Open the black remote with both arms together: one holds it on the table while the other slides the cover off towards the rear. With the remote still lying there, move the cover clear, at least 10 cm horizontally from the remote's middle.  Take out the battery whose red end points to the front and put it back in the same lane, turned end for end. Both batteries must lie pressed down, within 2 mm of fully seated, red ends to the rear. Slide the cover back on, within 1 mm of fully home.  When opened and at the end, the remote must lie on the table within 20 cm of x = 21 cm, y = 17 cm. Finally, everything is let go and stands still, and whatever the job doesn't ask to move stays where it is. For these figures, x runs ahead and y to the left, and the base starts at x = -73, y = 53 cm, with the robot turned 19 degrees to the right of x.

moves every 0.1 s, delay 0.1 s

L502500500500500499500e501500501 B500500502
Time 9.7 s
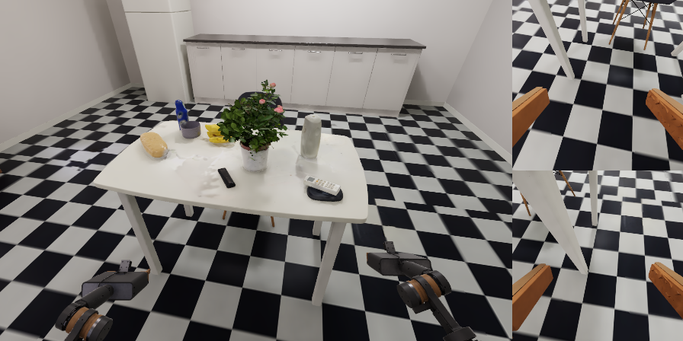C536 R608684380503567574600499497072e612647250 L402689367503564577600497499072e394650235 E500536

R501503499 L508500500498498496500e503500503
R501503499 L515501499496496492500e506500506
R500502499 L523501499495495488500e509500509
L531502499493493485500e511500512
L538501498491492482500e514500515
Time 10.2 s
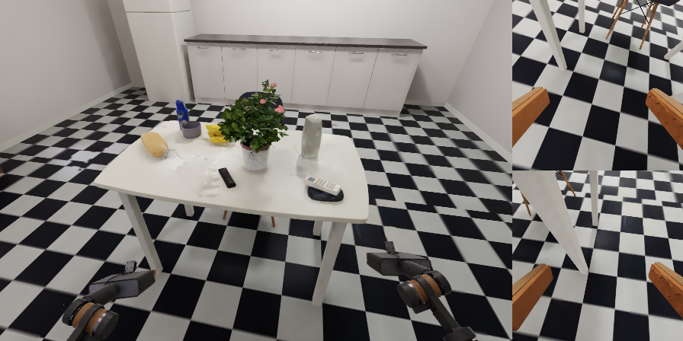C536 R609684380503567574600499497072e612647250 L409691367507568573598483507072e397650237 E500536

L544499496489491481500e517499517
L550496493487490480500e518498519
L556492491485490479500e519497520
L559489489484491479500e521496522
L562484486483491479500e523495522
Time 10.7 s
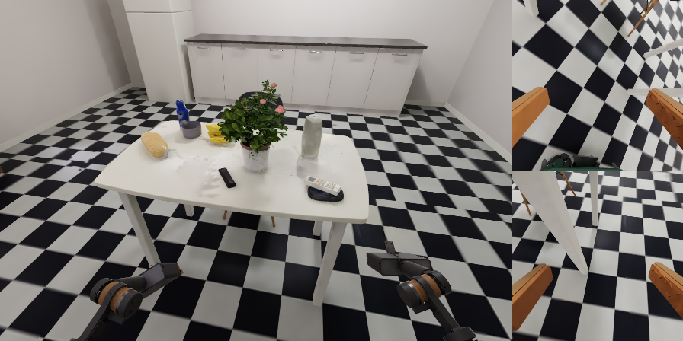C536 R609684380503567574600499497072e612647250 L435691362523580555582453534072e406649247 E500536

L563480481481491481500e523493523
L563475478480492483500e524492524
L561471475479493485500e524490524
L558467471479494488500e524489523
L552465469479495491500e524488522
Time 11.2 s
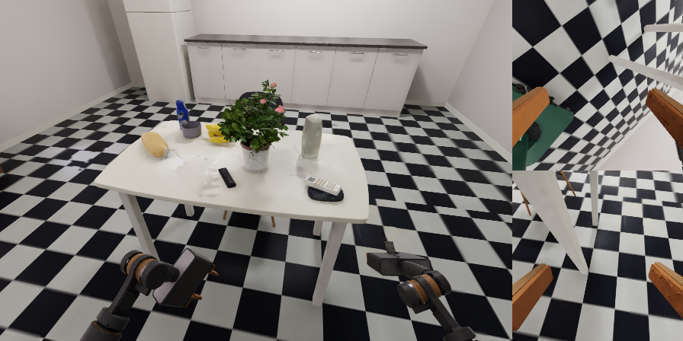C536 R609684380503567574600499497072e612647250 L468680349543586527556451567072e418645259 E500536

L546463468480497493500e523487521
L540462467482498496500e522486519
L534463467483498499500e521486517
L527465468485499500500e520486516
L520467471487499502500e518486514
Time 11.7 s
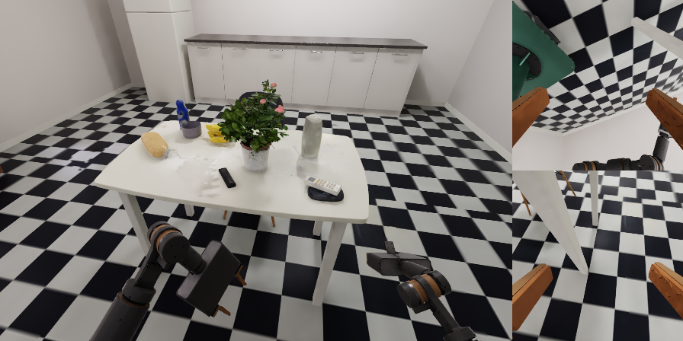C536 R609684380503567574600499497072e612647250 L490661330549587497547476585072e430638270 E500536

L515471474489500503500e516487513
L511474477491500504500e514488511
L507478481493500504500e512489509
L505482485495501503500e510491507
L503487489497500503500e507494505
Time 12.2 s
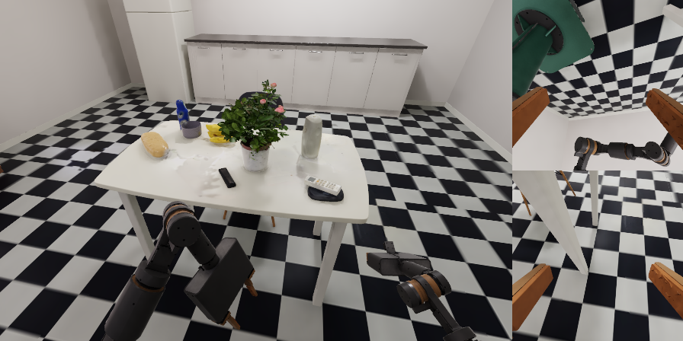C536 R609684380503567574600499497072e612647250 L496648317543588480547497588072e438632275 E500536

L502492494e504496503
L501497498e501499501
hold
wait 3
R499497502e500500500
R498489508504499499500e500499502
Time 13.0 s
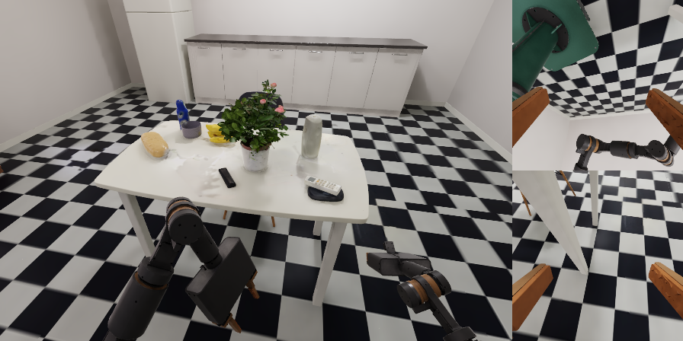C536 R609684380503567574600499497072e612647250 L497645314542588478547499588072e440630276 E500536

R495477516508498498500e500499503
R491466521511498498500e500498507
R486453527515496498500e501497509
R481443530517494497500e501496512
R475431531520494496500e500496515
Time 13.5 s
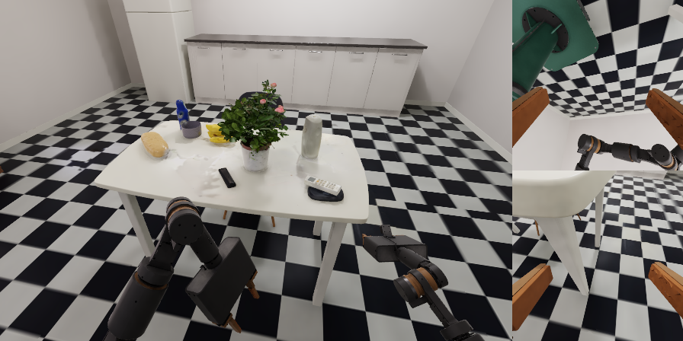C536 R604666391501551586600495502072e612646253 L497645314542588479547499588072e440630276 E500536

R467420530523492496500e500495516
R459412524525489496500e501494517
R452404516527488496500e501493518
R443399505529486495500e501492519
R434397492529483494500e500491520
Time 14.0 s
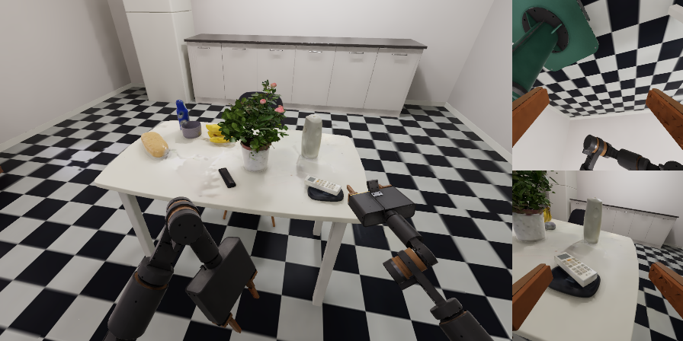C536 R581618403485505599597483516072e612642263 L497645314542588479547499588072e440630276 E500536

R427399478529480493500e500490522
R420404462530478492500e501489522
R416414446530477491500e501488522
R414428431529475488500e500487523
R414446419528474485500e502485523
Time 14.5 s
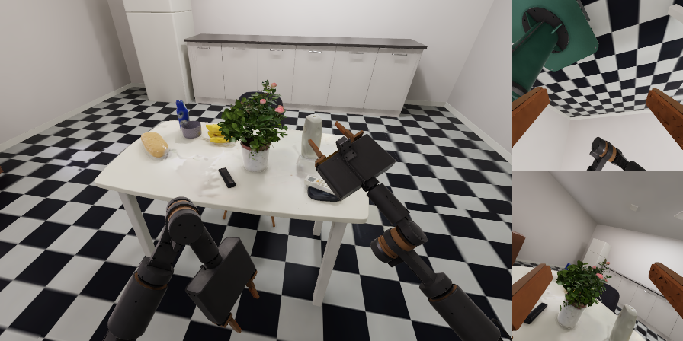C536 R538565382444459572581453536072e612637274 L497645314542588479547499588072e440630276 E500536

R417464408527473483500e501484523
R424485402525472481500e500484522
R434506402523473478500e499483522
R444526405522475476500e499482521
R457544411522477473500e500481521
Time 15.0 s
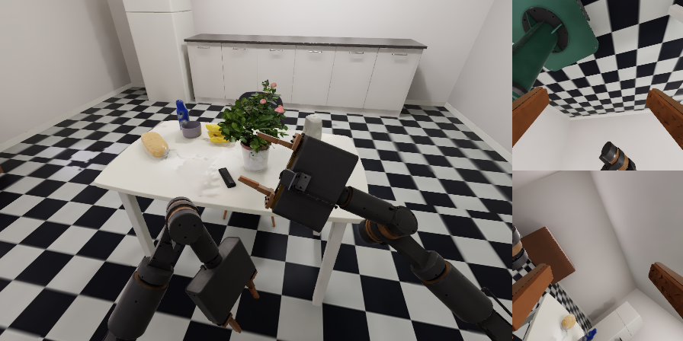C536 R496556330406468510534412534072e612628287 L497645314542588479547499588072e440630276 E500536

R471558421520479471500e500481520
R484568434520482470500e499481519
R497575449519485469500e499480518
R510578464518488468500e499480517
R521576479518491468500e499480516
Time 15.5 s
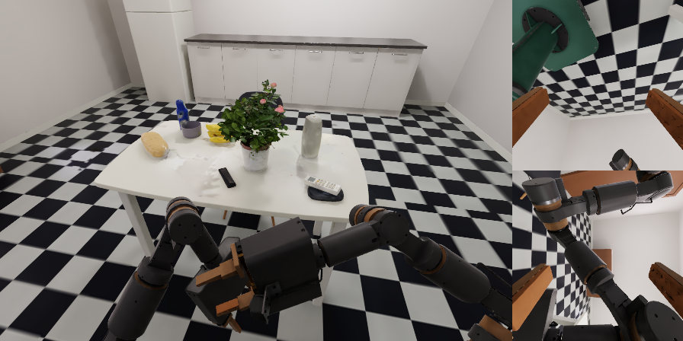C536 R485593293408530474470405499072e612617297 L497645314542588479547499588072e440630276 E500536

R529570492517494469500e499481515
R535563503517497470500e499481514
R540555512516499472500e499482512
R543544519516500474500e500484511
R543535524515502476500e499484510
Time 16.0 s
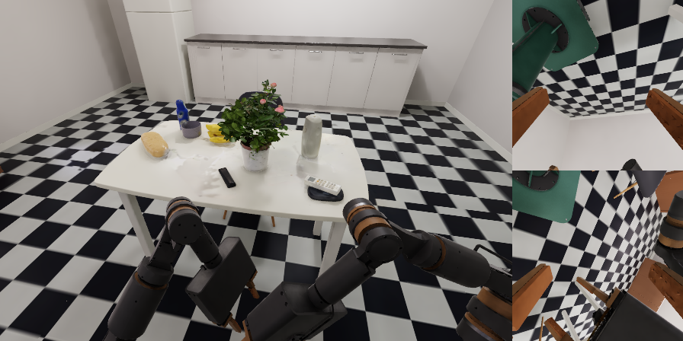C536 R504630292444582486424443470072e611607304 L497645314542588479547499588072e440630276 E500536

R541526526514504479500e500485509
R540519526514504481500e500486508
R536512525513504484500e500488506
R531506522511504487500e499490505
R526503519509504489500e499491505
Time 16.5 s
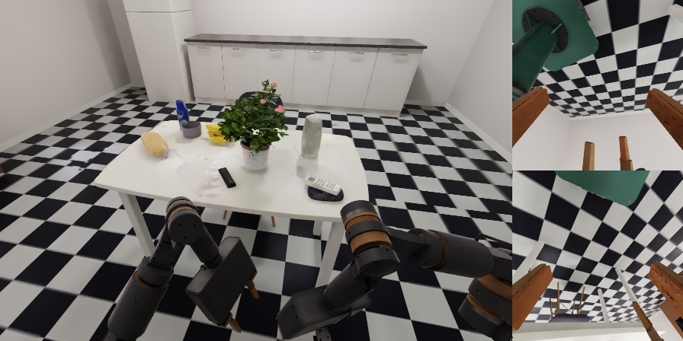C536 R526642307479597513407484467072e611600309 L497645314542588479547499588072e440630276 E500536

R520501515507503491500e499493504
R514500511505502494500e499495503
R508500506503501497500e500497501
R503500502e500499501
hold
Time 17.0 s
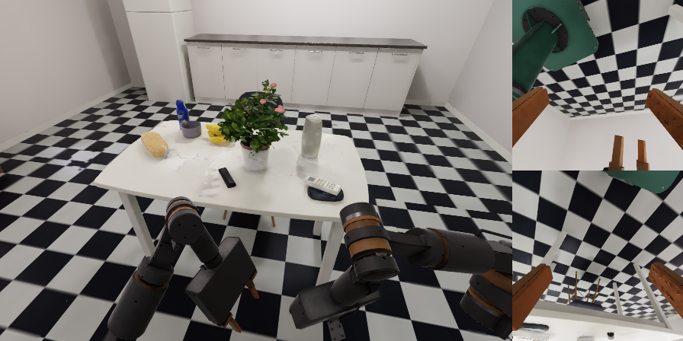C536 R534642313491597524405499470072e611597310 L497645314542588479547499588072e440630276 E500536

hold
hold
hold
Re499500500
Re500500500
Re500500500
Re500500500
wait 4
R499501499e501500500
R497503497498502502500e502501499
R494506493496504505500e506503498
R491508490495505507500e508504497
R489510487493507509500e510506496
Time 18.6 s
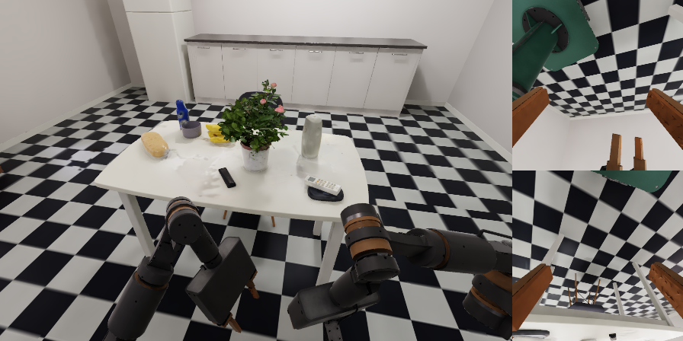C536 R532644311487597521404493474072e613598310 L497645314542588479547499588072e440630276 E500536

R487511484491509511500e512507494
R485511481489510512500e514507494
R483511479487512513500e515507493
R482509477484515513500e516508491
R481506475482517514500e518509490
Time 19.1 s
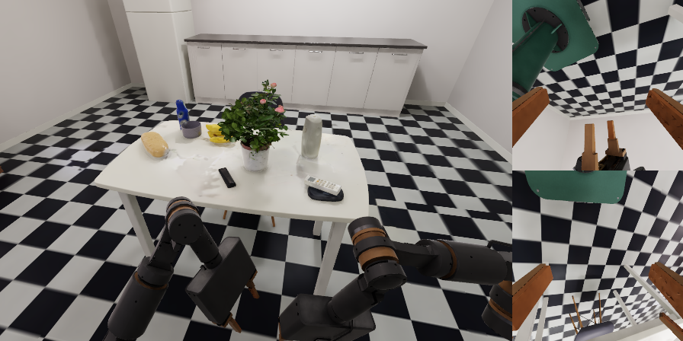C536 R522649299464593503407464502072e621602306 L497645314542588479547499588072e440630276 E500536

R481503476481518515500e520509489
R481500476479519515500e521509487
R480496478477521515500e521509487
R482493482475523515500e522508486
R484489487473524514500e522507485
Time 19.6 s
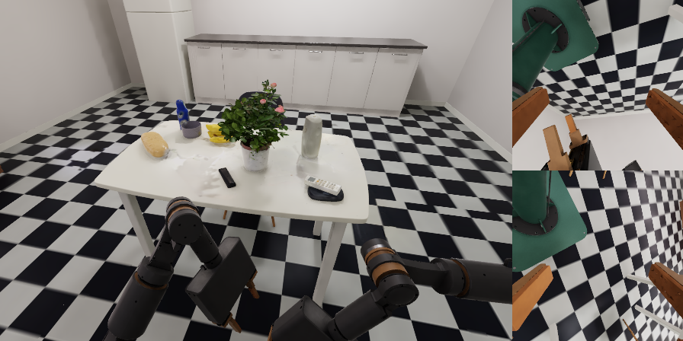C536 R511647288438577487428451549072e631606300 L497645314542588479547499588072e440630276 E500536

R485486492472524514500e521507484
R487484497472524514500e521507483
R491483503471525513500e522506482
R495483510470526513500e521505482
R499484516470525513500e521504481
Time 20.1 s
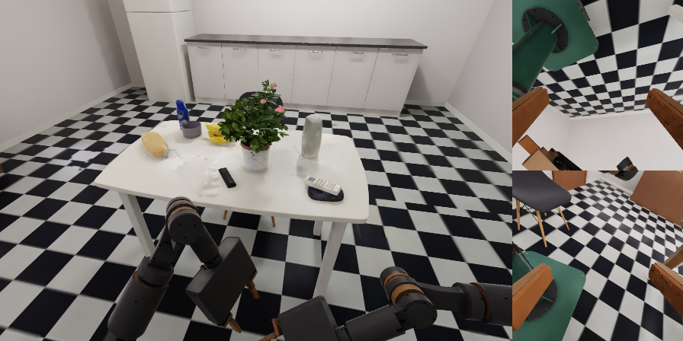C536 R503638287413547488476479595072e643609291 L497645314542588479547499588072e440630276 E500536

R504487521471524513500e520503482
R509489525472524512500e519501482
R513492528473524512500e518501482
R516495530475523512500e517501483
R520499529476521511500e515500483
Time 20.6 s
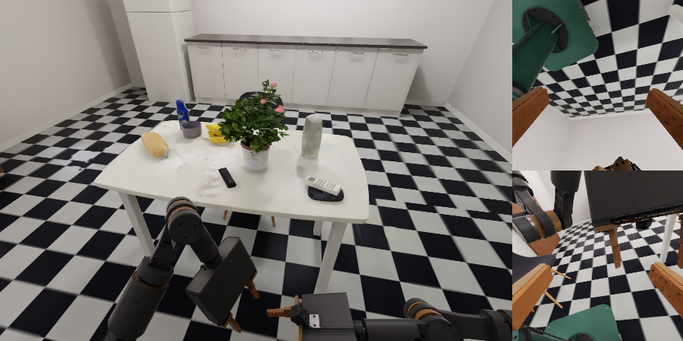C536 R507630301403522514521533592072e653610281 L497645314542588479547499588072e440630276 E500536

R522501529478520510500e514500484
R523502528481519510500e512499486
R524504524483517509500e511499486
R523505520486514508500e510498488
R521506517489512506500e508498491
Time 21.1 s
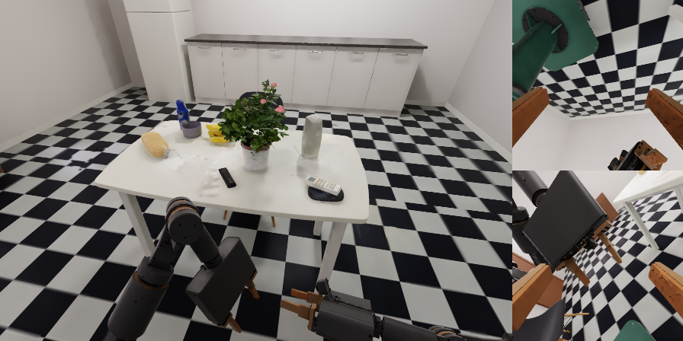C536 R519630316410513541538570561072e660610274 L497645314542588479547499588072e440630276 E500536

R517505514491510505500e506499493
R512504509494507504500e504499495
R507503505497504502500e502500497
R503501501e501500498
hold
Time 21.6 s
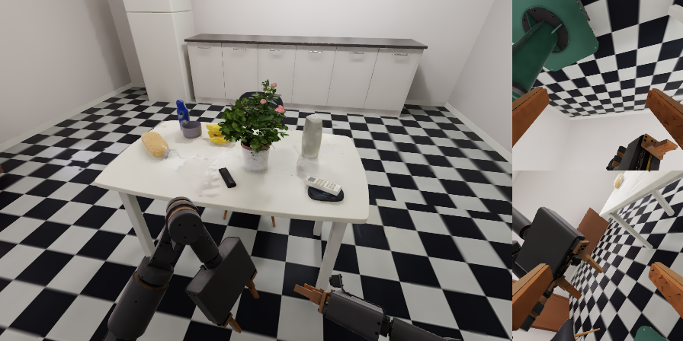C536 R526632322415513552540579547072e662610271 L497645314542588479547499588072e440630276 E500536

hold
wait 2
R499501501497502501484 L500500500499500500484
R499501503495505502484 L500500500499500500484
R498501503491510505492 L500500500500500500493
R497502504487514508500
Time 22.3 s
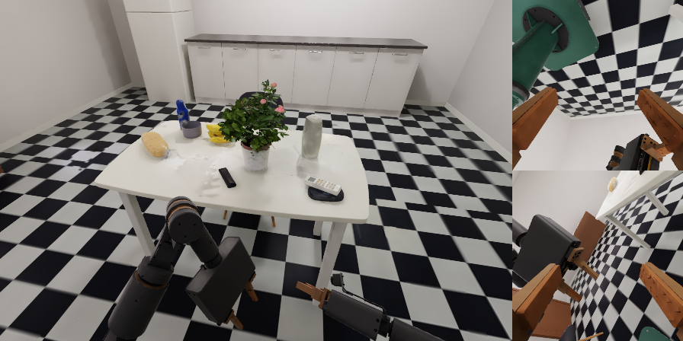C536 R527632324420514559541584535057e659613270 L497645314542588478547500588059e440630277 E500536

R495504504482518510500
R495504506479522511500
R494504504476524513500
R494505504473527515500
R495504502472529516500
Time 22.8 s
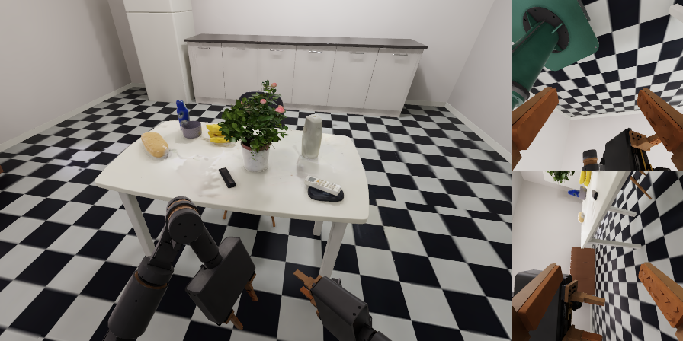C536 R527635328445527579527595487057e643626270 L497645314542588478547500588059e440630277 E500536

R496504499471530517500
R499503496470531517500
R501503495469532517500
R503503492470532518500
R505503489471532517500
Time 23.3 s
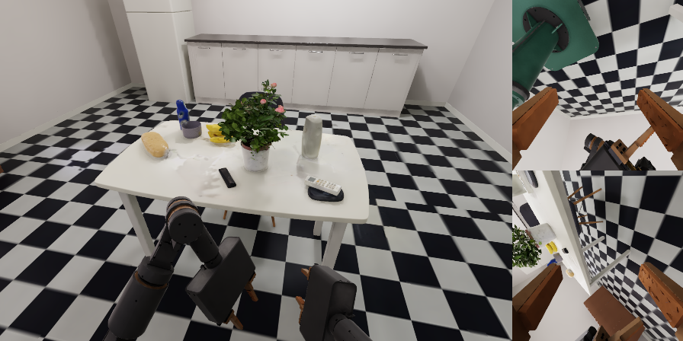C536 R529639327481562576473571435057e604641265 L497645314542588478547500588059e440630277 E500536

R507503487472530516500
R508503486473528515500
R508503487476526514500
R508502487478524513500
R508502488482519510500
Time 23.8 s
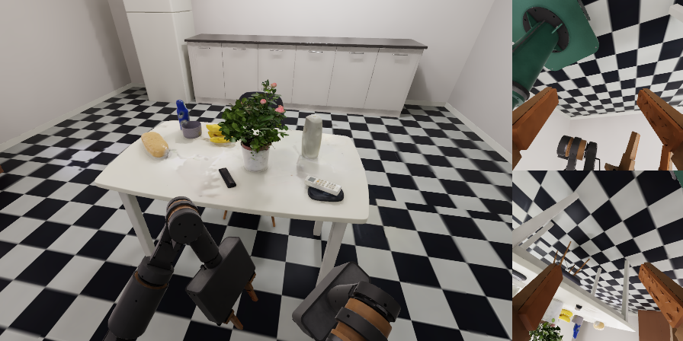C536 R534642320493591542422521441057e574639259 L497645314542588478547500588059e440630277 E500536

R506502490485516508500
R504502493489511506500
R502500496494507504500
R501500498497504502500
hold
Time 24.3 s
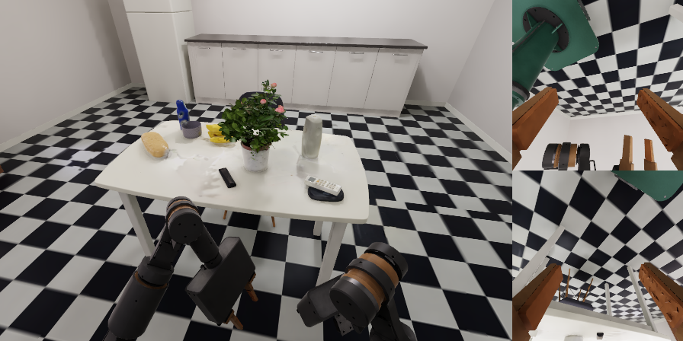C536 R537643315489597523409500459057e565636258 L497645314542588478547500588059e440630277 E500536

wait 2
B504502500
B509504500
B513507500
B516508500
B517509500
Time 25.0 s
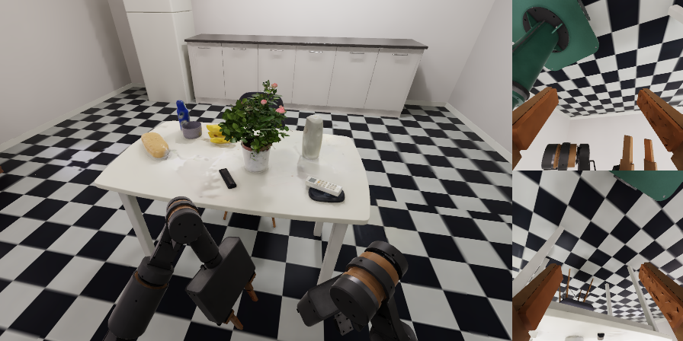C536 R537643316489597523409500459057e564636259 L497645315542588478547500588059e439630277 E500536

B517509500
B518509500
B518509500
B518509500
B517509500
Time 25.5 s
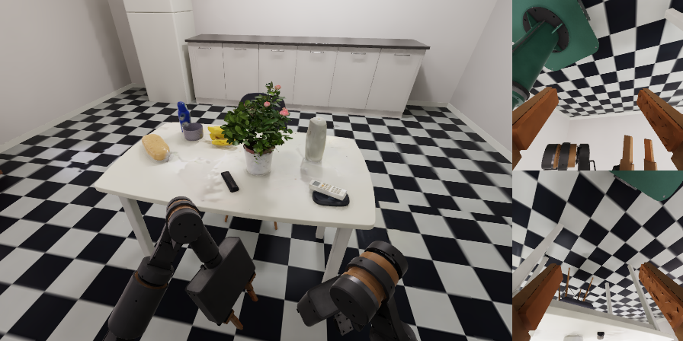C536 R533645319489597523409500459057e560638262 L493647318542588478547500588059e436632280 E500536

B517509500
B517509500
B517509500
B518509500
B518510500
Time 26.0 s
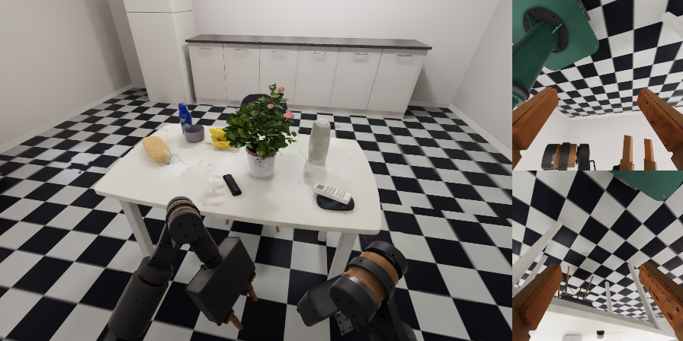C536 R536644316489597523409500459057e563637259 L496646315541588478548500588059e438631278 E500536

B518510500
B517510500
B517509500
B517509500
B517509500
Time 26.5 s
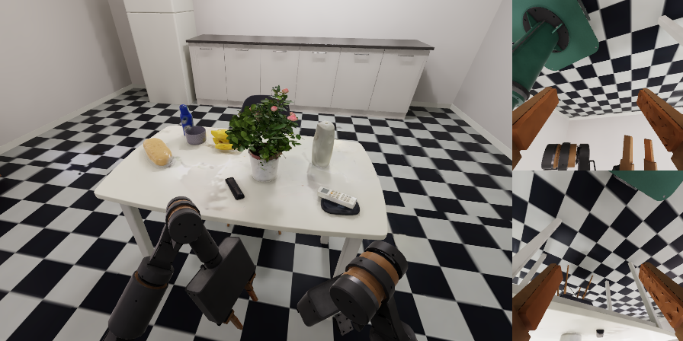C535 R533645319489597523409500459057e561638262 L494647318542588478547500588059e436632280 E500536

B517509500
B518509500
B518509500
B518509500
B517509500
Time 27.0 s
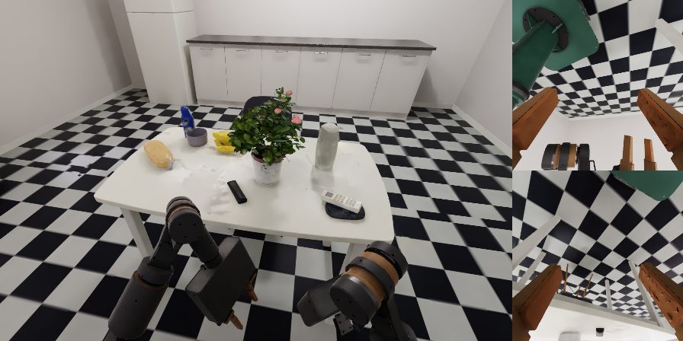C536 R535641318489597523409500459057e563634261 L495643317542588478547500588059e438628279 E500536

B517509500
B517509500
B517509500
B517509500
B517509500
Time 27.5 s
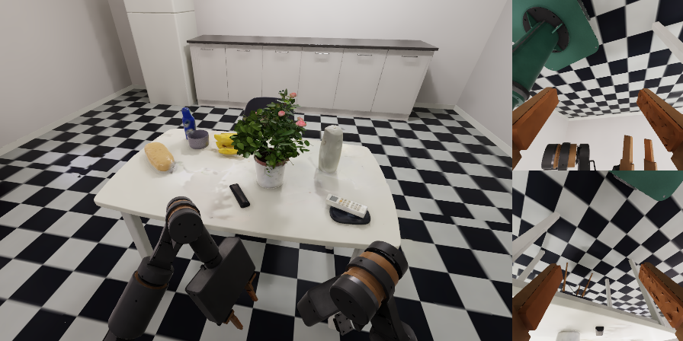C536 R536645317489597523409500459057e564638259 L496647315542588478547500588059e439632278 E500536

B517509500
B518509500
B518509500
B518510500
B518510500
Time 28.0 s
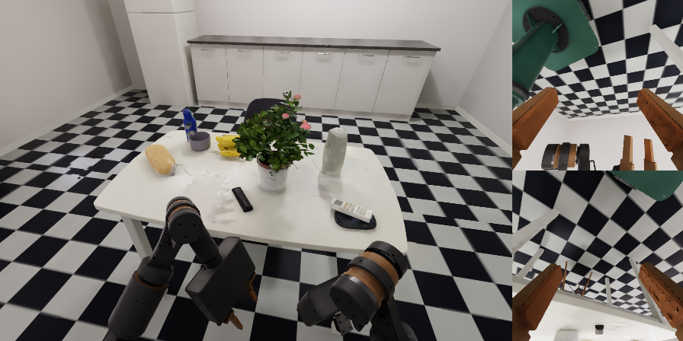C536 R535644316489597523409500458057e564637259 L496646315542588479546500589059e439631276 E500536

B517510500
B517509500
B517509500
B517509500
B517509500
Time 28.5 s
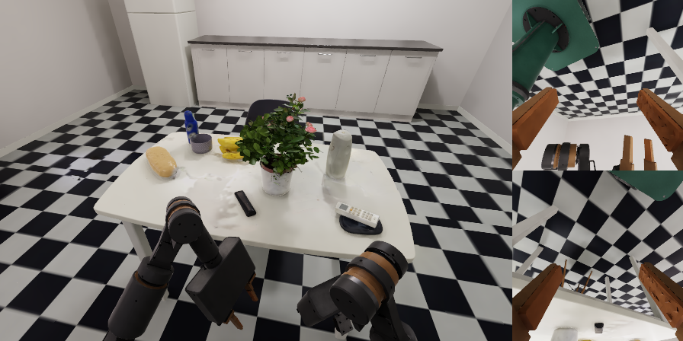C535 R534641315490597523408500461057e560635257 L495644314541588477550500587059e436629278 E500536

B518509500
B518509500
B518509500
B517509500
B517509500
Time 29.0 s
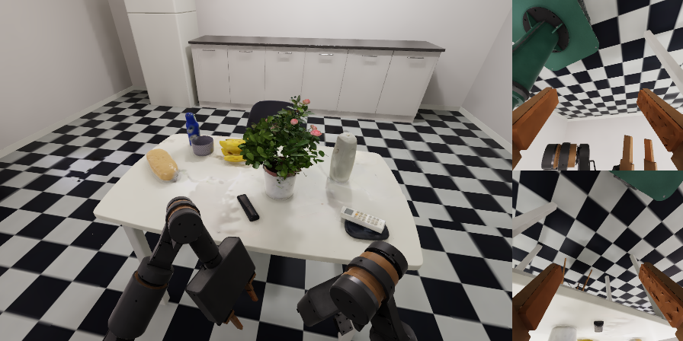C535 R537640316489597523409500459057e565633259 L498642315541588478548500588059e440627278 E500536

B517509500
B517509500
B518509500
B518509500
B518509500
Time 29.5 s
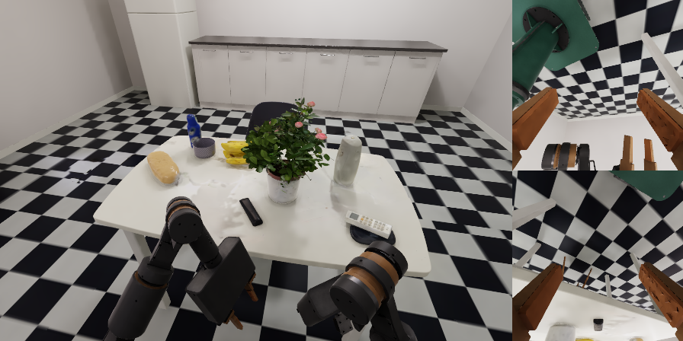C535 R536641316489597523409500459057e564635259 L496644315542588478547500588059e439629277 E500536

B517510500
B517510500
B517510500
B517509500
B518509500
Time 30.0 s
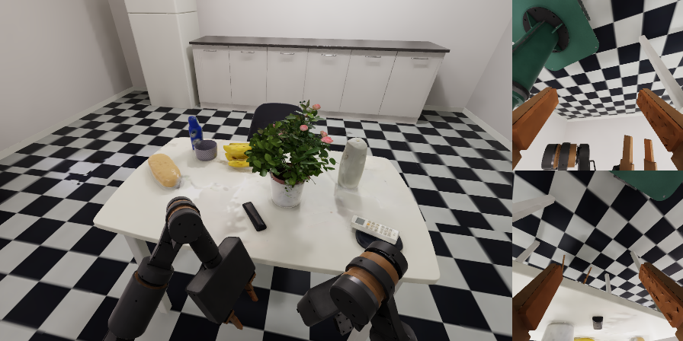C535 R534643318489597523409500459057e562636261 L495645317542588478547500588059e437630279 E500536

B518509500
B518509500
B517509500
B517509500
B517509500
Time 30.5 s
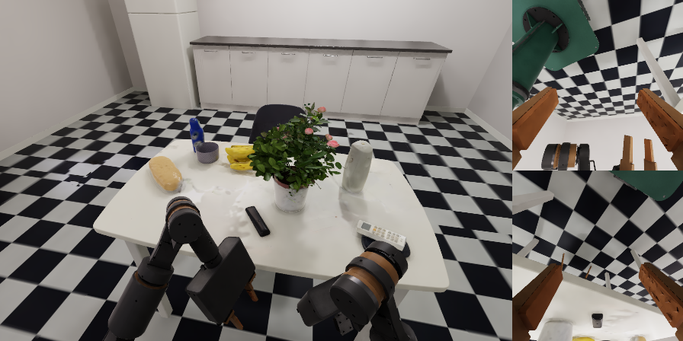C535 R534641315490597523408500460057e560635258 L494644315541588477549500587059e436629278 E500536

B517509500
B517509500
B517509500
B518509500
B518509500
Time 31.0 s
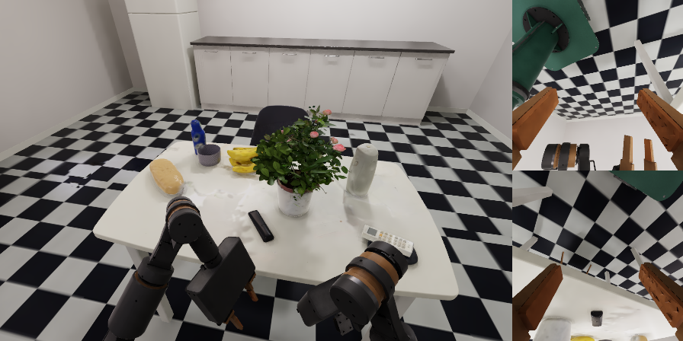C536 R538643314489597523409500458057e566636257 L498645313542588479546500589059e441630274 E500536

B518509500
B517509500
B517509500
B517509500
B517509500
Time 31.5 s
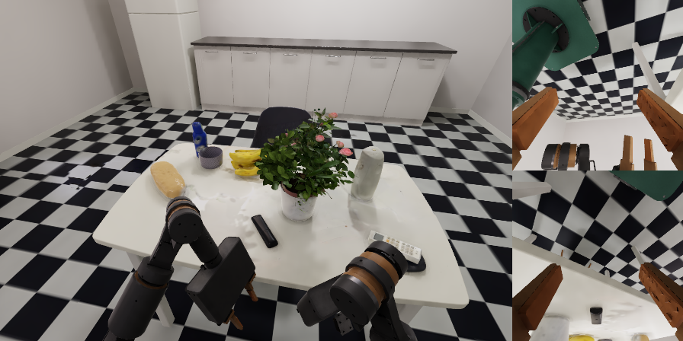C536 R536641316489597523409500459057e563635259 L496644316541588478548500588059e438629278 E500536

B518510500
B518510500
B518510500
B517509500
B517509500
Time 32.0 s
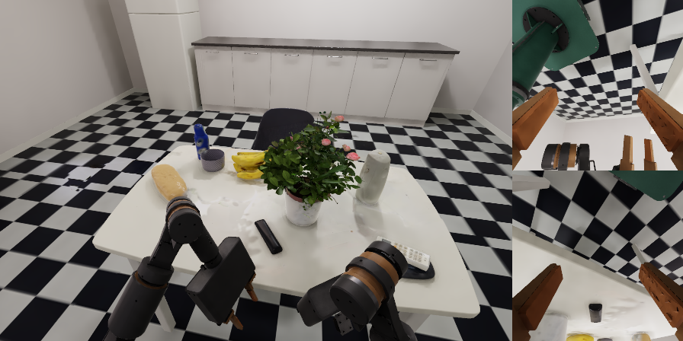C535 R532640318489597523409500460057e559633261 L492642318541588478548500588059e435627280 E500536

B517509500
B517509500
B517509500
B517509500
B517509500
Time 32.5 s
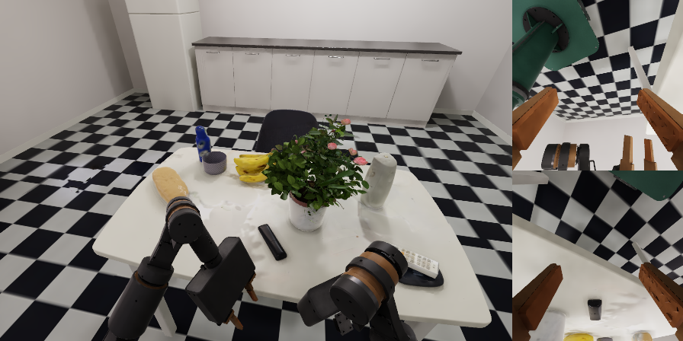C535 R534641316489597523409500459057e561635258 L494644315541588478548500588059e437629277 E500536

B518509500
B518509500
B518509500
B518509500
B517509500
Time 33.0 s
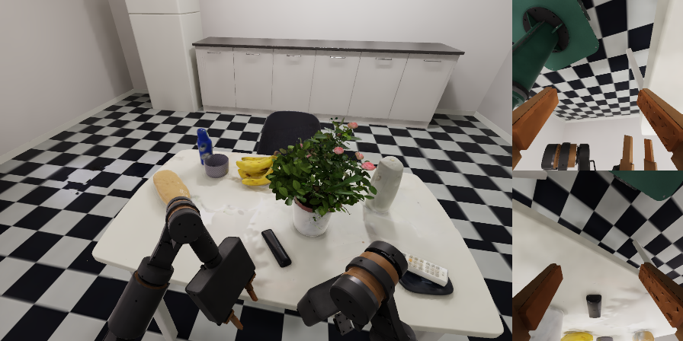C535 R535642316489597523409500460057e562636258 L495645315541588478548500588059e438630278 E500536

B517509500
B517509500
B517510500
B517510500
B518510500
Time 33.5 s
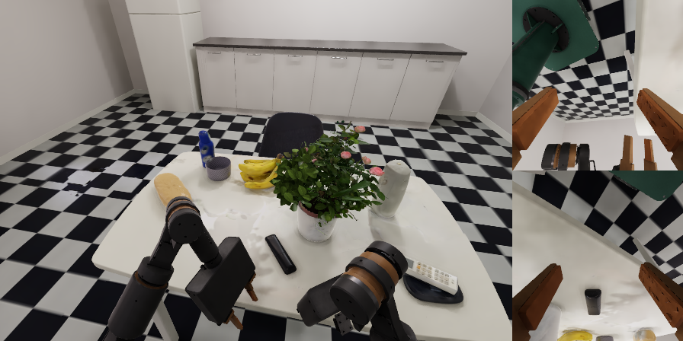C535 R535639316489597523409500458057e563633259 L495642315542588478547500588059e438627277 E500536

B518509500
B518509500
B517509500
B517509500
B517509500
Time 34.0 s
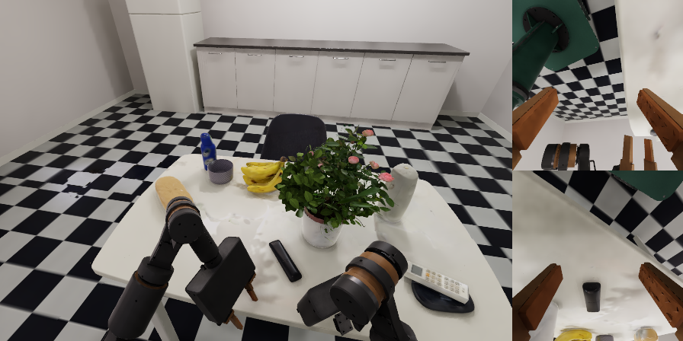C535 R529643316489597523409500458057e557636259 L489645315542588478547500588059e432630277 E500536

B517509500
B517509500
B517509500
B518509500
B518509500
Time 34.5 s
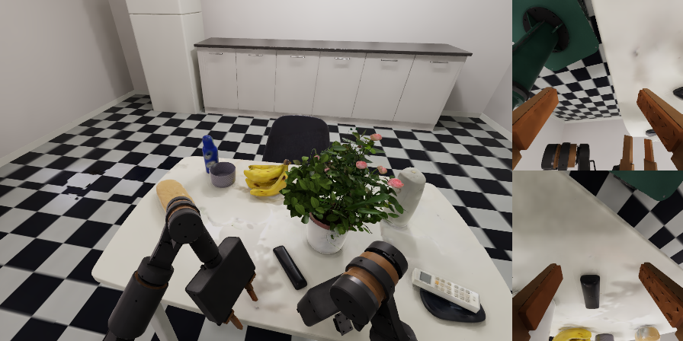C536 R536646317489597523409500459057e564640260 L497649316542588478547500588059e439634278 E500536

B518509500
B517509500
B517509500
B517509500
B517509500
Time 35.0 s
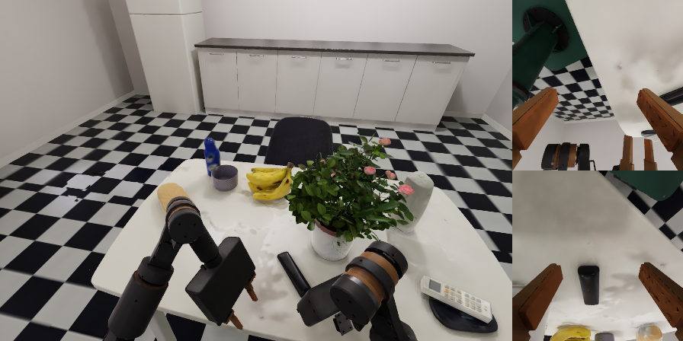C536 R534642316489597523409500459057e561635259 L494644315542588478547500588059e437630277 E500536

B513507500
B509505500
B505503500
hold
hold
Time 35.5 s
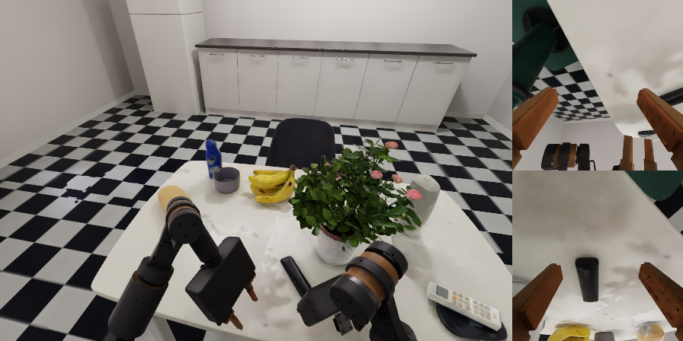C536 R536642319489597523409500459057e563635262 L496644318541588478548500588059e438629281 E500536

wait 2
R500503505
R499506510
R498510518
R497514524
R498515525
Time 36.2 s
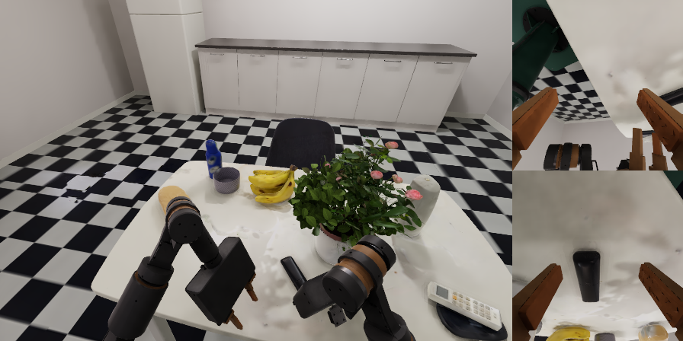C536 R534645325489597523409499459057e564635263 L496644318541588478548500588059e438629281 E500536

R498515525501500499500
R498512519
R499508512
R500504506
hold
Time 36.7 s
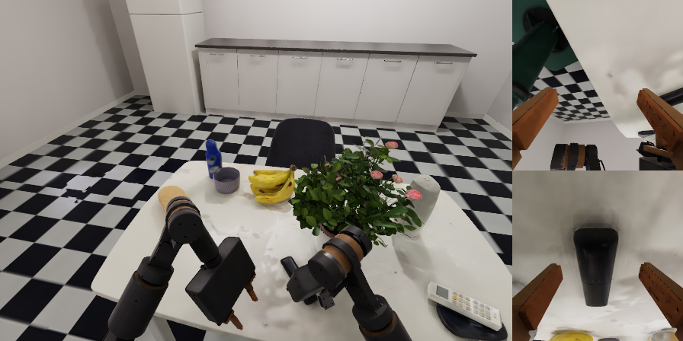C536 R533651335490597524409500459057e566635267 L496644318541588478548500588059e438629281 E500536

hold
hold
R500503501
R500506502
R500510502
R500513503
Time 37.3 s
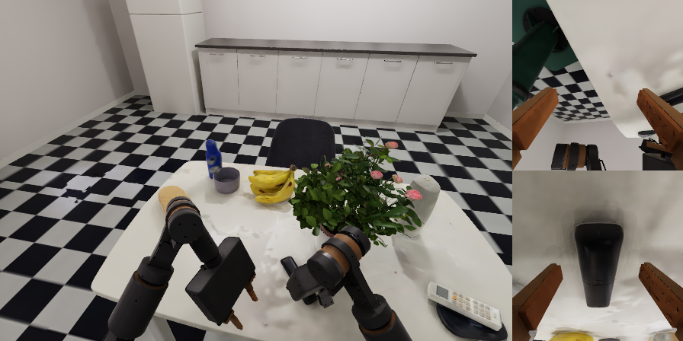C536 R533652336490596524409500459057e567635267 L496644318541588478548500588059e438629281 E500536

R501511502
R501508501
R500504501500500500469
R500501500500500500469
R500500500500500500478
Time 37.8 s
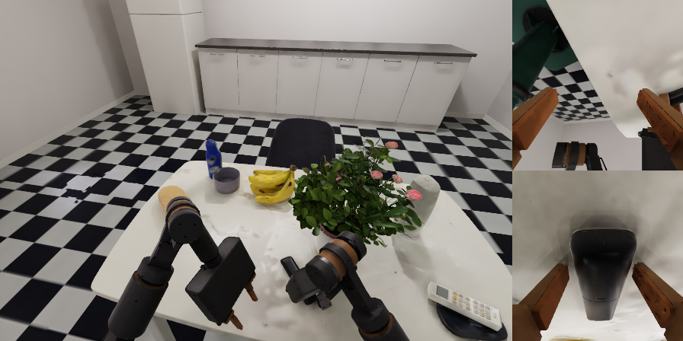C536 R533657337490596524409500459042e568636266 L496644318541588478548500588059e438629281 E500536

R500500500500500500489
R500500500500500500489
R500500500500500500489
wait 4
R501499499
R502498498
R509498492
R516497486500498500490
R525498482500491500490 L506501502500499500500
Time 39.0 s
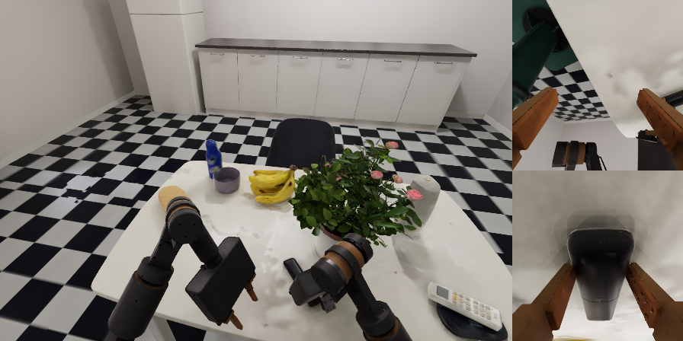C536 R536656334489597524409500459037e570637264 L496644318541588478548500588059e438629281 E500536

R532500480500485500490 L513502503500497500500
R536501480500480500490 L524505505500495499500
R537501481500476500490 L533507507500493499500
R533500488500473500490 L538508508499492499500
R528500494500471500490 L542509509499491499500
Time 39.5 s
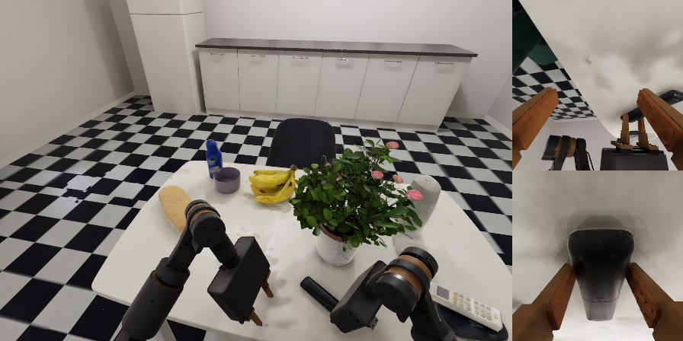C536 R553656323481597518431500427037e585642261 L508646321544588482539499592058e443627280 E500536

R523500497500473499490 L541509508499491499500
R521500498500475499490 L540508507500492499500
R517499499501479500490 L536507506500493500500
R514499499500484500490 L532506505499494500500
R508501499500491500490 L526504503
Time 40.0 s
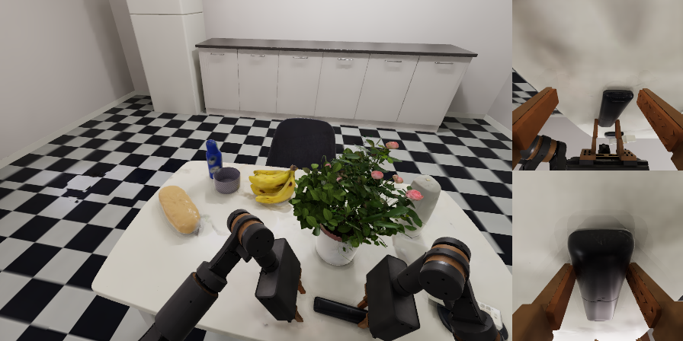C536 R563656321475597507473500404037e600642265 L529651325548587488524500597058e451622279 E500536

R504503501500497500490 L521502501
R501504500 L518502501
R500503500 L517502501
L513501501
L509500501
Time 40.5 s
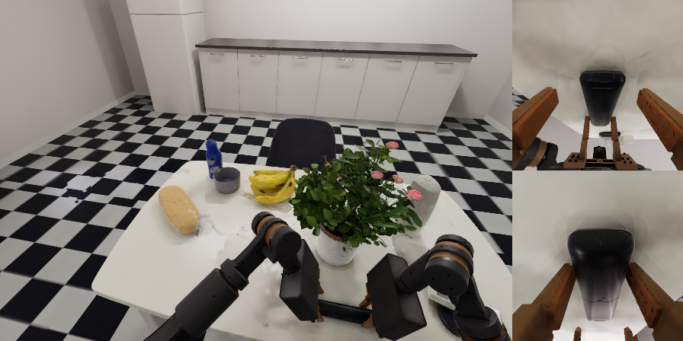C536 R565657321475597506479501402037e603642266 L540653326548587489523500597058e456617280 E500536

L505500501
Le496501503
Le496502503
hold
hold
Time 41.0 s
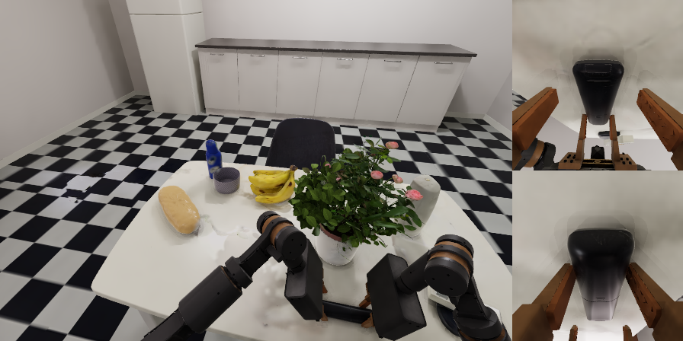C536 R565657322475597506479501402037e603642266 L542653326548587489522500597058e457616281 E500536

hold
L501504499
L503508499500499500500
R500500500 L503509500
R500499500 L503510499500498500500
R500499500500500500514 L501506499500499500467
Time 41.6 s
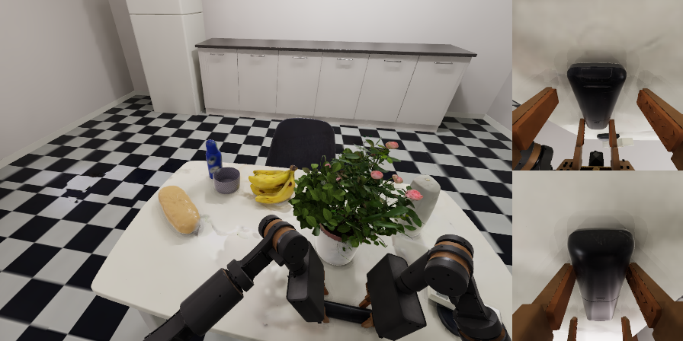C536 R565657322475597506479501402037e603642266 L544656327549587490521500598058e457616281 E500536

R500500500500500500511 L500501499500500500467
R500500500500500500505 L500500500500500500477
L500500500500500500488
L500500500500500500489
L500500500500500500489
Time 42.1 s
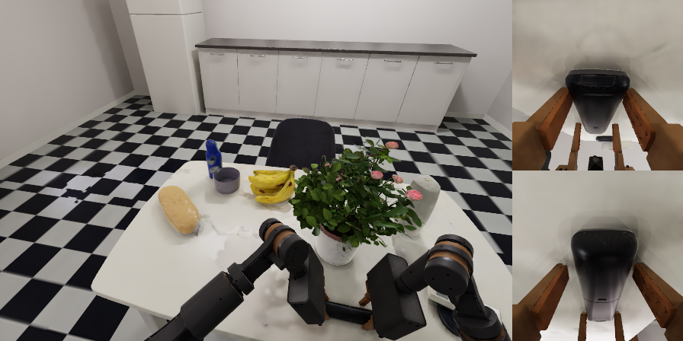C536 R565657322475597506479501402047e602642267 L544657326549587490520500598037e456617280 E500536

L500500500500500500489
R501498499499500493500 L500501500
R503497499498500487500
R502495501497500485500
R502494500496500483500 Le495501504
R500497500498499490500 Le494501505
R499501501 L499501501
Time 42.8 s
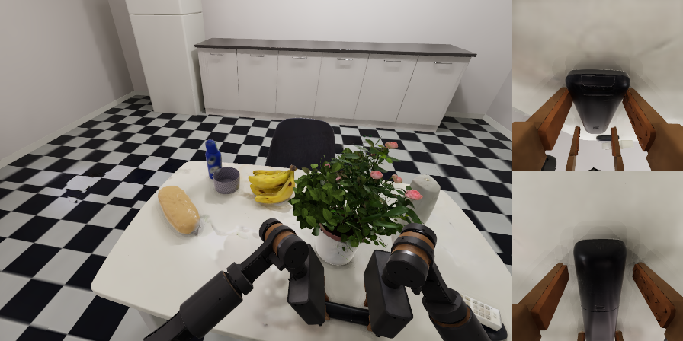C536 R567655321499600500479500402047e598638274 L544657326549586490520500598037e456617281 E500536

R500503500
R500503500
hold
hold
hold
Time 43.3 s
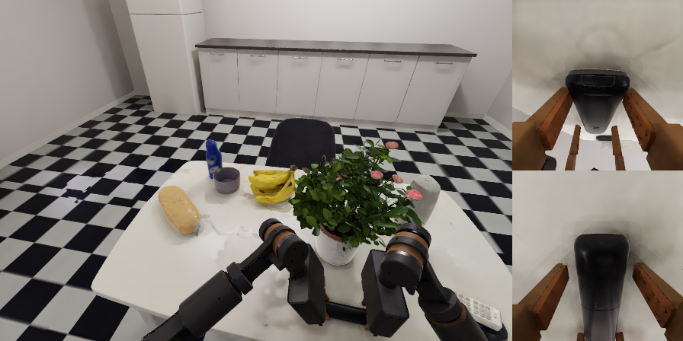C536 R566656321500600500479500402047e598638275 L544657326549586490520500598037e455617281 E500536

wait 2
R500501500
R500502499
R500501499500500500483
R500500500500500500483
R500500500500500500491
R500500500500500500495
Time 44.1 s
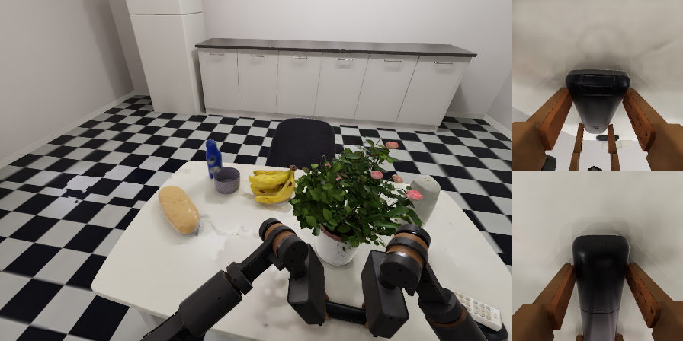C536 R566656321500600500479500402036e598638275 L544657326549586490520500598037e455617281 E500536

R500500500500500500495
R500500500500500500495
R502500500500500500505
R503500500
R503500499
R503500499
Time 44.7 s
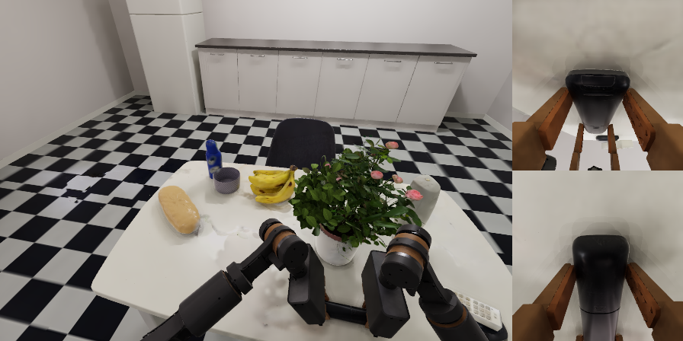C536 R567656321500600500479500402036e599638275 L544657326549586490520500598037e455617281 E500536

R503500499
R504500499
R504500499
R503500499
R503500500
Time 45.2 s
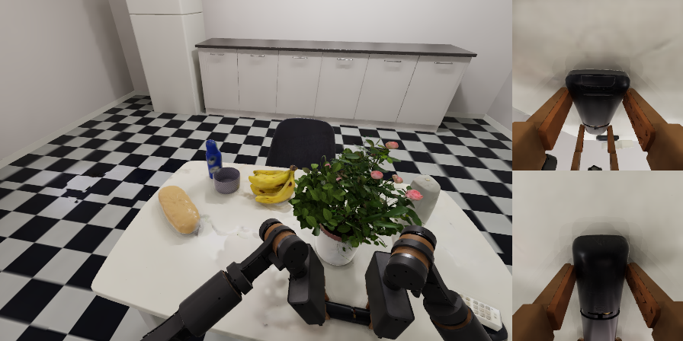C536 R569656320500600500479501402036e600638274 L544657326549586490520500598037e455617281 E500536

R503500500
R503500499
R504500499
R502500500
hold
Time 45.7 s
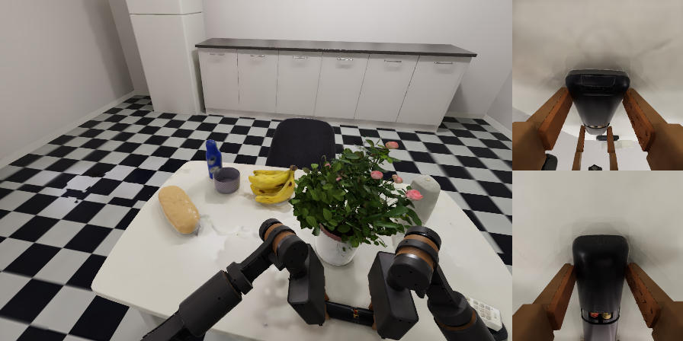C536 R570656320500600501479501402036e601638274 L544657326549586490520500598037e455617281 E500536

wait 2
R500498499
R500495500
R505494499
R509493498
R520495496
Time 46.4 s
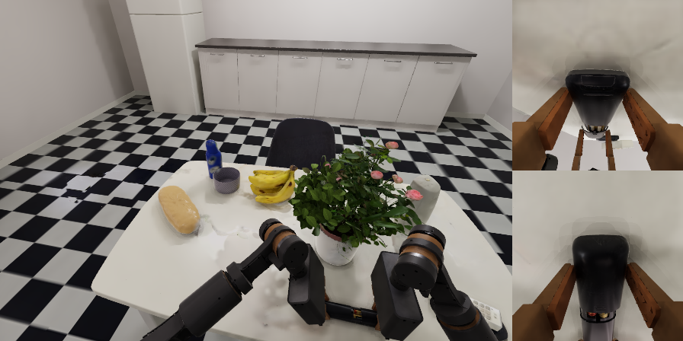C536 R572655319500600500479500402036e602638274 L544657326549586490520500598037e455617281 E500536

R531497494
R535498493
R535498493
R525505495
R516511497
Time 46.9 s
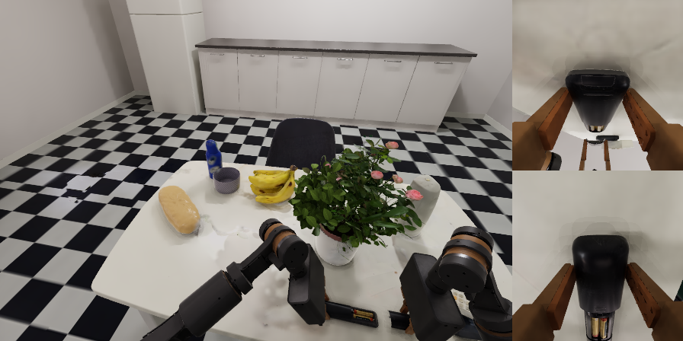C536 R588653316500600501479501402036e611639271 L544657326549586490520500598037e455617281 E500536

R509512498
R503511499e511501493
R501506499
hold
hold
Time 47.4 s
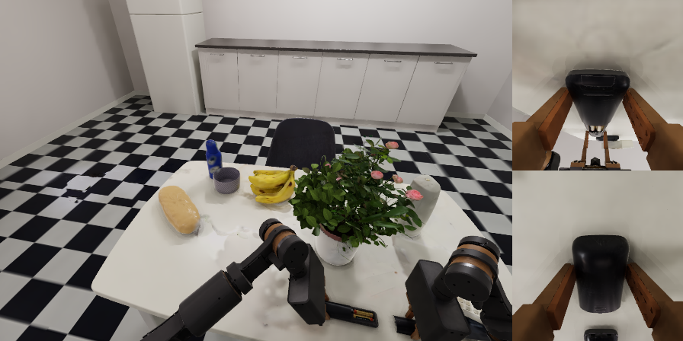C536 R591658316500600501479501402036e617640266 L544657326549586490520500598037e455617281 E500536

hold
R500501500
R499502500
R500501500500500500514
R500500500500500500513
R500500500500500500505
hold
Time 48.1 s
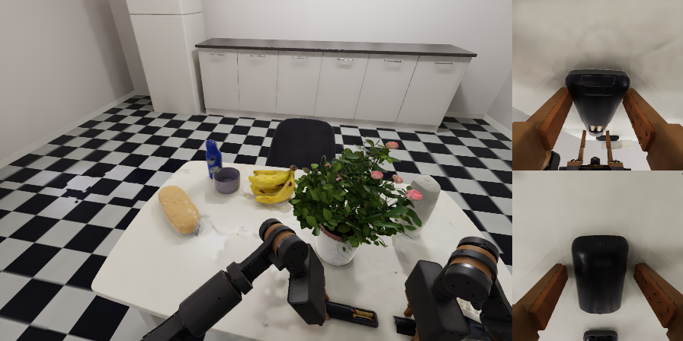C536 R591658316500600501479501402049e617640267 L544657326549586490520500598037e455617281 E500536

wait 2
R500494500
R500487500
R494483499500500500479
R488482497500500500479
R475488494501496500488 L498499500
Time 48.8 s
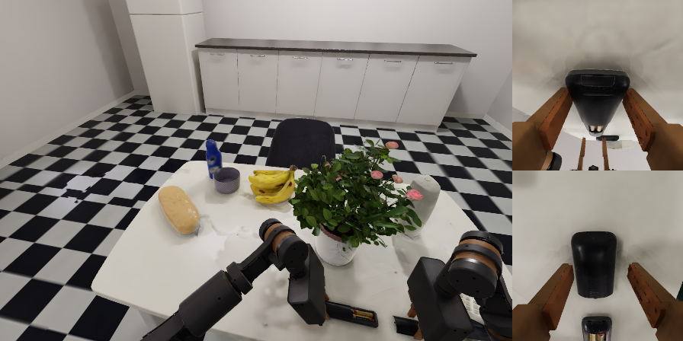C536 R590653314501600499479500402035e614639270 L544657326549586490520500598037e455617282 E500536

R463495490501493500500 L496498501
R453498488500485500500 L485498503
R446498488500476500500e480495511 L475497505500502500490
R437497493500468500500e479489520 L462499510500508500490
R432497499500462500500 L452500514500512500490
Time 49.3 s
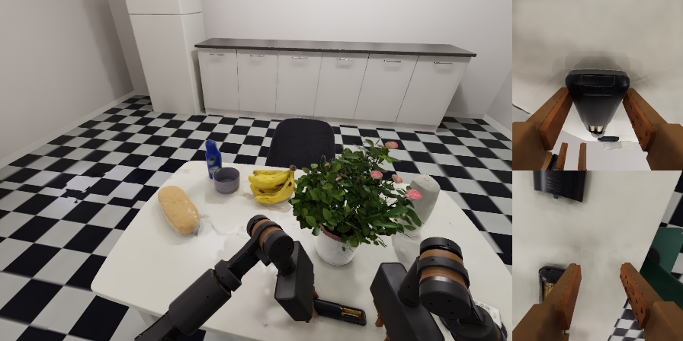C536 R562650309501600500516500401028e600636277 L533656328548587486527500596037e449619285 E500536

R433498506500457500500 L448500518500516500490
R436498512500454500500 L447500519501521500490
R444498518500452499500 L454499520501523500490
R450499522501450499500 L462499519500523500490
R454499522501452500500 L470498517500522500490
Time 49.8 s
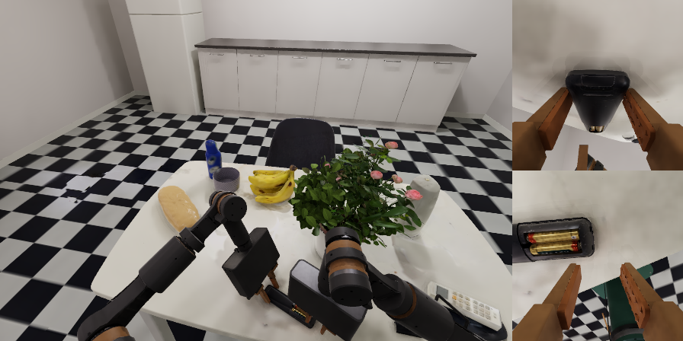C536 R528650317500600500589500454028e587622294 L507656337539586468563500578037e437615298 E500536

R456499521500453499500 L476498516501521500490
R463498518501456499500 L482498513501517501490
R469499515501459500500 L485499510500514501490
R480503510500465500500e483492501 L491499506500509500490
R490506506500472499500e488502495 L497500504
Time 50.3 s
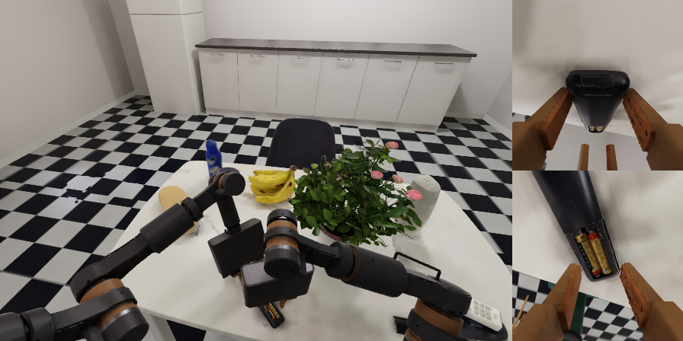C536 R510650325500600501596500529028e579609304 L498657342528587459583500556037e434603309 E500536

R495507500500481500500 L500502501
R499504500500488500500 L500503500
R499502499500494500500 L500502500
Re497506495
Re497506495
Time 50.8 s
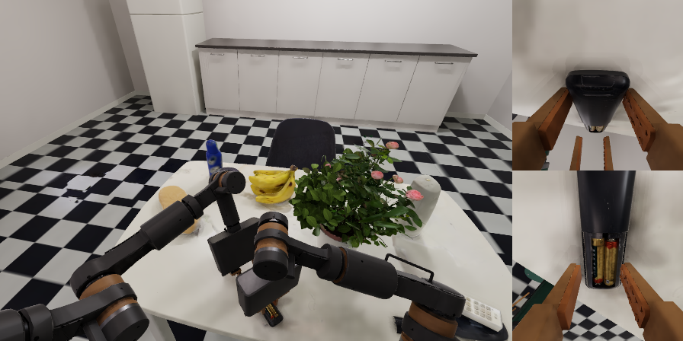C536 R509652326501600502584498554028e576609303 L498657343528587458584500555037e434601309 E500536

hold
hold
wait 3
R500501500502500497500
R500503500503500495500
R499506499503499494500
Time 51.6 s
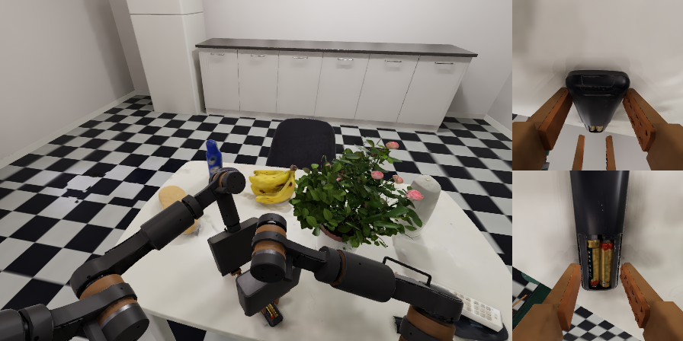C536 R509653326503600503584496554028e575610302 L498657343528587458584500555037e434601309 E500536

R499509500504500494500e484507488
R499508500503500497500e488511486
R498507497
R500504499
hold
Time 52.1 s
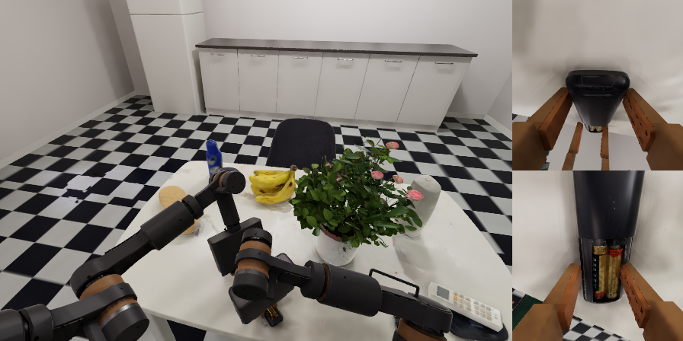C536 R508656325509599508583488554028e570612298 L498657343528587458584500555037e434601309 E500536

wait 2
R500501500
R501502501
R502501501
Re497503496
R500500500500500500487e497503496
R499501499499500500487
R500500500499500500493
R500500500500500500494
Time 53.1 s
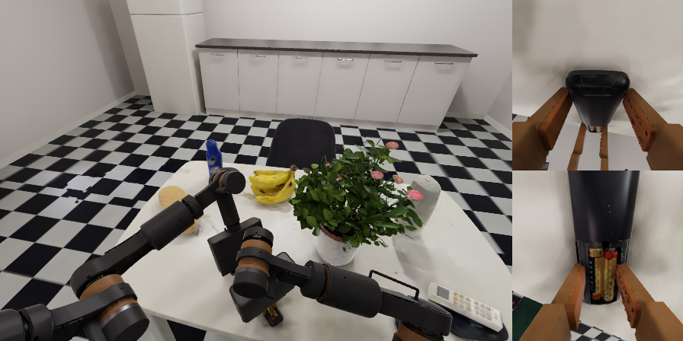C536 R508656326509599508583488554021e570613297 L498657343528587458584500555037e434601309 E500536

R500501500500500500494
R500501500500500500504
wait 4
R500501499500500500514
hold
R500500500500500500496
R500500500500500500490
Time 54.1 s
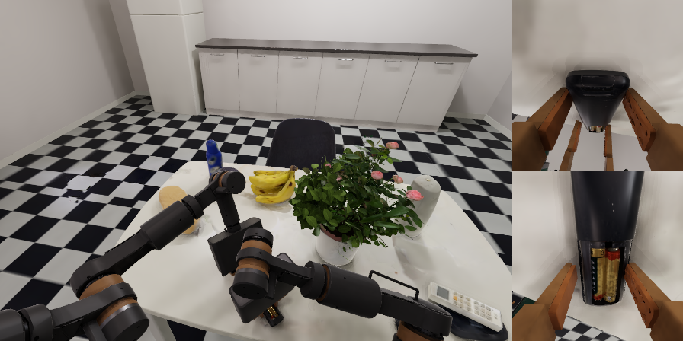C536 R508656326509599508583488554028e570613297 L498657343528587458584499555037e434601309 E500536

hold
hold
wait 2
R501500500498500502500
R501500501497500505500
R501499501497500506500
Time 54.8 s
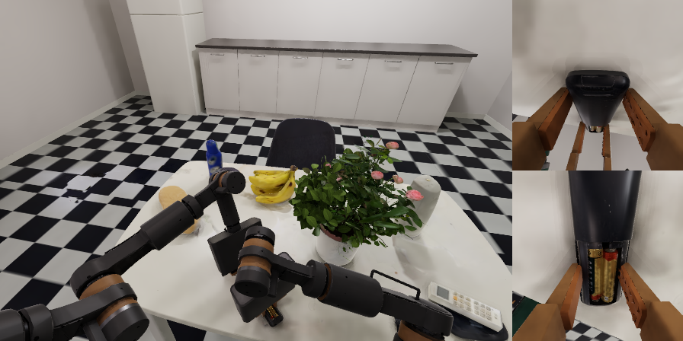C536 R508656326505600505584492554026e570613297 L498657343528587458584499555037e434601309 E500536

R501499500496500505500
R501500500498501502487e500506495
R501500501500501500487e497505494
R499501499499500501494
R500500499499500500494
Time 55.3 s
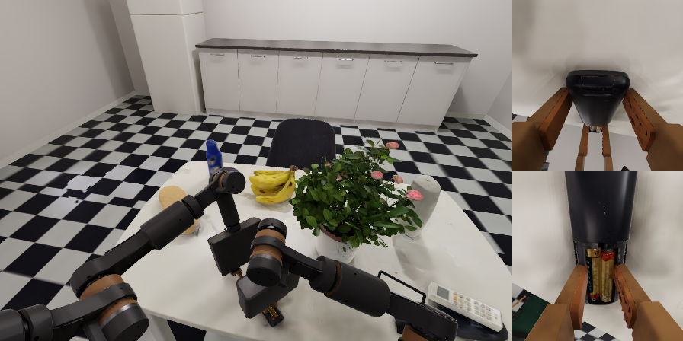C536 R508656326501600503584498554019e572615296 L498657343528587458584499555037e434601309 E500536

R501500500500500500494
R500500500500500500504
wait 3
R500500500502500498500
R500500500504500495500
R500500500505500492500
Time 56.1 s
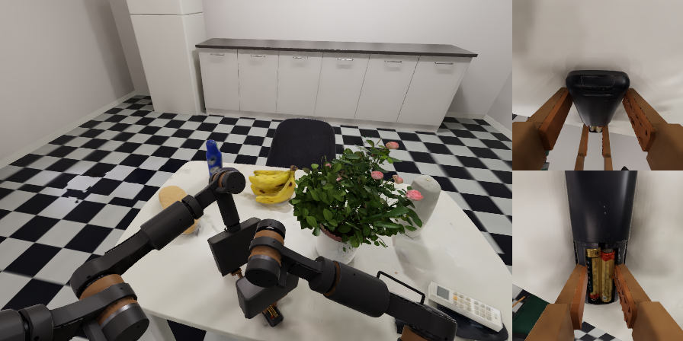C536 R508656326504600505584494554019e570615296 L498657343528587458584499555037e434601309 E500536

R500499500506500491500
R500499499505500492500
R499499499504500493500e485500491
R499499500503500496500e488503491
R498500498501499498500
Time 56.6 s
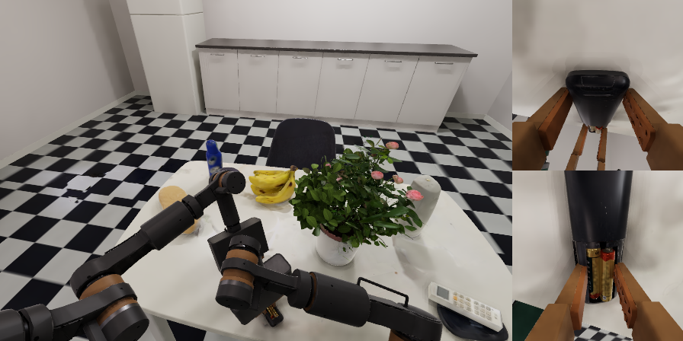C536 R508655326518597513582478552019e564613294 L498657343528587458584499555037e434601309 E500536

R500500499
R500499500
R500498500500500500514
R500498500500500500505e496503495
R500496500499500501500e496504494
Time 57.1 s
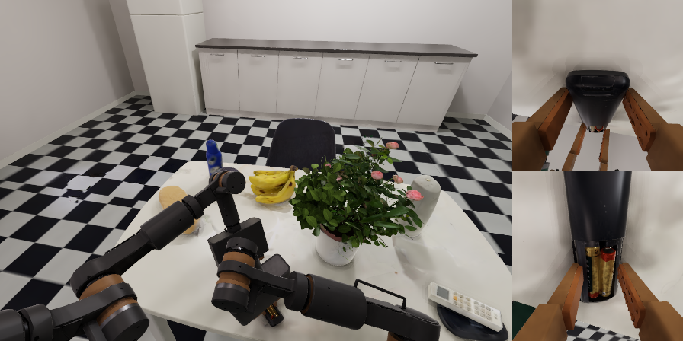C536 R509655326519597514582476553026e563613294 L498657343528587458584499555037e434601309 E500536

R499495499
R501494501494500509500
R502493501489500518500
R503495502486501522500
R503498502485501523500
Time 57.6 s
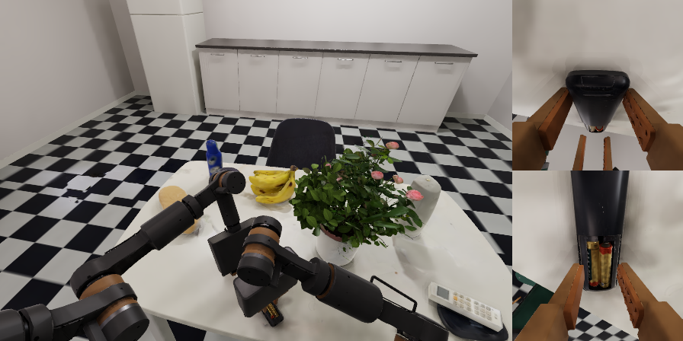C536 R508652326500600502584499555024e568616293 L498657343528587458584499555037e434601309 E500536

R503501502491501514490
R503502501496500506490
R501503500498500503500
R501504501
hold
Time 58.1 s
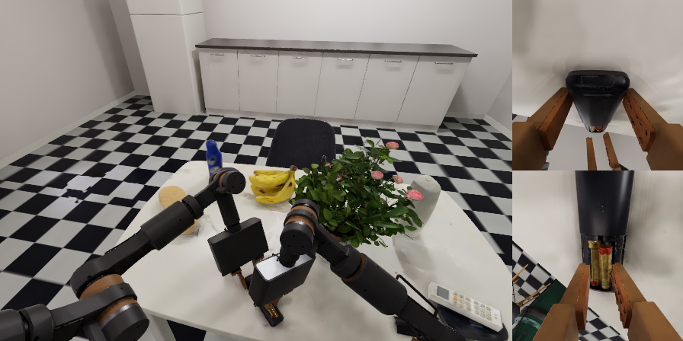C536 R509653326481598489582522553015e575621293 L498657343528587458584499555037e434601309 E500536

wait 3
R500501500
R500503500
R501504500
R501503501
R501503501
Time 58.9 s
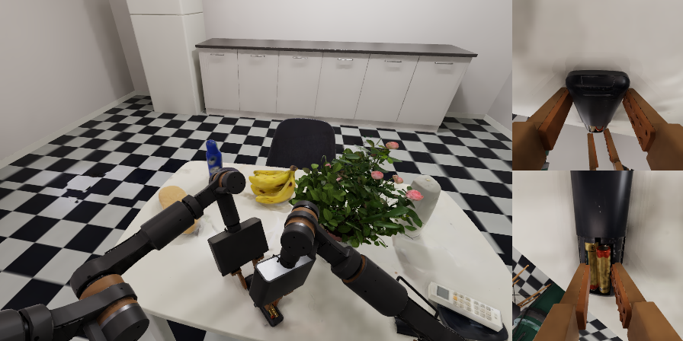C536 R509654327480597489582522553015e576622292 L498657343528587458584499555037e434601309 E500536

R501503500
R501504500
R501504501
R501503501
R501503500
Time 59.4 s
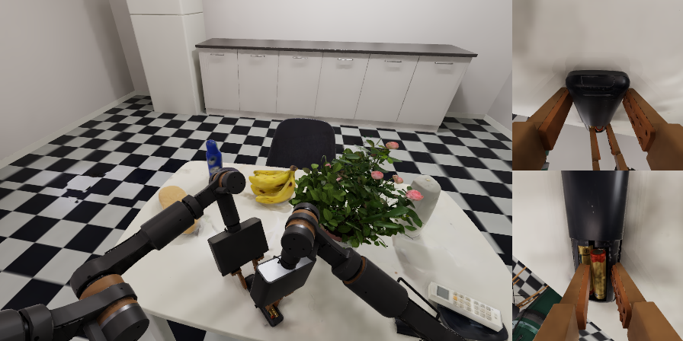C536 R510655327480597489582522553015e576622292 L498657343528587458584499555037e434601309 E500536

R500502500
R500500500
hold
R500499500
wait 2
R500500500500500500493
R500500500500500500493
hold
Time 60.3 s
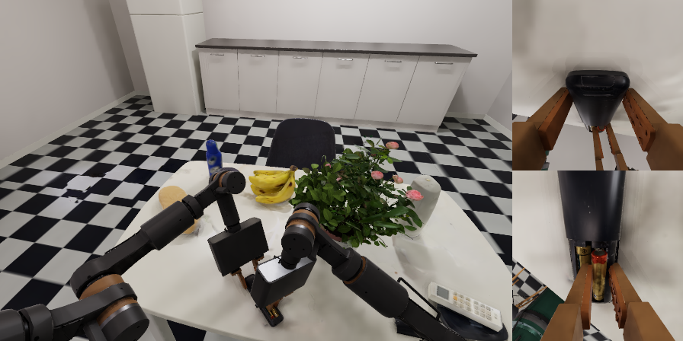C536 R510655327480597489582522553010e577622292 L498657343528587458584499555037e434601309 E500536

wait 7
R500497500
R500494500
R500492500
R500490500
R503490495500502500500
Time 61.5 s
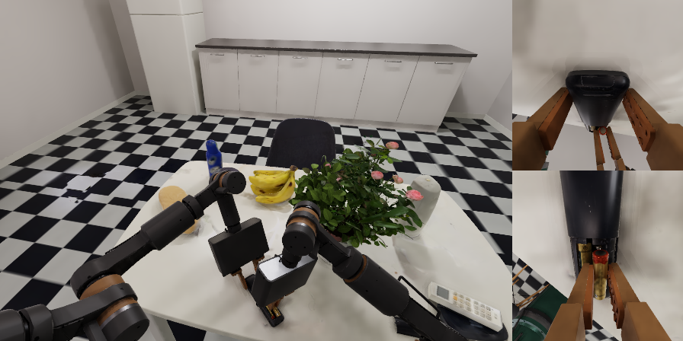C536 R511654327481598489582522553009e576622292 L498657343528586458584499555037e434601309 E500536

R504491489499503500500
R505493486498509499500
R506495485497517498500
R502497491495524498500
R500500498494529497500
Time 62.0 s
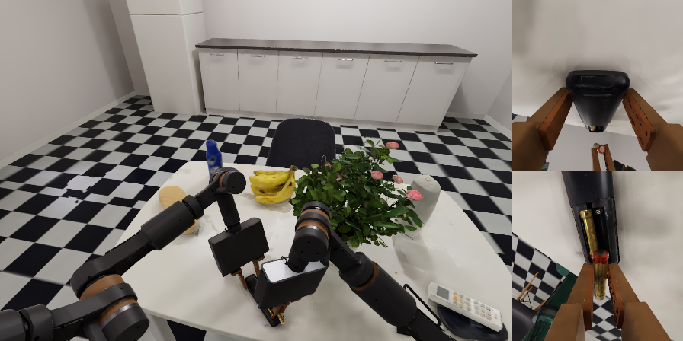C536 R513649321481598490592521533009e575624289 L498657343528586458584499555037e434601309 E500536

R499500499493534496500
R499500499492539496500
R499500499491543495500
R498500498490545495500
R498500498490547495500
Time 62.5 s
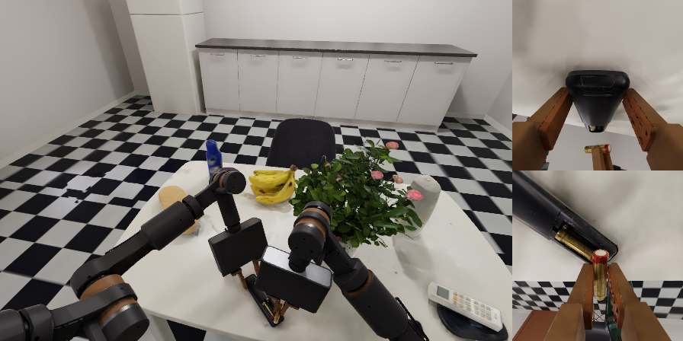C536 R514649321481598489589512457009e567626282 L498657343528586458584499555037e434601309 E500536

R499500499490549494500e484500488
R498500498490550494500e484499488
R499500499490550494500
R499500499490548495500
R498499498491546495500
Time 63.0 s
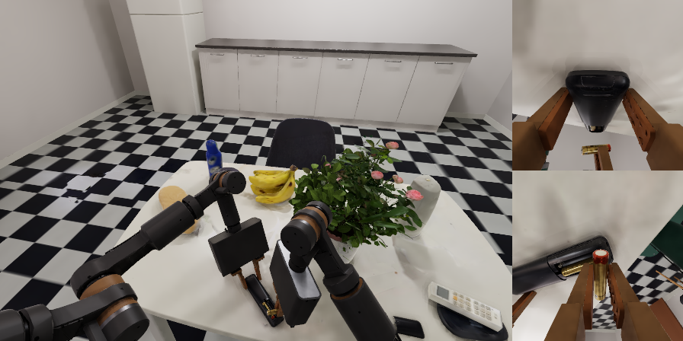C536 R514649321481598489503489401009e556625274 L498657343528586458584499555037e434601309 E500536

R498500499491544495500
R498500499491541495500
R496499503493537497500
R494499508496533499500
R494499508498526500500
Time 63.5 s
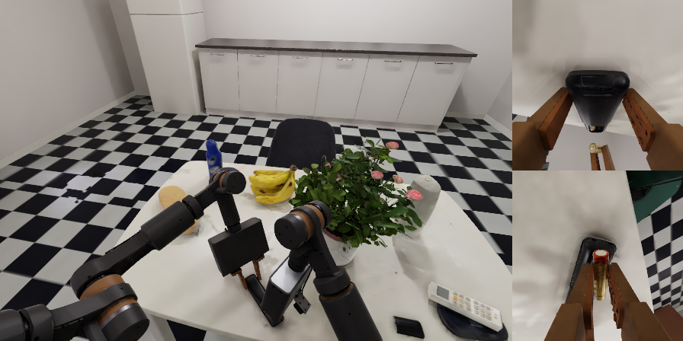C536 R513649322480597489436479426009e547623269 L498657343528586458584499555037e434601309 E500536

R495499508499521500500
R497502504498513500500e501501500
R499504500499506500500e505503501
R501504501
R500504500
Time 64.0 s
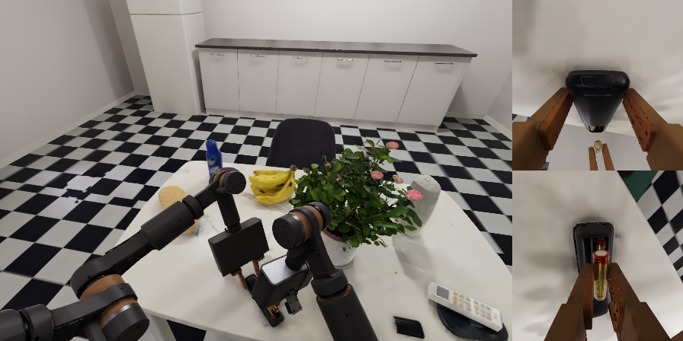C536 R510650325477597493418477448009e546622267 L498657343528586458584499555037e434601309 E500536

R500502500
hold
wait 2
R501503499
R503506499
R504507499
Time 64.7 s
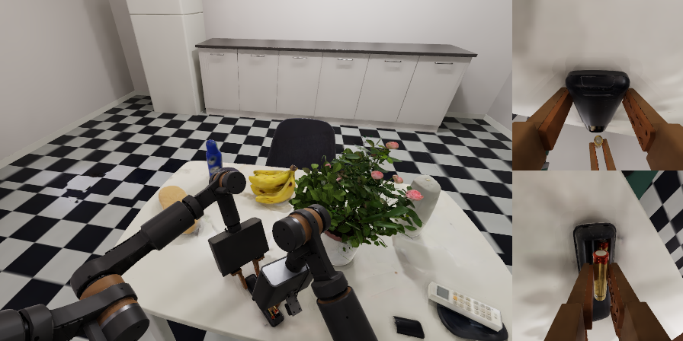C536 R511651324477597493418477448009e546623267 L498657343528586458584499555037e434601309 E500536

R503506499
R501503500
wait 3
R501501500
R501502500
R500503500
R500504500
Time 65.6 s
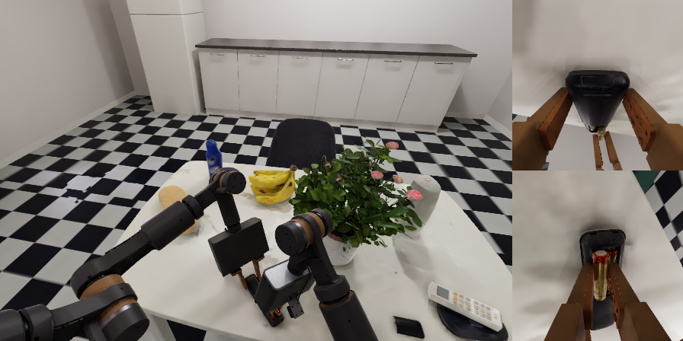C536 R512653324477597493418477448009e547624266 L498657343528586458584499555037e434601309 E500536

R500504500
R500504500
R500504500
R500504500
R500503500
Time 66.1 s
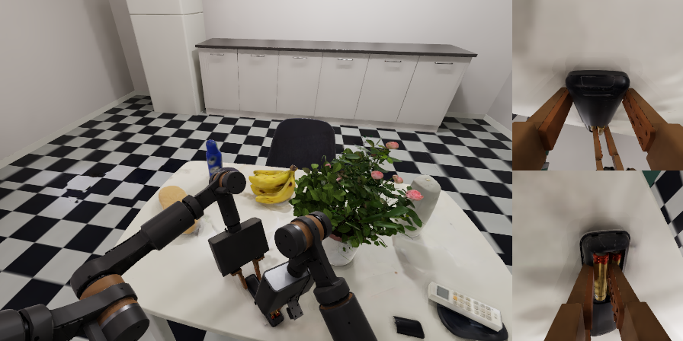C536 R511655324477597493418477448009e547625265 L498657343528586458584499555037e434601309 E500536

R500500500
R500500500
R500500500
R501499499
hold
R500500500500500500505
R500500500500500500505
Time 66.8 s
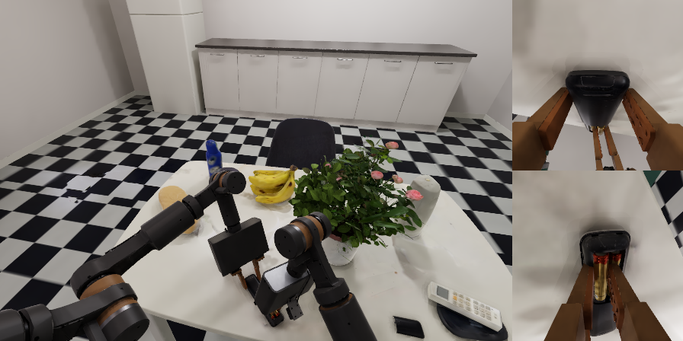C536 R511655324477597494418477447011e548625265 L498657343528587458584499555037e434601309 E500536

hold
hold
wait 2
R499498500501500498500
R499495500501500496500
R497493501502499491500
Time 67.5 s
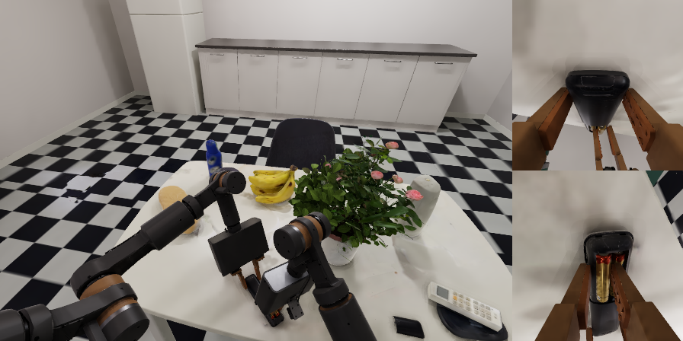C536 R512655324479598494417479448014e547624265 L498657343528587458584499555037e434601309 E500536

R495491503504499486500
R495493503504499488500
R496496502503499491500
R498498500502500495492
R500500500500500499492e503501504
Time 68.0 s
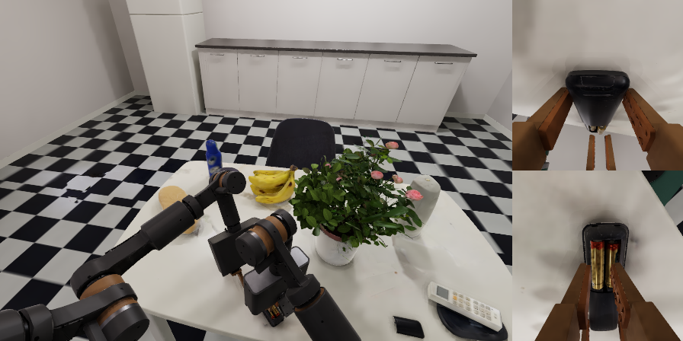C536 R511652325499600499416498446010e544620268 L498657343528587458584499555037e434601309 E500536

Re504501504
hold
hold
hold
R500502500
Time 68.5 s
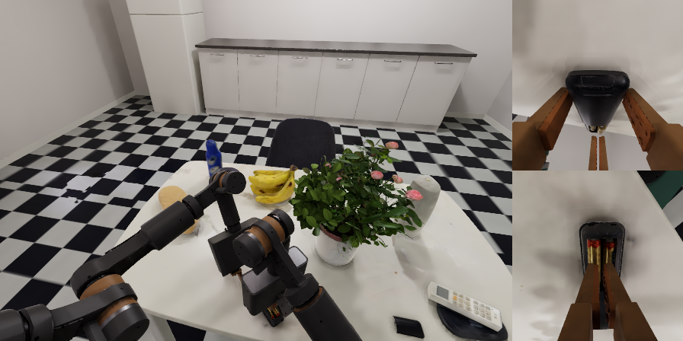C536 R510652325499600499416499446003e544620268 L498657343528587458584499555037e434601309 E500536

R500504500
R499504500
R500505500
R500503500
hold
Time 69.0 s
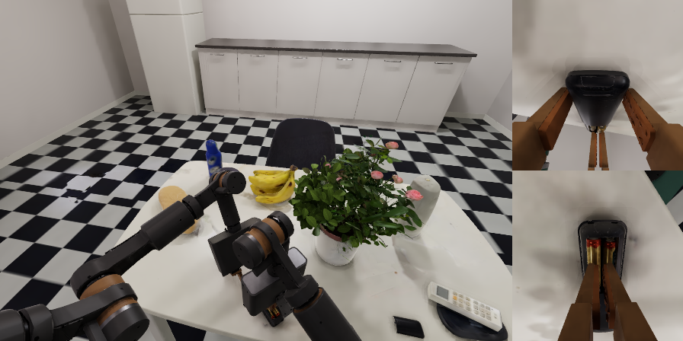C536 R510653325499600499416499446003e545621268 L498657343528587458584499555037e434601309 E500536

hold
hold
R500502500
R500503500
R500503499
R501504499
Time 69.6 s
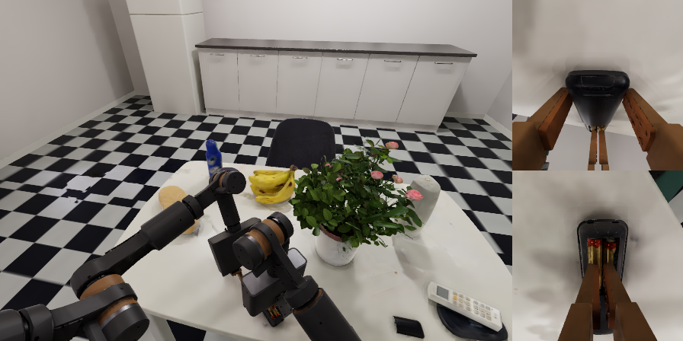C536 R510654325499600499416499446002e545621268 L498657343528587458584499555037e434601309 E500536

R500504500
R500504500
R500504500
R500500500
R500500500
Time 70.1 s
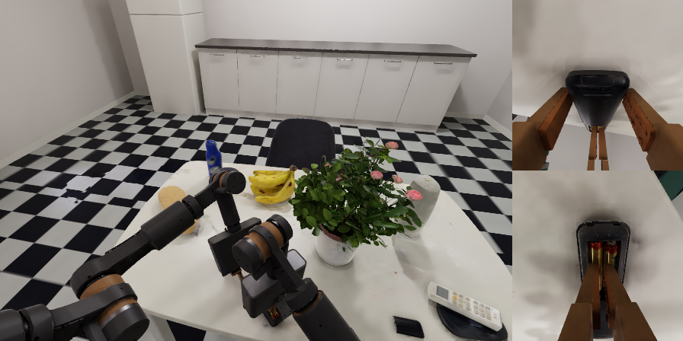C536 R510655325499600500416499446002e545621268 L498657343528587458584499555037e434601309 E500536

R500500500
hold
R500496500
R500491500
R504489498500500500540
R508489496500500500540
R522494491500500500538 L502499499
R534499486500500500526 L503498498
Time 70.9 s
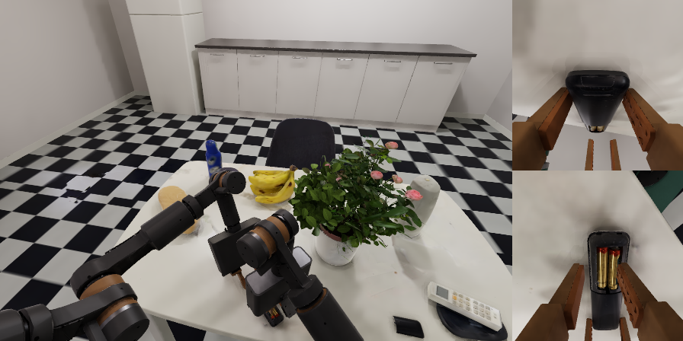C536 R513651324499600499416499446029e546622268 L498657343528587458584499555037e435601309 E500536

R549502483500500500515 L513497493
R561501482 L523497487500499500490
R573501484 L536499482500493500490
R583501486 L545501478500487500490
R586501491 L550501476499483499490
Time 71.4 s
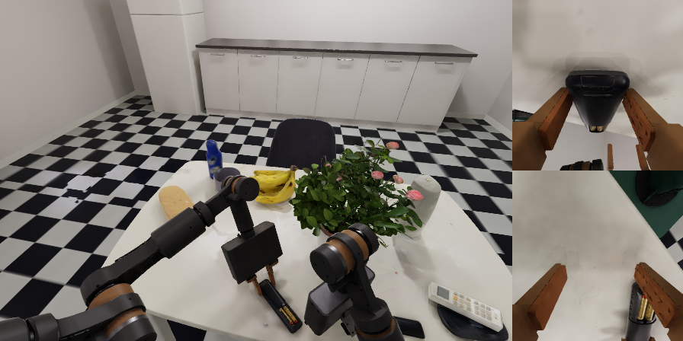C536 R546650315499600500416499445050e560633263 L510656337530587461579500562037e440603305 E500536

R584501495 L552501477499480499490
R571501500 L546500482500478500490
R558500505 L540500486500476500490
R543501507 L532501489499477499490
R532503507 L526501492499479499490
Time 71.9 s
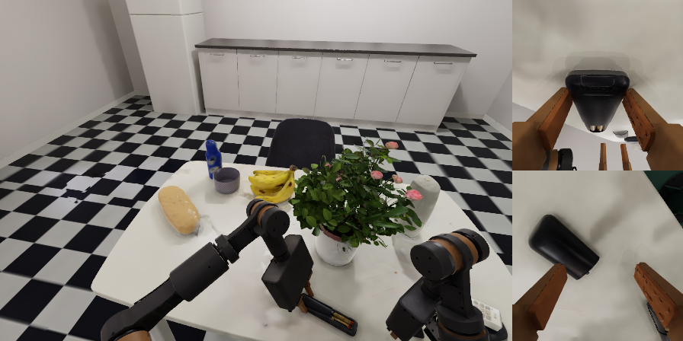C536 R584651313500600499416499445050e582641266 L534656329544587478546500589037e450612291 E500536

R518504504 L521501495500482500490
R507503502 L517501495500486500490
R503502500 L510502496499492500490
L504503497499497499490
L501504500
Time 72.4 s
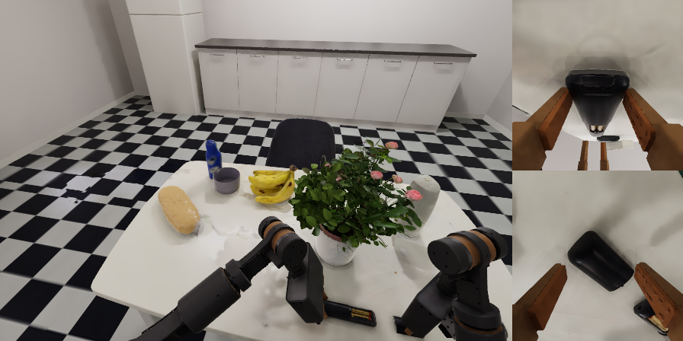C536 R591652315500600500416500446050e588641267 L543656327549587490521500598037e454617283 E500536

L500504500
L500502499
hold
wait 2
R500500501500498500500e502500501
R501498505502494500500e510500503
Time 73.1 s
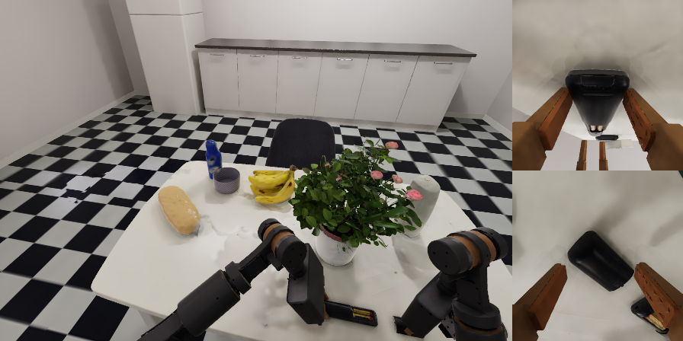C536 R591652315499600500416499445050e590641268 L544657327550586490520499598037e454617282 E500536

R501497510504488500500e520500505
R502496512504481499500e529499507
R502496510503478498500e535497508
R502498507502476498500e539495507
R502500502501475498500e540494506
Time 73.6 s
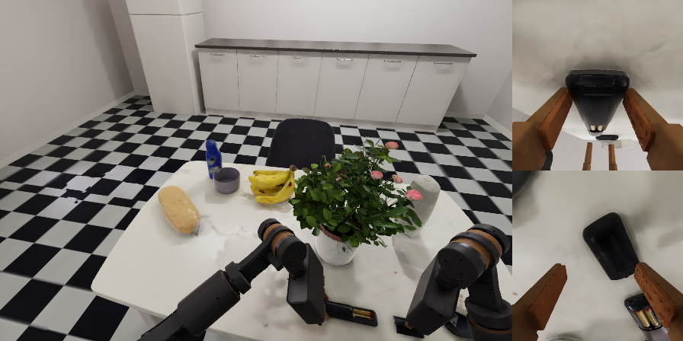C536 R591651320499600505438503422050e602640270 L544657327550586490520499598037e454617282 E500536

R502501496499476498500e540492505
R502503492497478498500e536491504
R503504490496481498500e530492503
R503504490496486499500e523493501
R502502494498493499500e514496500
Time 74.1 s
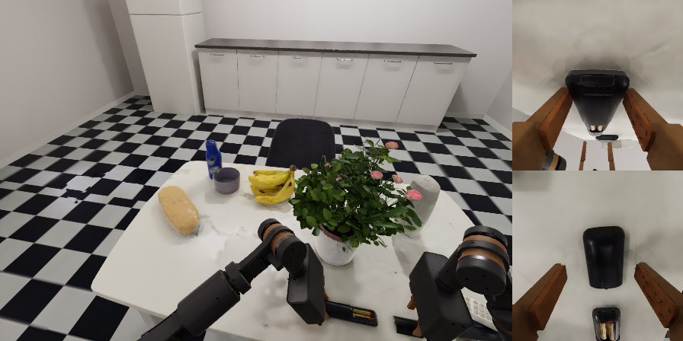C536 R591652317500600501474501403050e620637272 L544657327550586490520499598037e454617282 E500536

R502501498e506498500
hold
hold
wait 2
R500503499
R499506499
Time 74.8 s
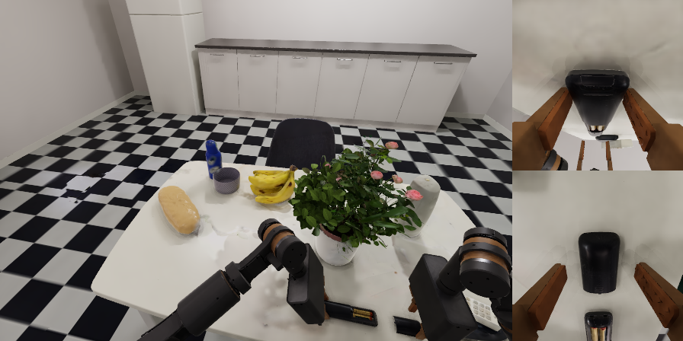C536 R591652316500600500478500402050e623636272 L544657327550586490520499598037e454617282 E500536

R500509500
R500511500
R500510500
R500508500
R500504499499499500480
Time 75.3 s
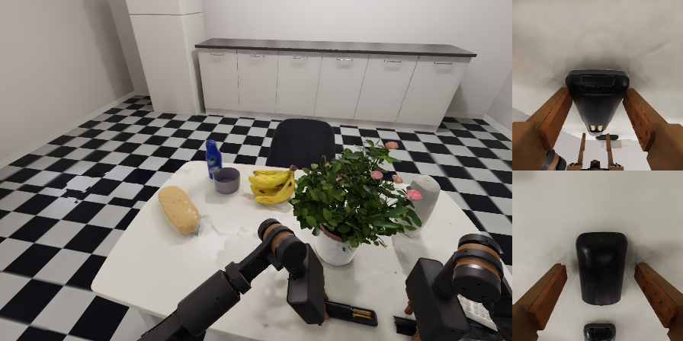C536 R591657316500600501479501402050e625636269 L544657327550586490520499598037e454617282 E500536

R500501499499499500480
R500500500500500500489
R500500500500500500495
R500500500500500500495
R500500500500500500495
R500500500500500500505
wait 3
R500496500
R500491500
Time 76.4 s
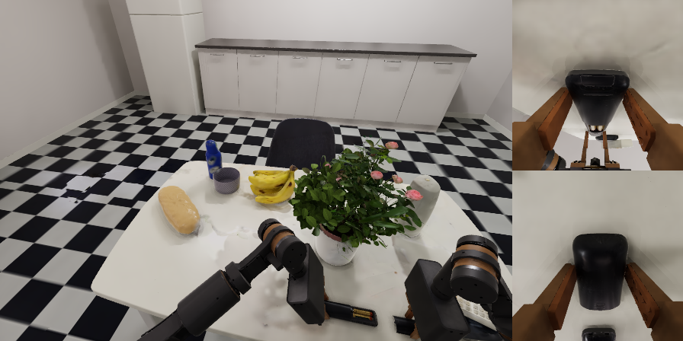C536 R591657316500600500479500402035e624637269 L544657327550586490520499598037e454617282 E500536

R492490502
R485490504
R474495506
R465499508
R464500508
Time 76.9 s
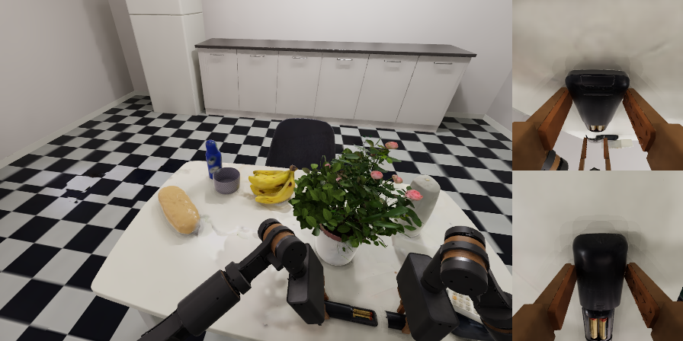C536 R583653317501600500479500402035e618636275 L544657327550586490520499598037e454617282 E500536

R465500508
R475502505
R486504503
R494505501
R499505500
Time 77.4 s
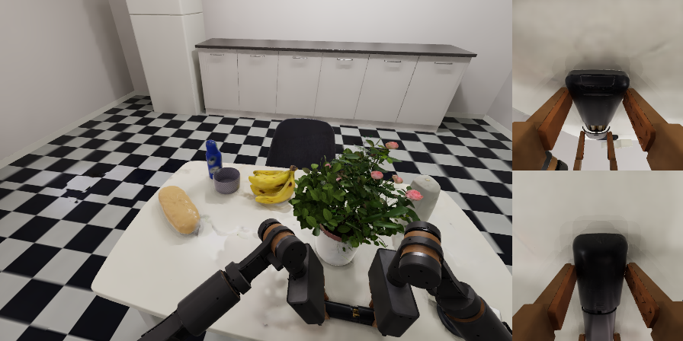C536 R570654321500600500479500402035e609635279 L544657327550586490520499598037e454617282 E500536

R500503500
hold
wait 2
R500502499
R500503499
R500503499
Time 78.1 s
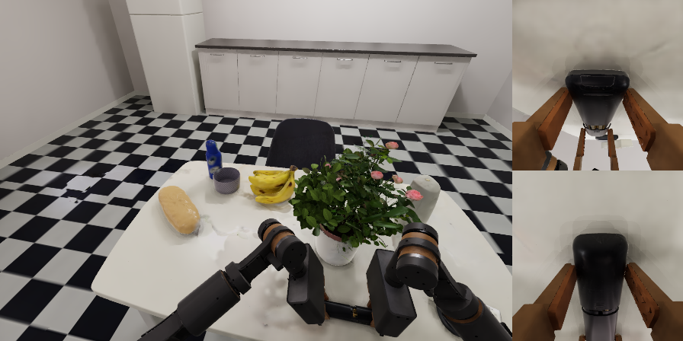C536 R569655321500600500479500402035e609635279 L544657327550586490520499598037e454617282 E500536

R500503500
R500504500
R500504500
R500500500
R500500500
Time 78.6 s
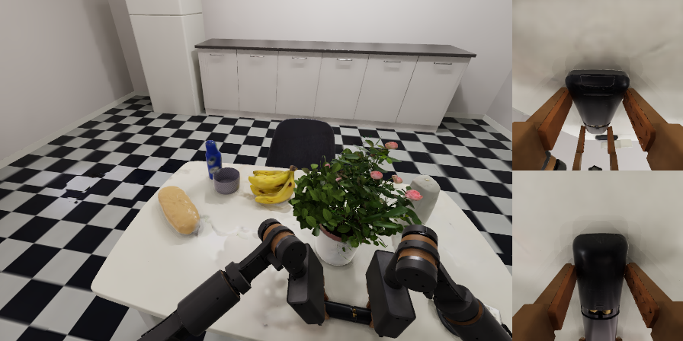C535 R569656321500600501479501402035e609635278 L544657327550586490520500598037e454617282 E500536

R500501500
R500499499
hold
hold
R498500500
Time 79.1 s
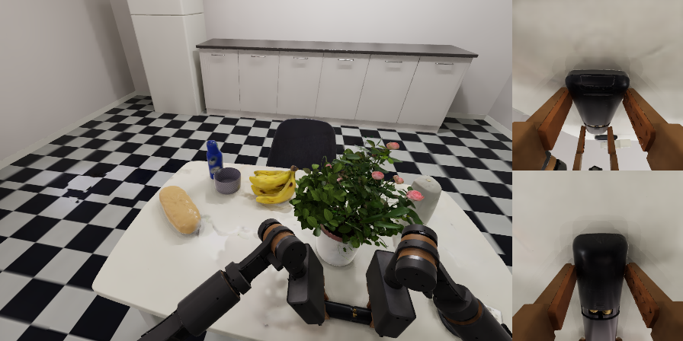C535 R569656321500600501479501402035e609635278 L544657327550586490520500598037e454617282 E500536

R497500500
R497500501
R497500501
R497500500
R497501500
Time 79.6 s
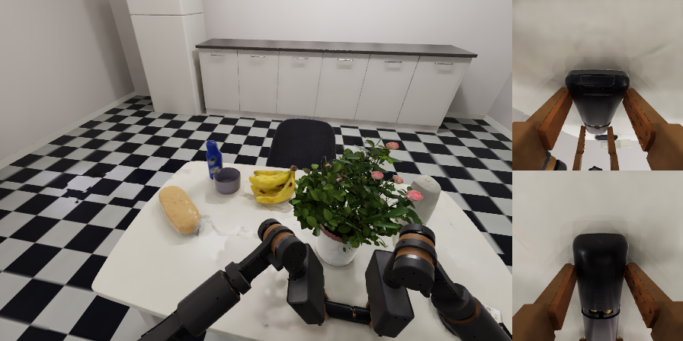C535 R569656321501600500479500402035e608635279 L544657327550586490520500598037e454617282 E500536

hold
hold
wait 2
R498500500
R497501501
R496501501
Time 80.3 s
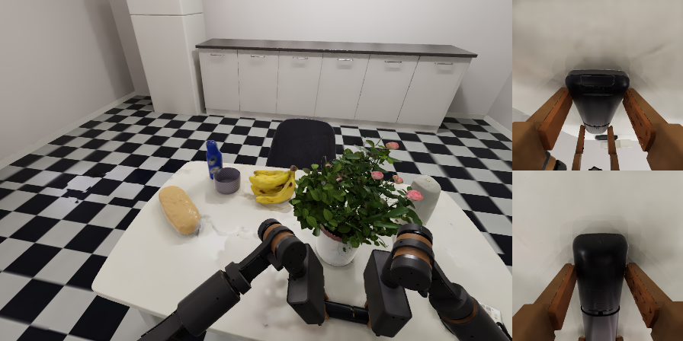C535 R568656321501600500479500402035e608635279 L544657327550586490520500598037e454617282 E500536

R496501500
R497501500
R497500501
R496500501
R496501500
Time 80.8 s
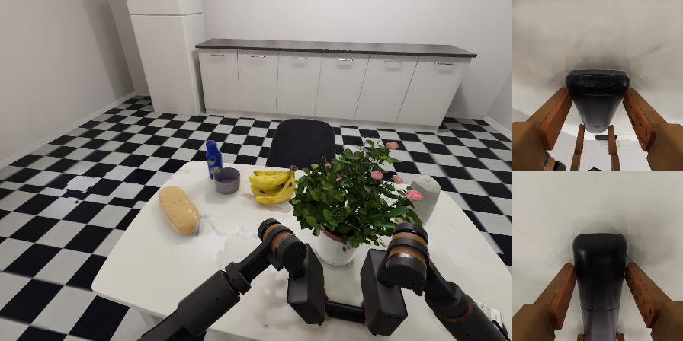C535 R566656322501600500479500402035e606635280 L544657327550586490519500598037e454617282 E500536

R498501500
R497501501
R496501501
R500500500
R500500500
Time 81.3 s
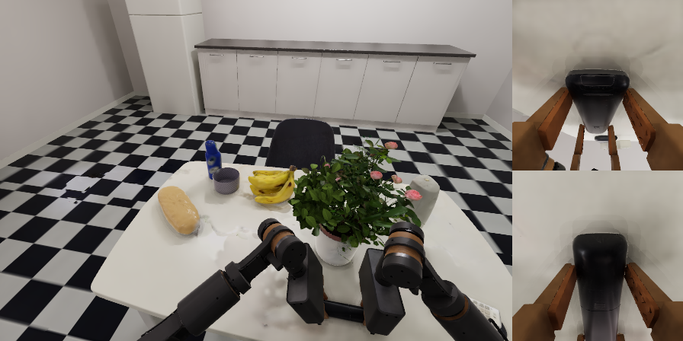C535 R566656322502600500479500402035e606634280 L543657327549587491519500598037e454617282 E500536

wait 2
R499500500500500500517 L500500500
R499500500500500500517 L500499500
R499501500500500500509 L500499500500500500518
L500499500500500500518
R507498498 L494497501500500500511
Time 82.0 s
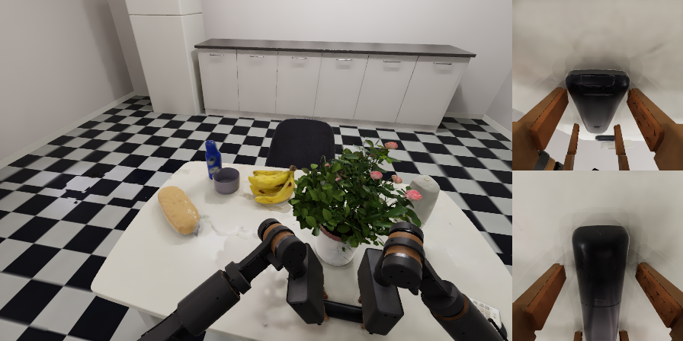C535 R565656322501600500479501402052e606635280 L543657327549587491520499598049e454617282 E500536

R513496497 L488494502
R523494491 L477488501
R533492486 L468482499
R533494484 L469481496
R531496483 L472482493
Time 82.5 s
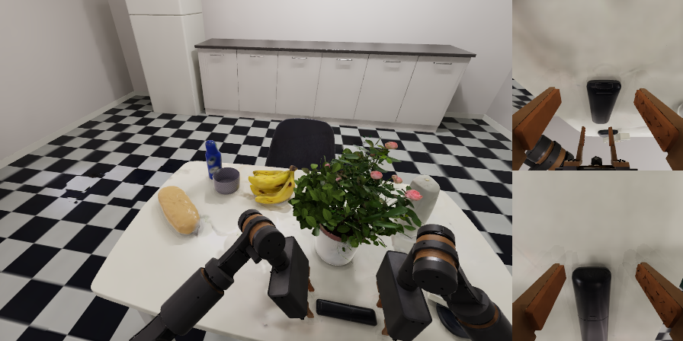C535 R575653317501600500480501402052e612636277 L532650327549587491521499598054e450621282 E500536

R523497487 L480486494
R517498491 L486490496
R509499495 L493495498
R502500499
hold
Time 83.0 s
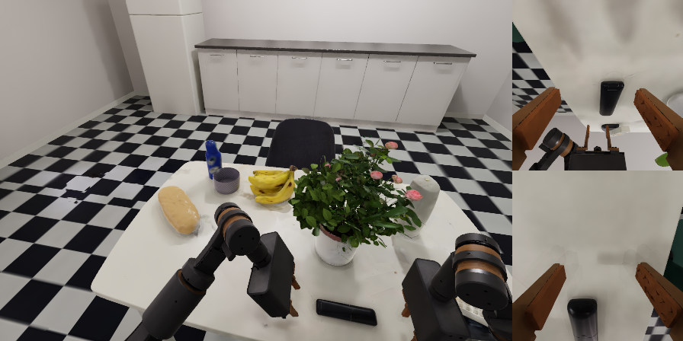C535 R585651312501600501479501402052e618637273 L524644325549587491521499598054e447624281 E500536

hold
hold
hold
hold
hold
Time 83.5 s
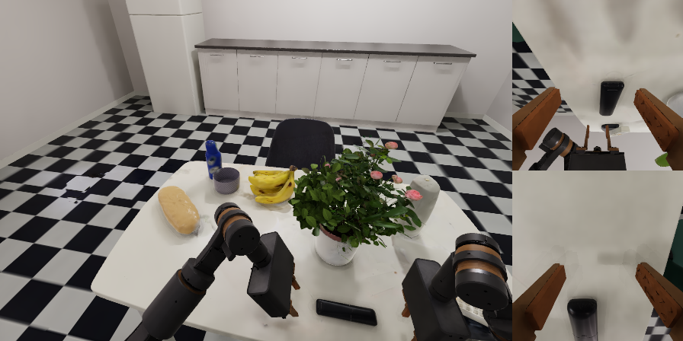C535 R585651312501600501479501402052e618637273 L524644325549587491520499598054e447624281 E500536

hold
hold
hold
hold
hold
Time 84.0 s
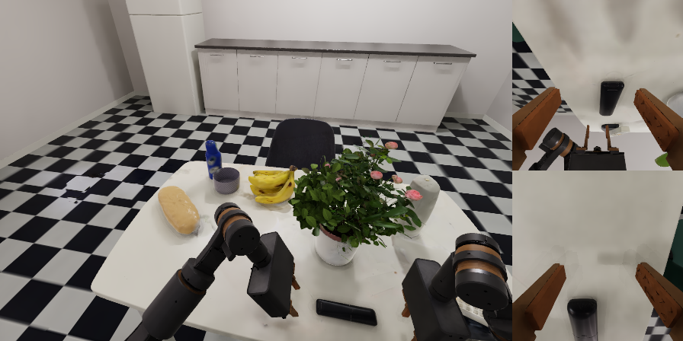C535 R585651312501600501479501402052e618637273 L524644325549587491520499598054e447624281 E500536

hold
hold
hold
hold
hold
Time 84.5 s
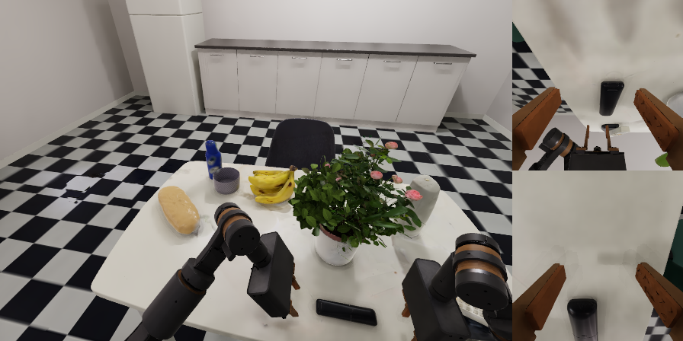C535 R585651312501600501479501402052e618637273 L524644325549587491520499598054e447624281 E500536

done
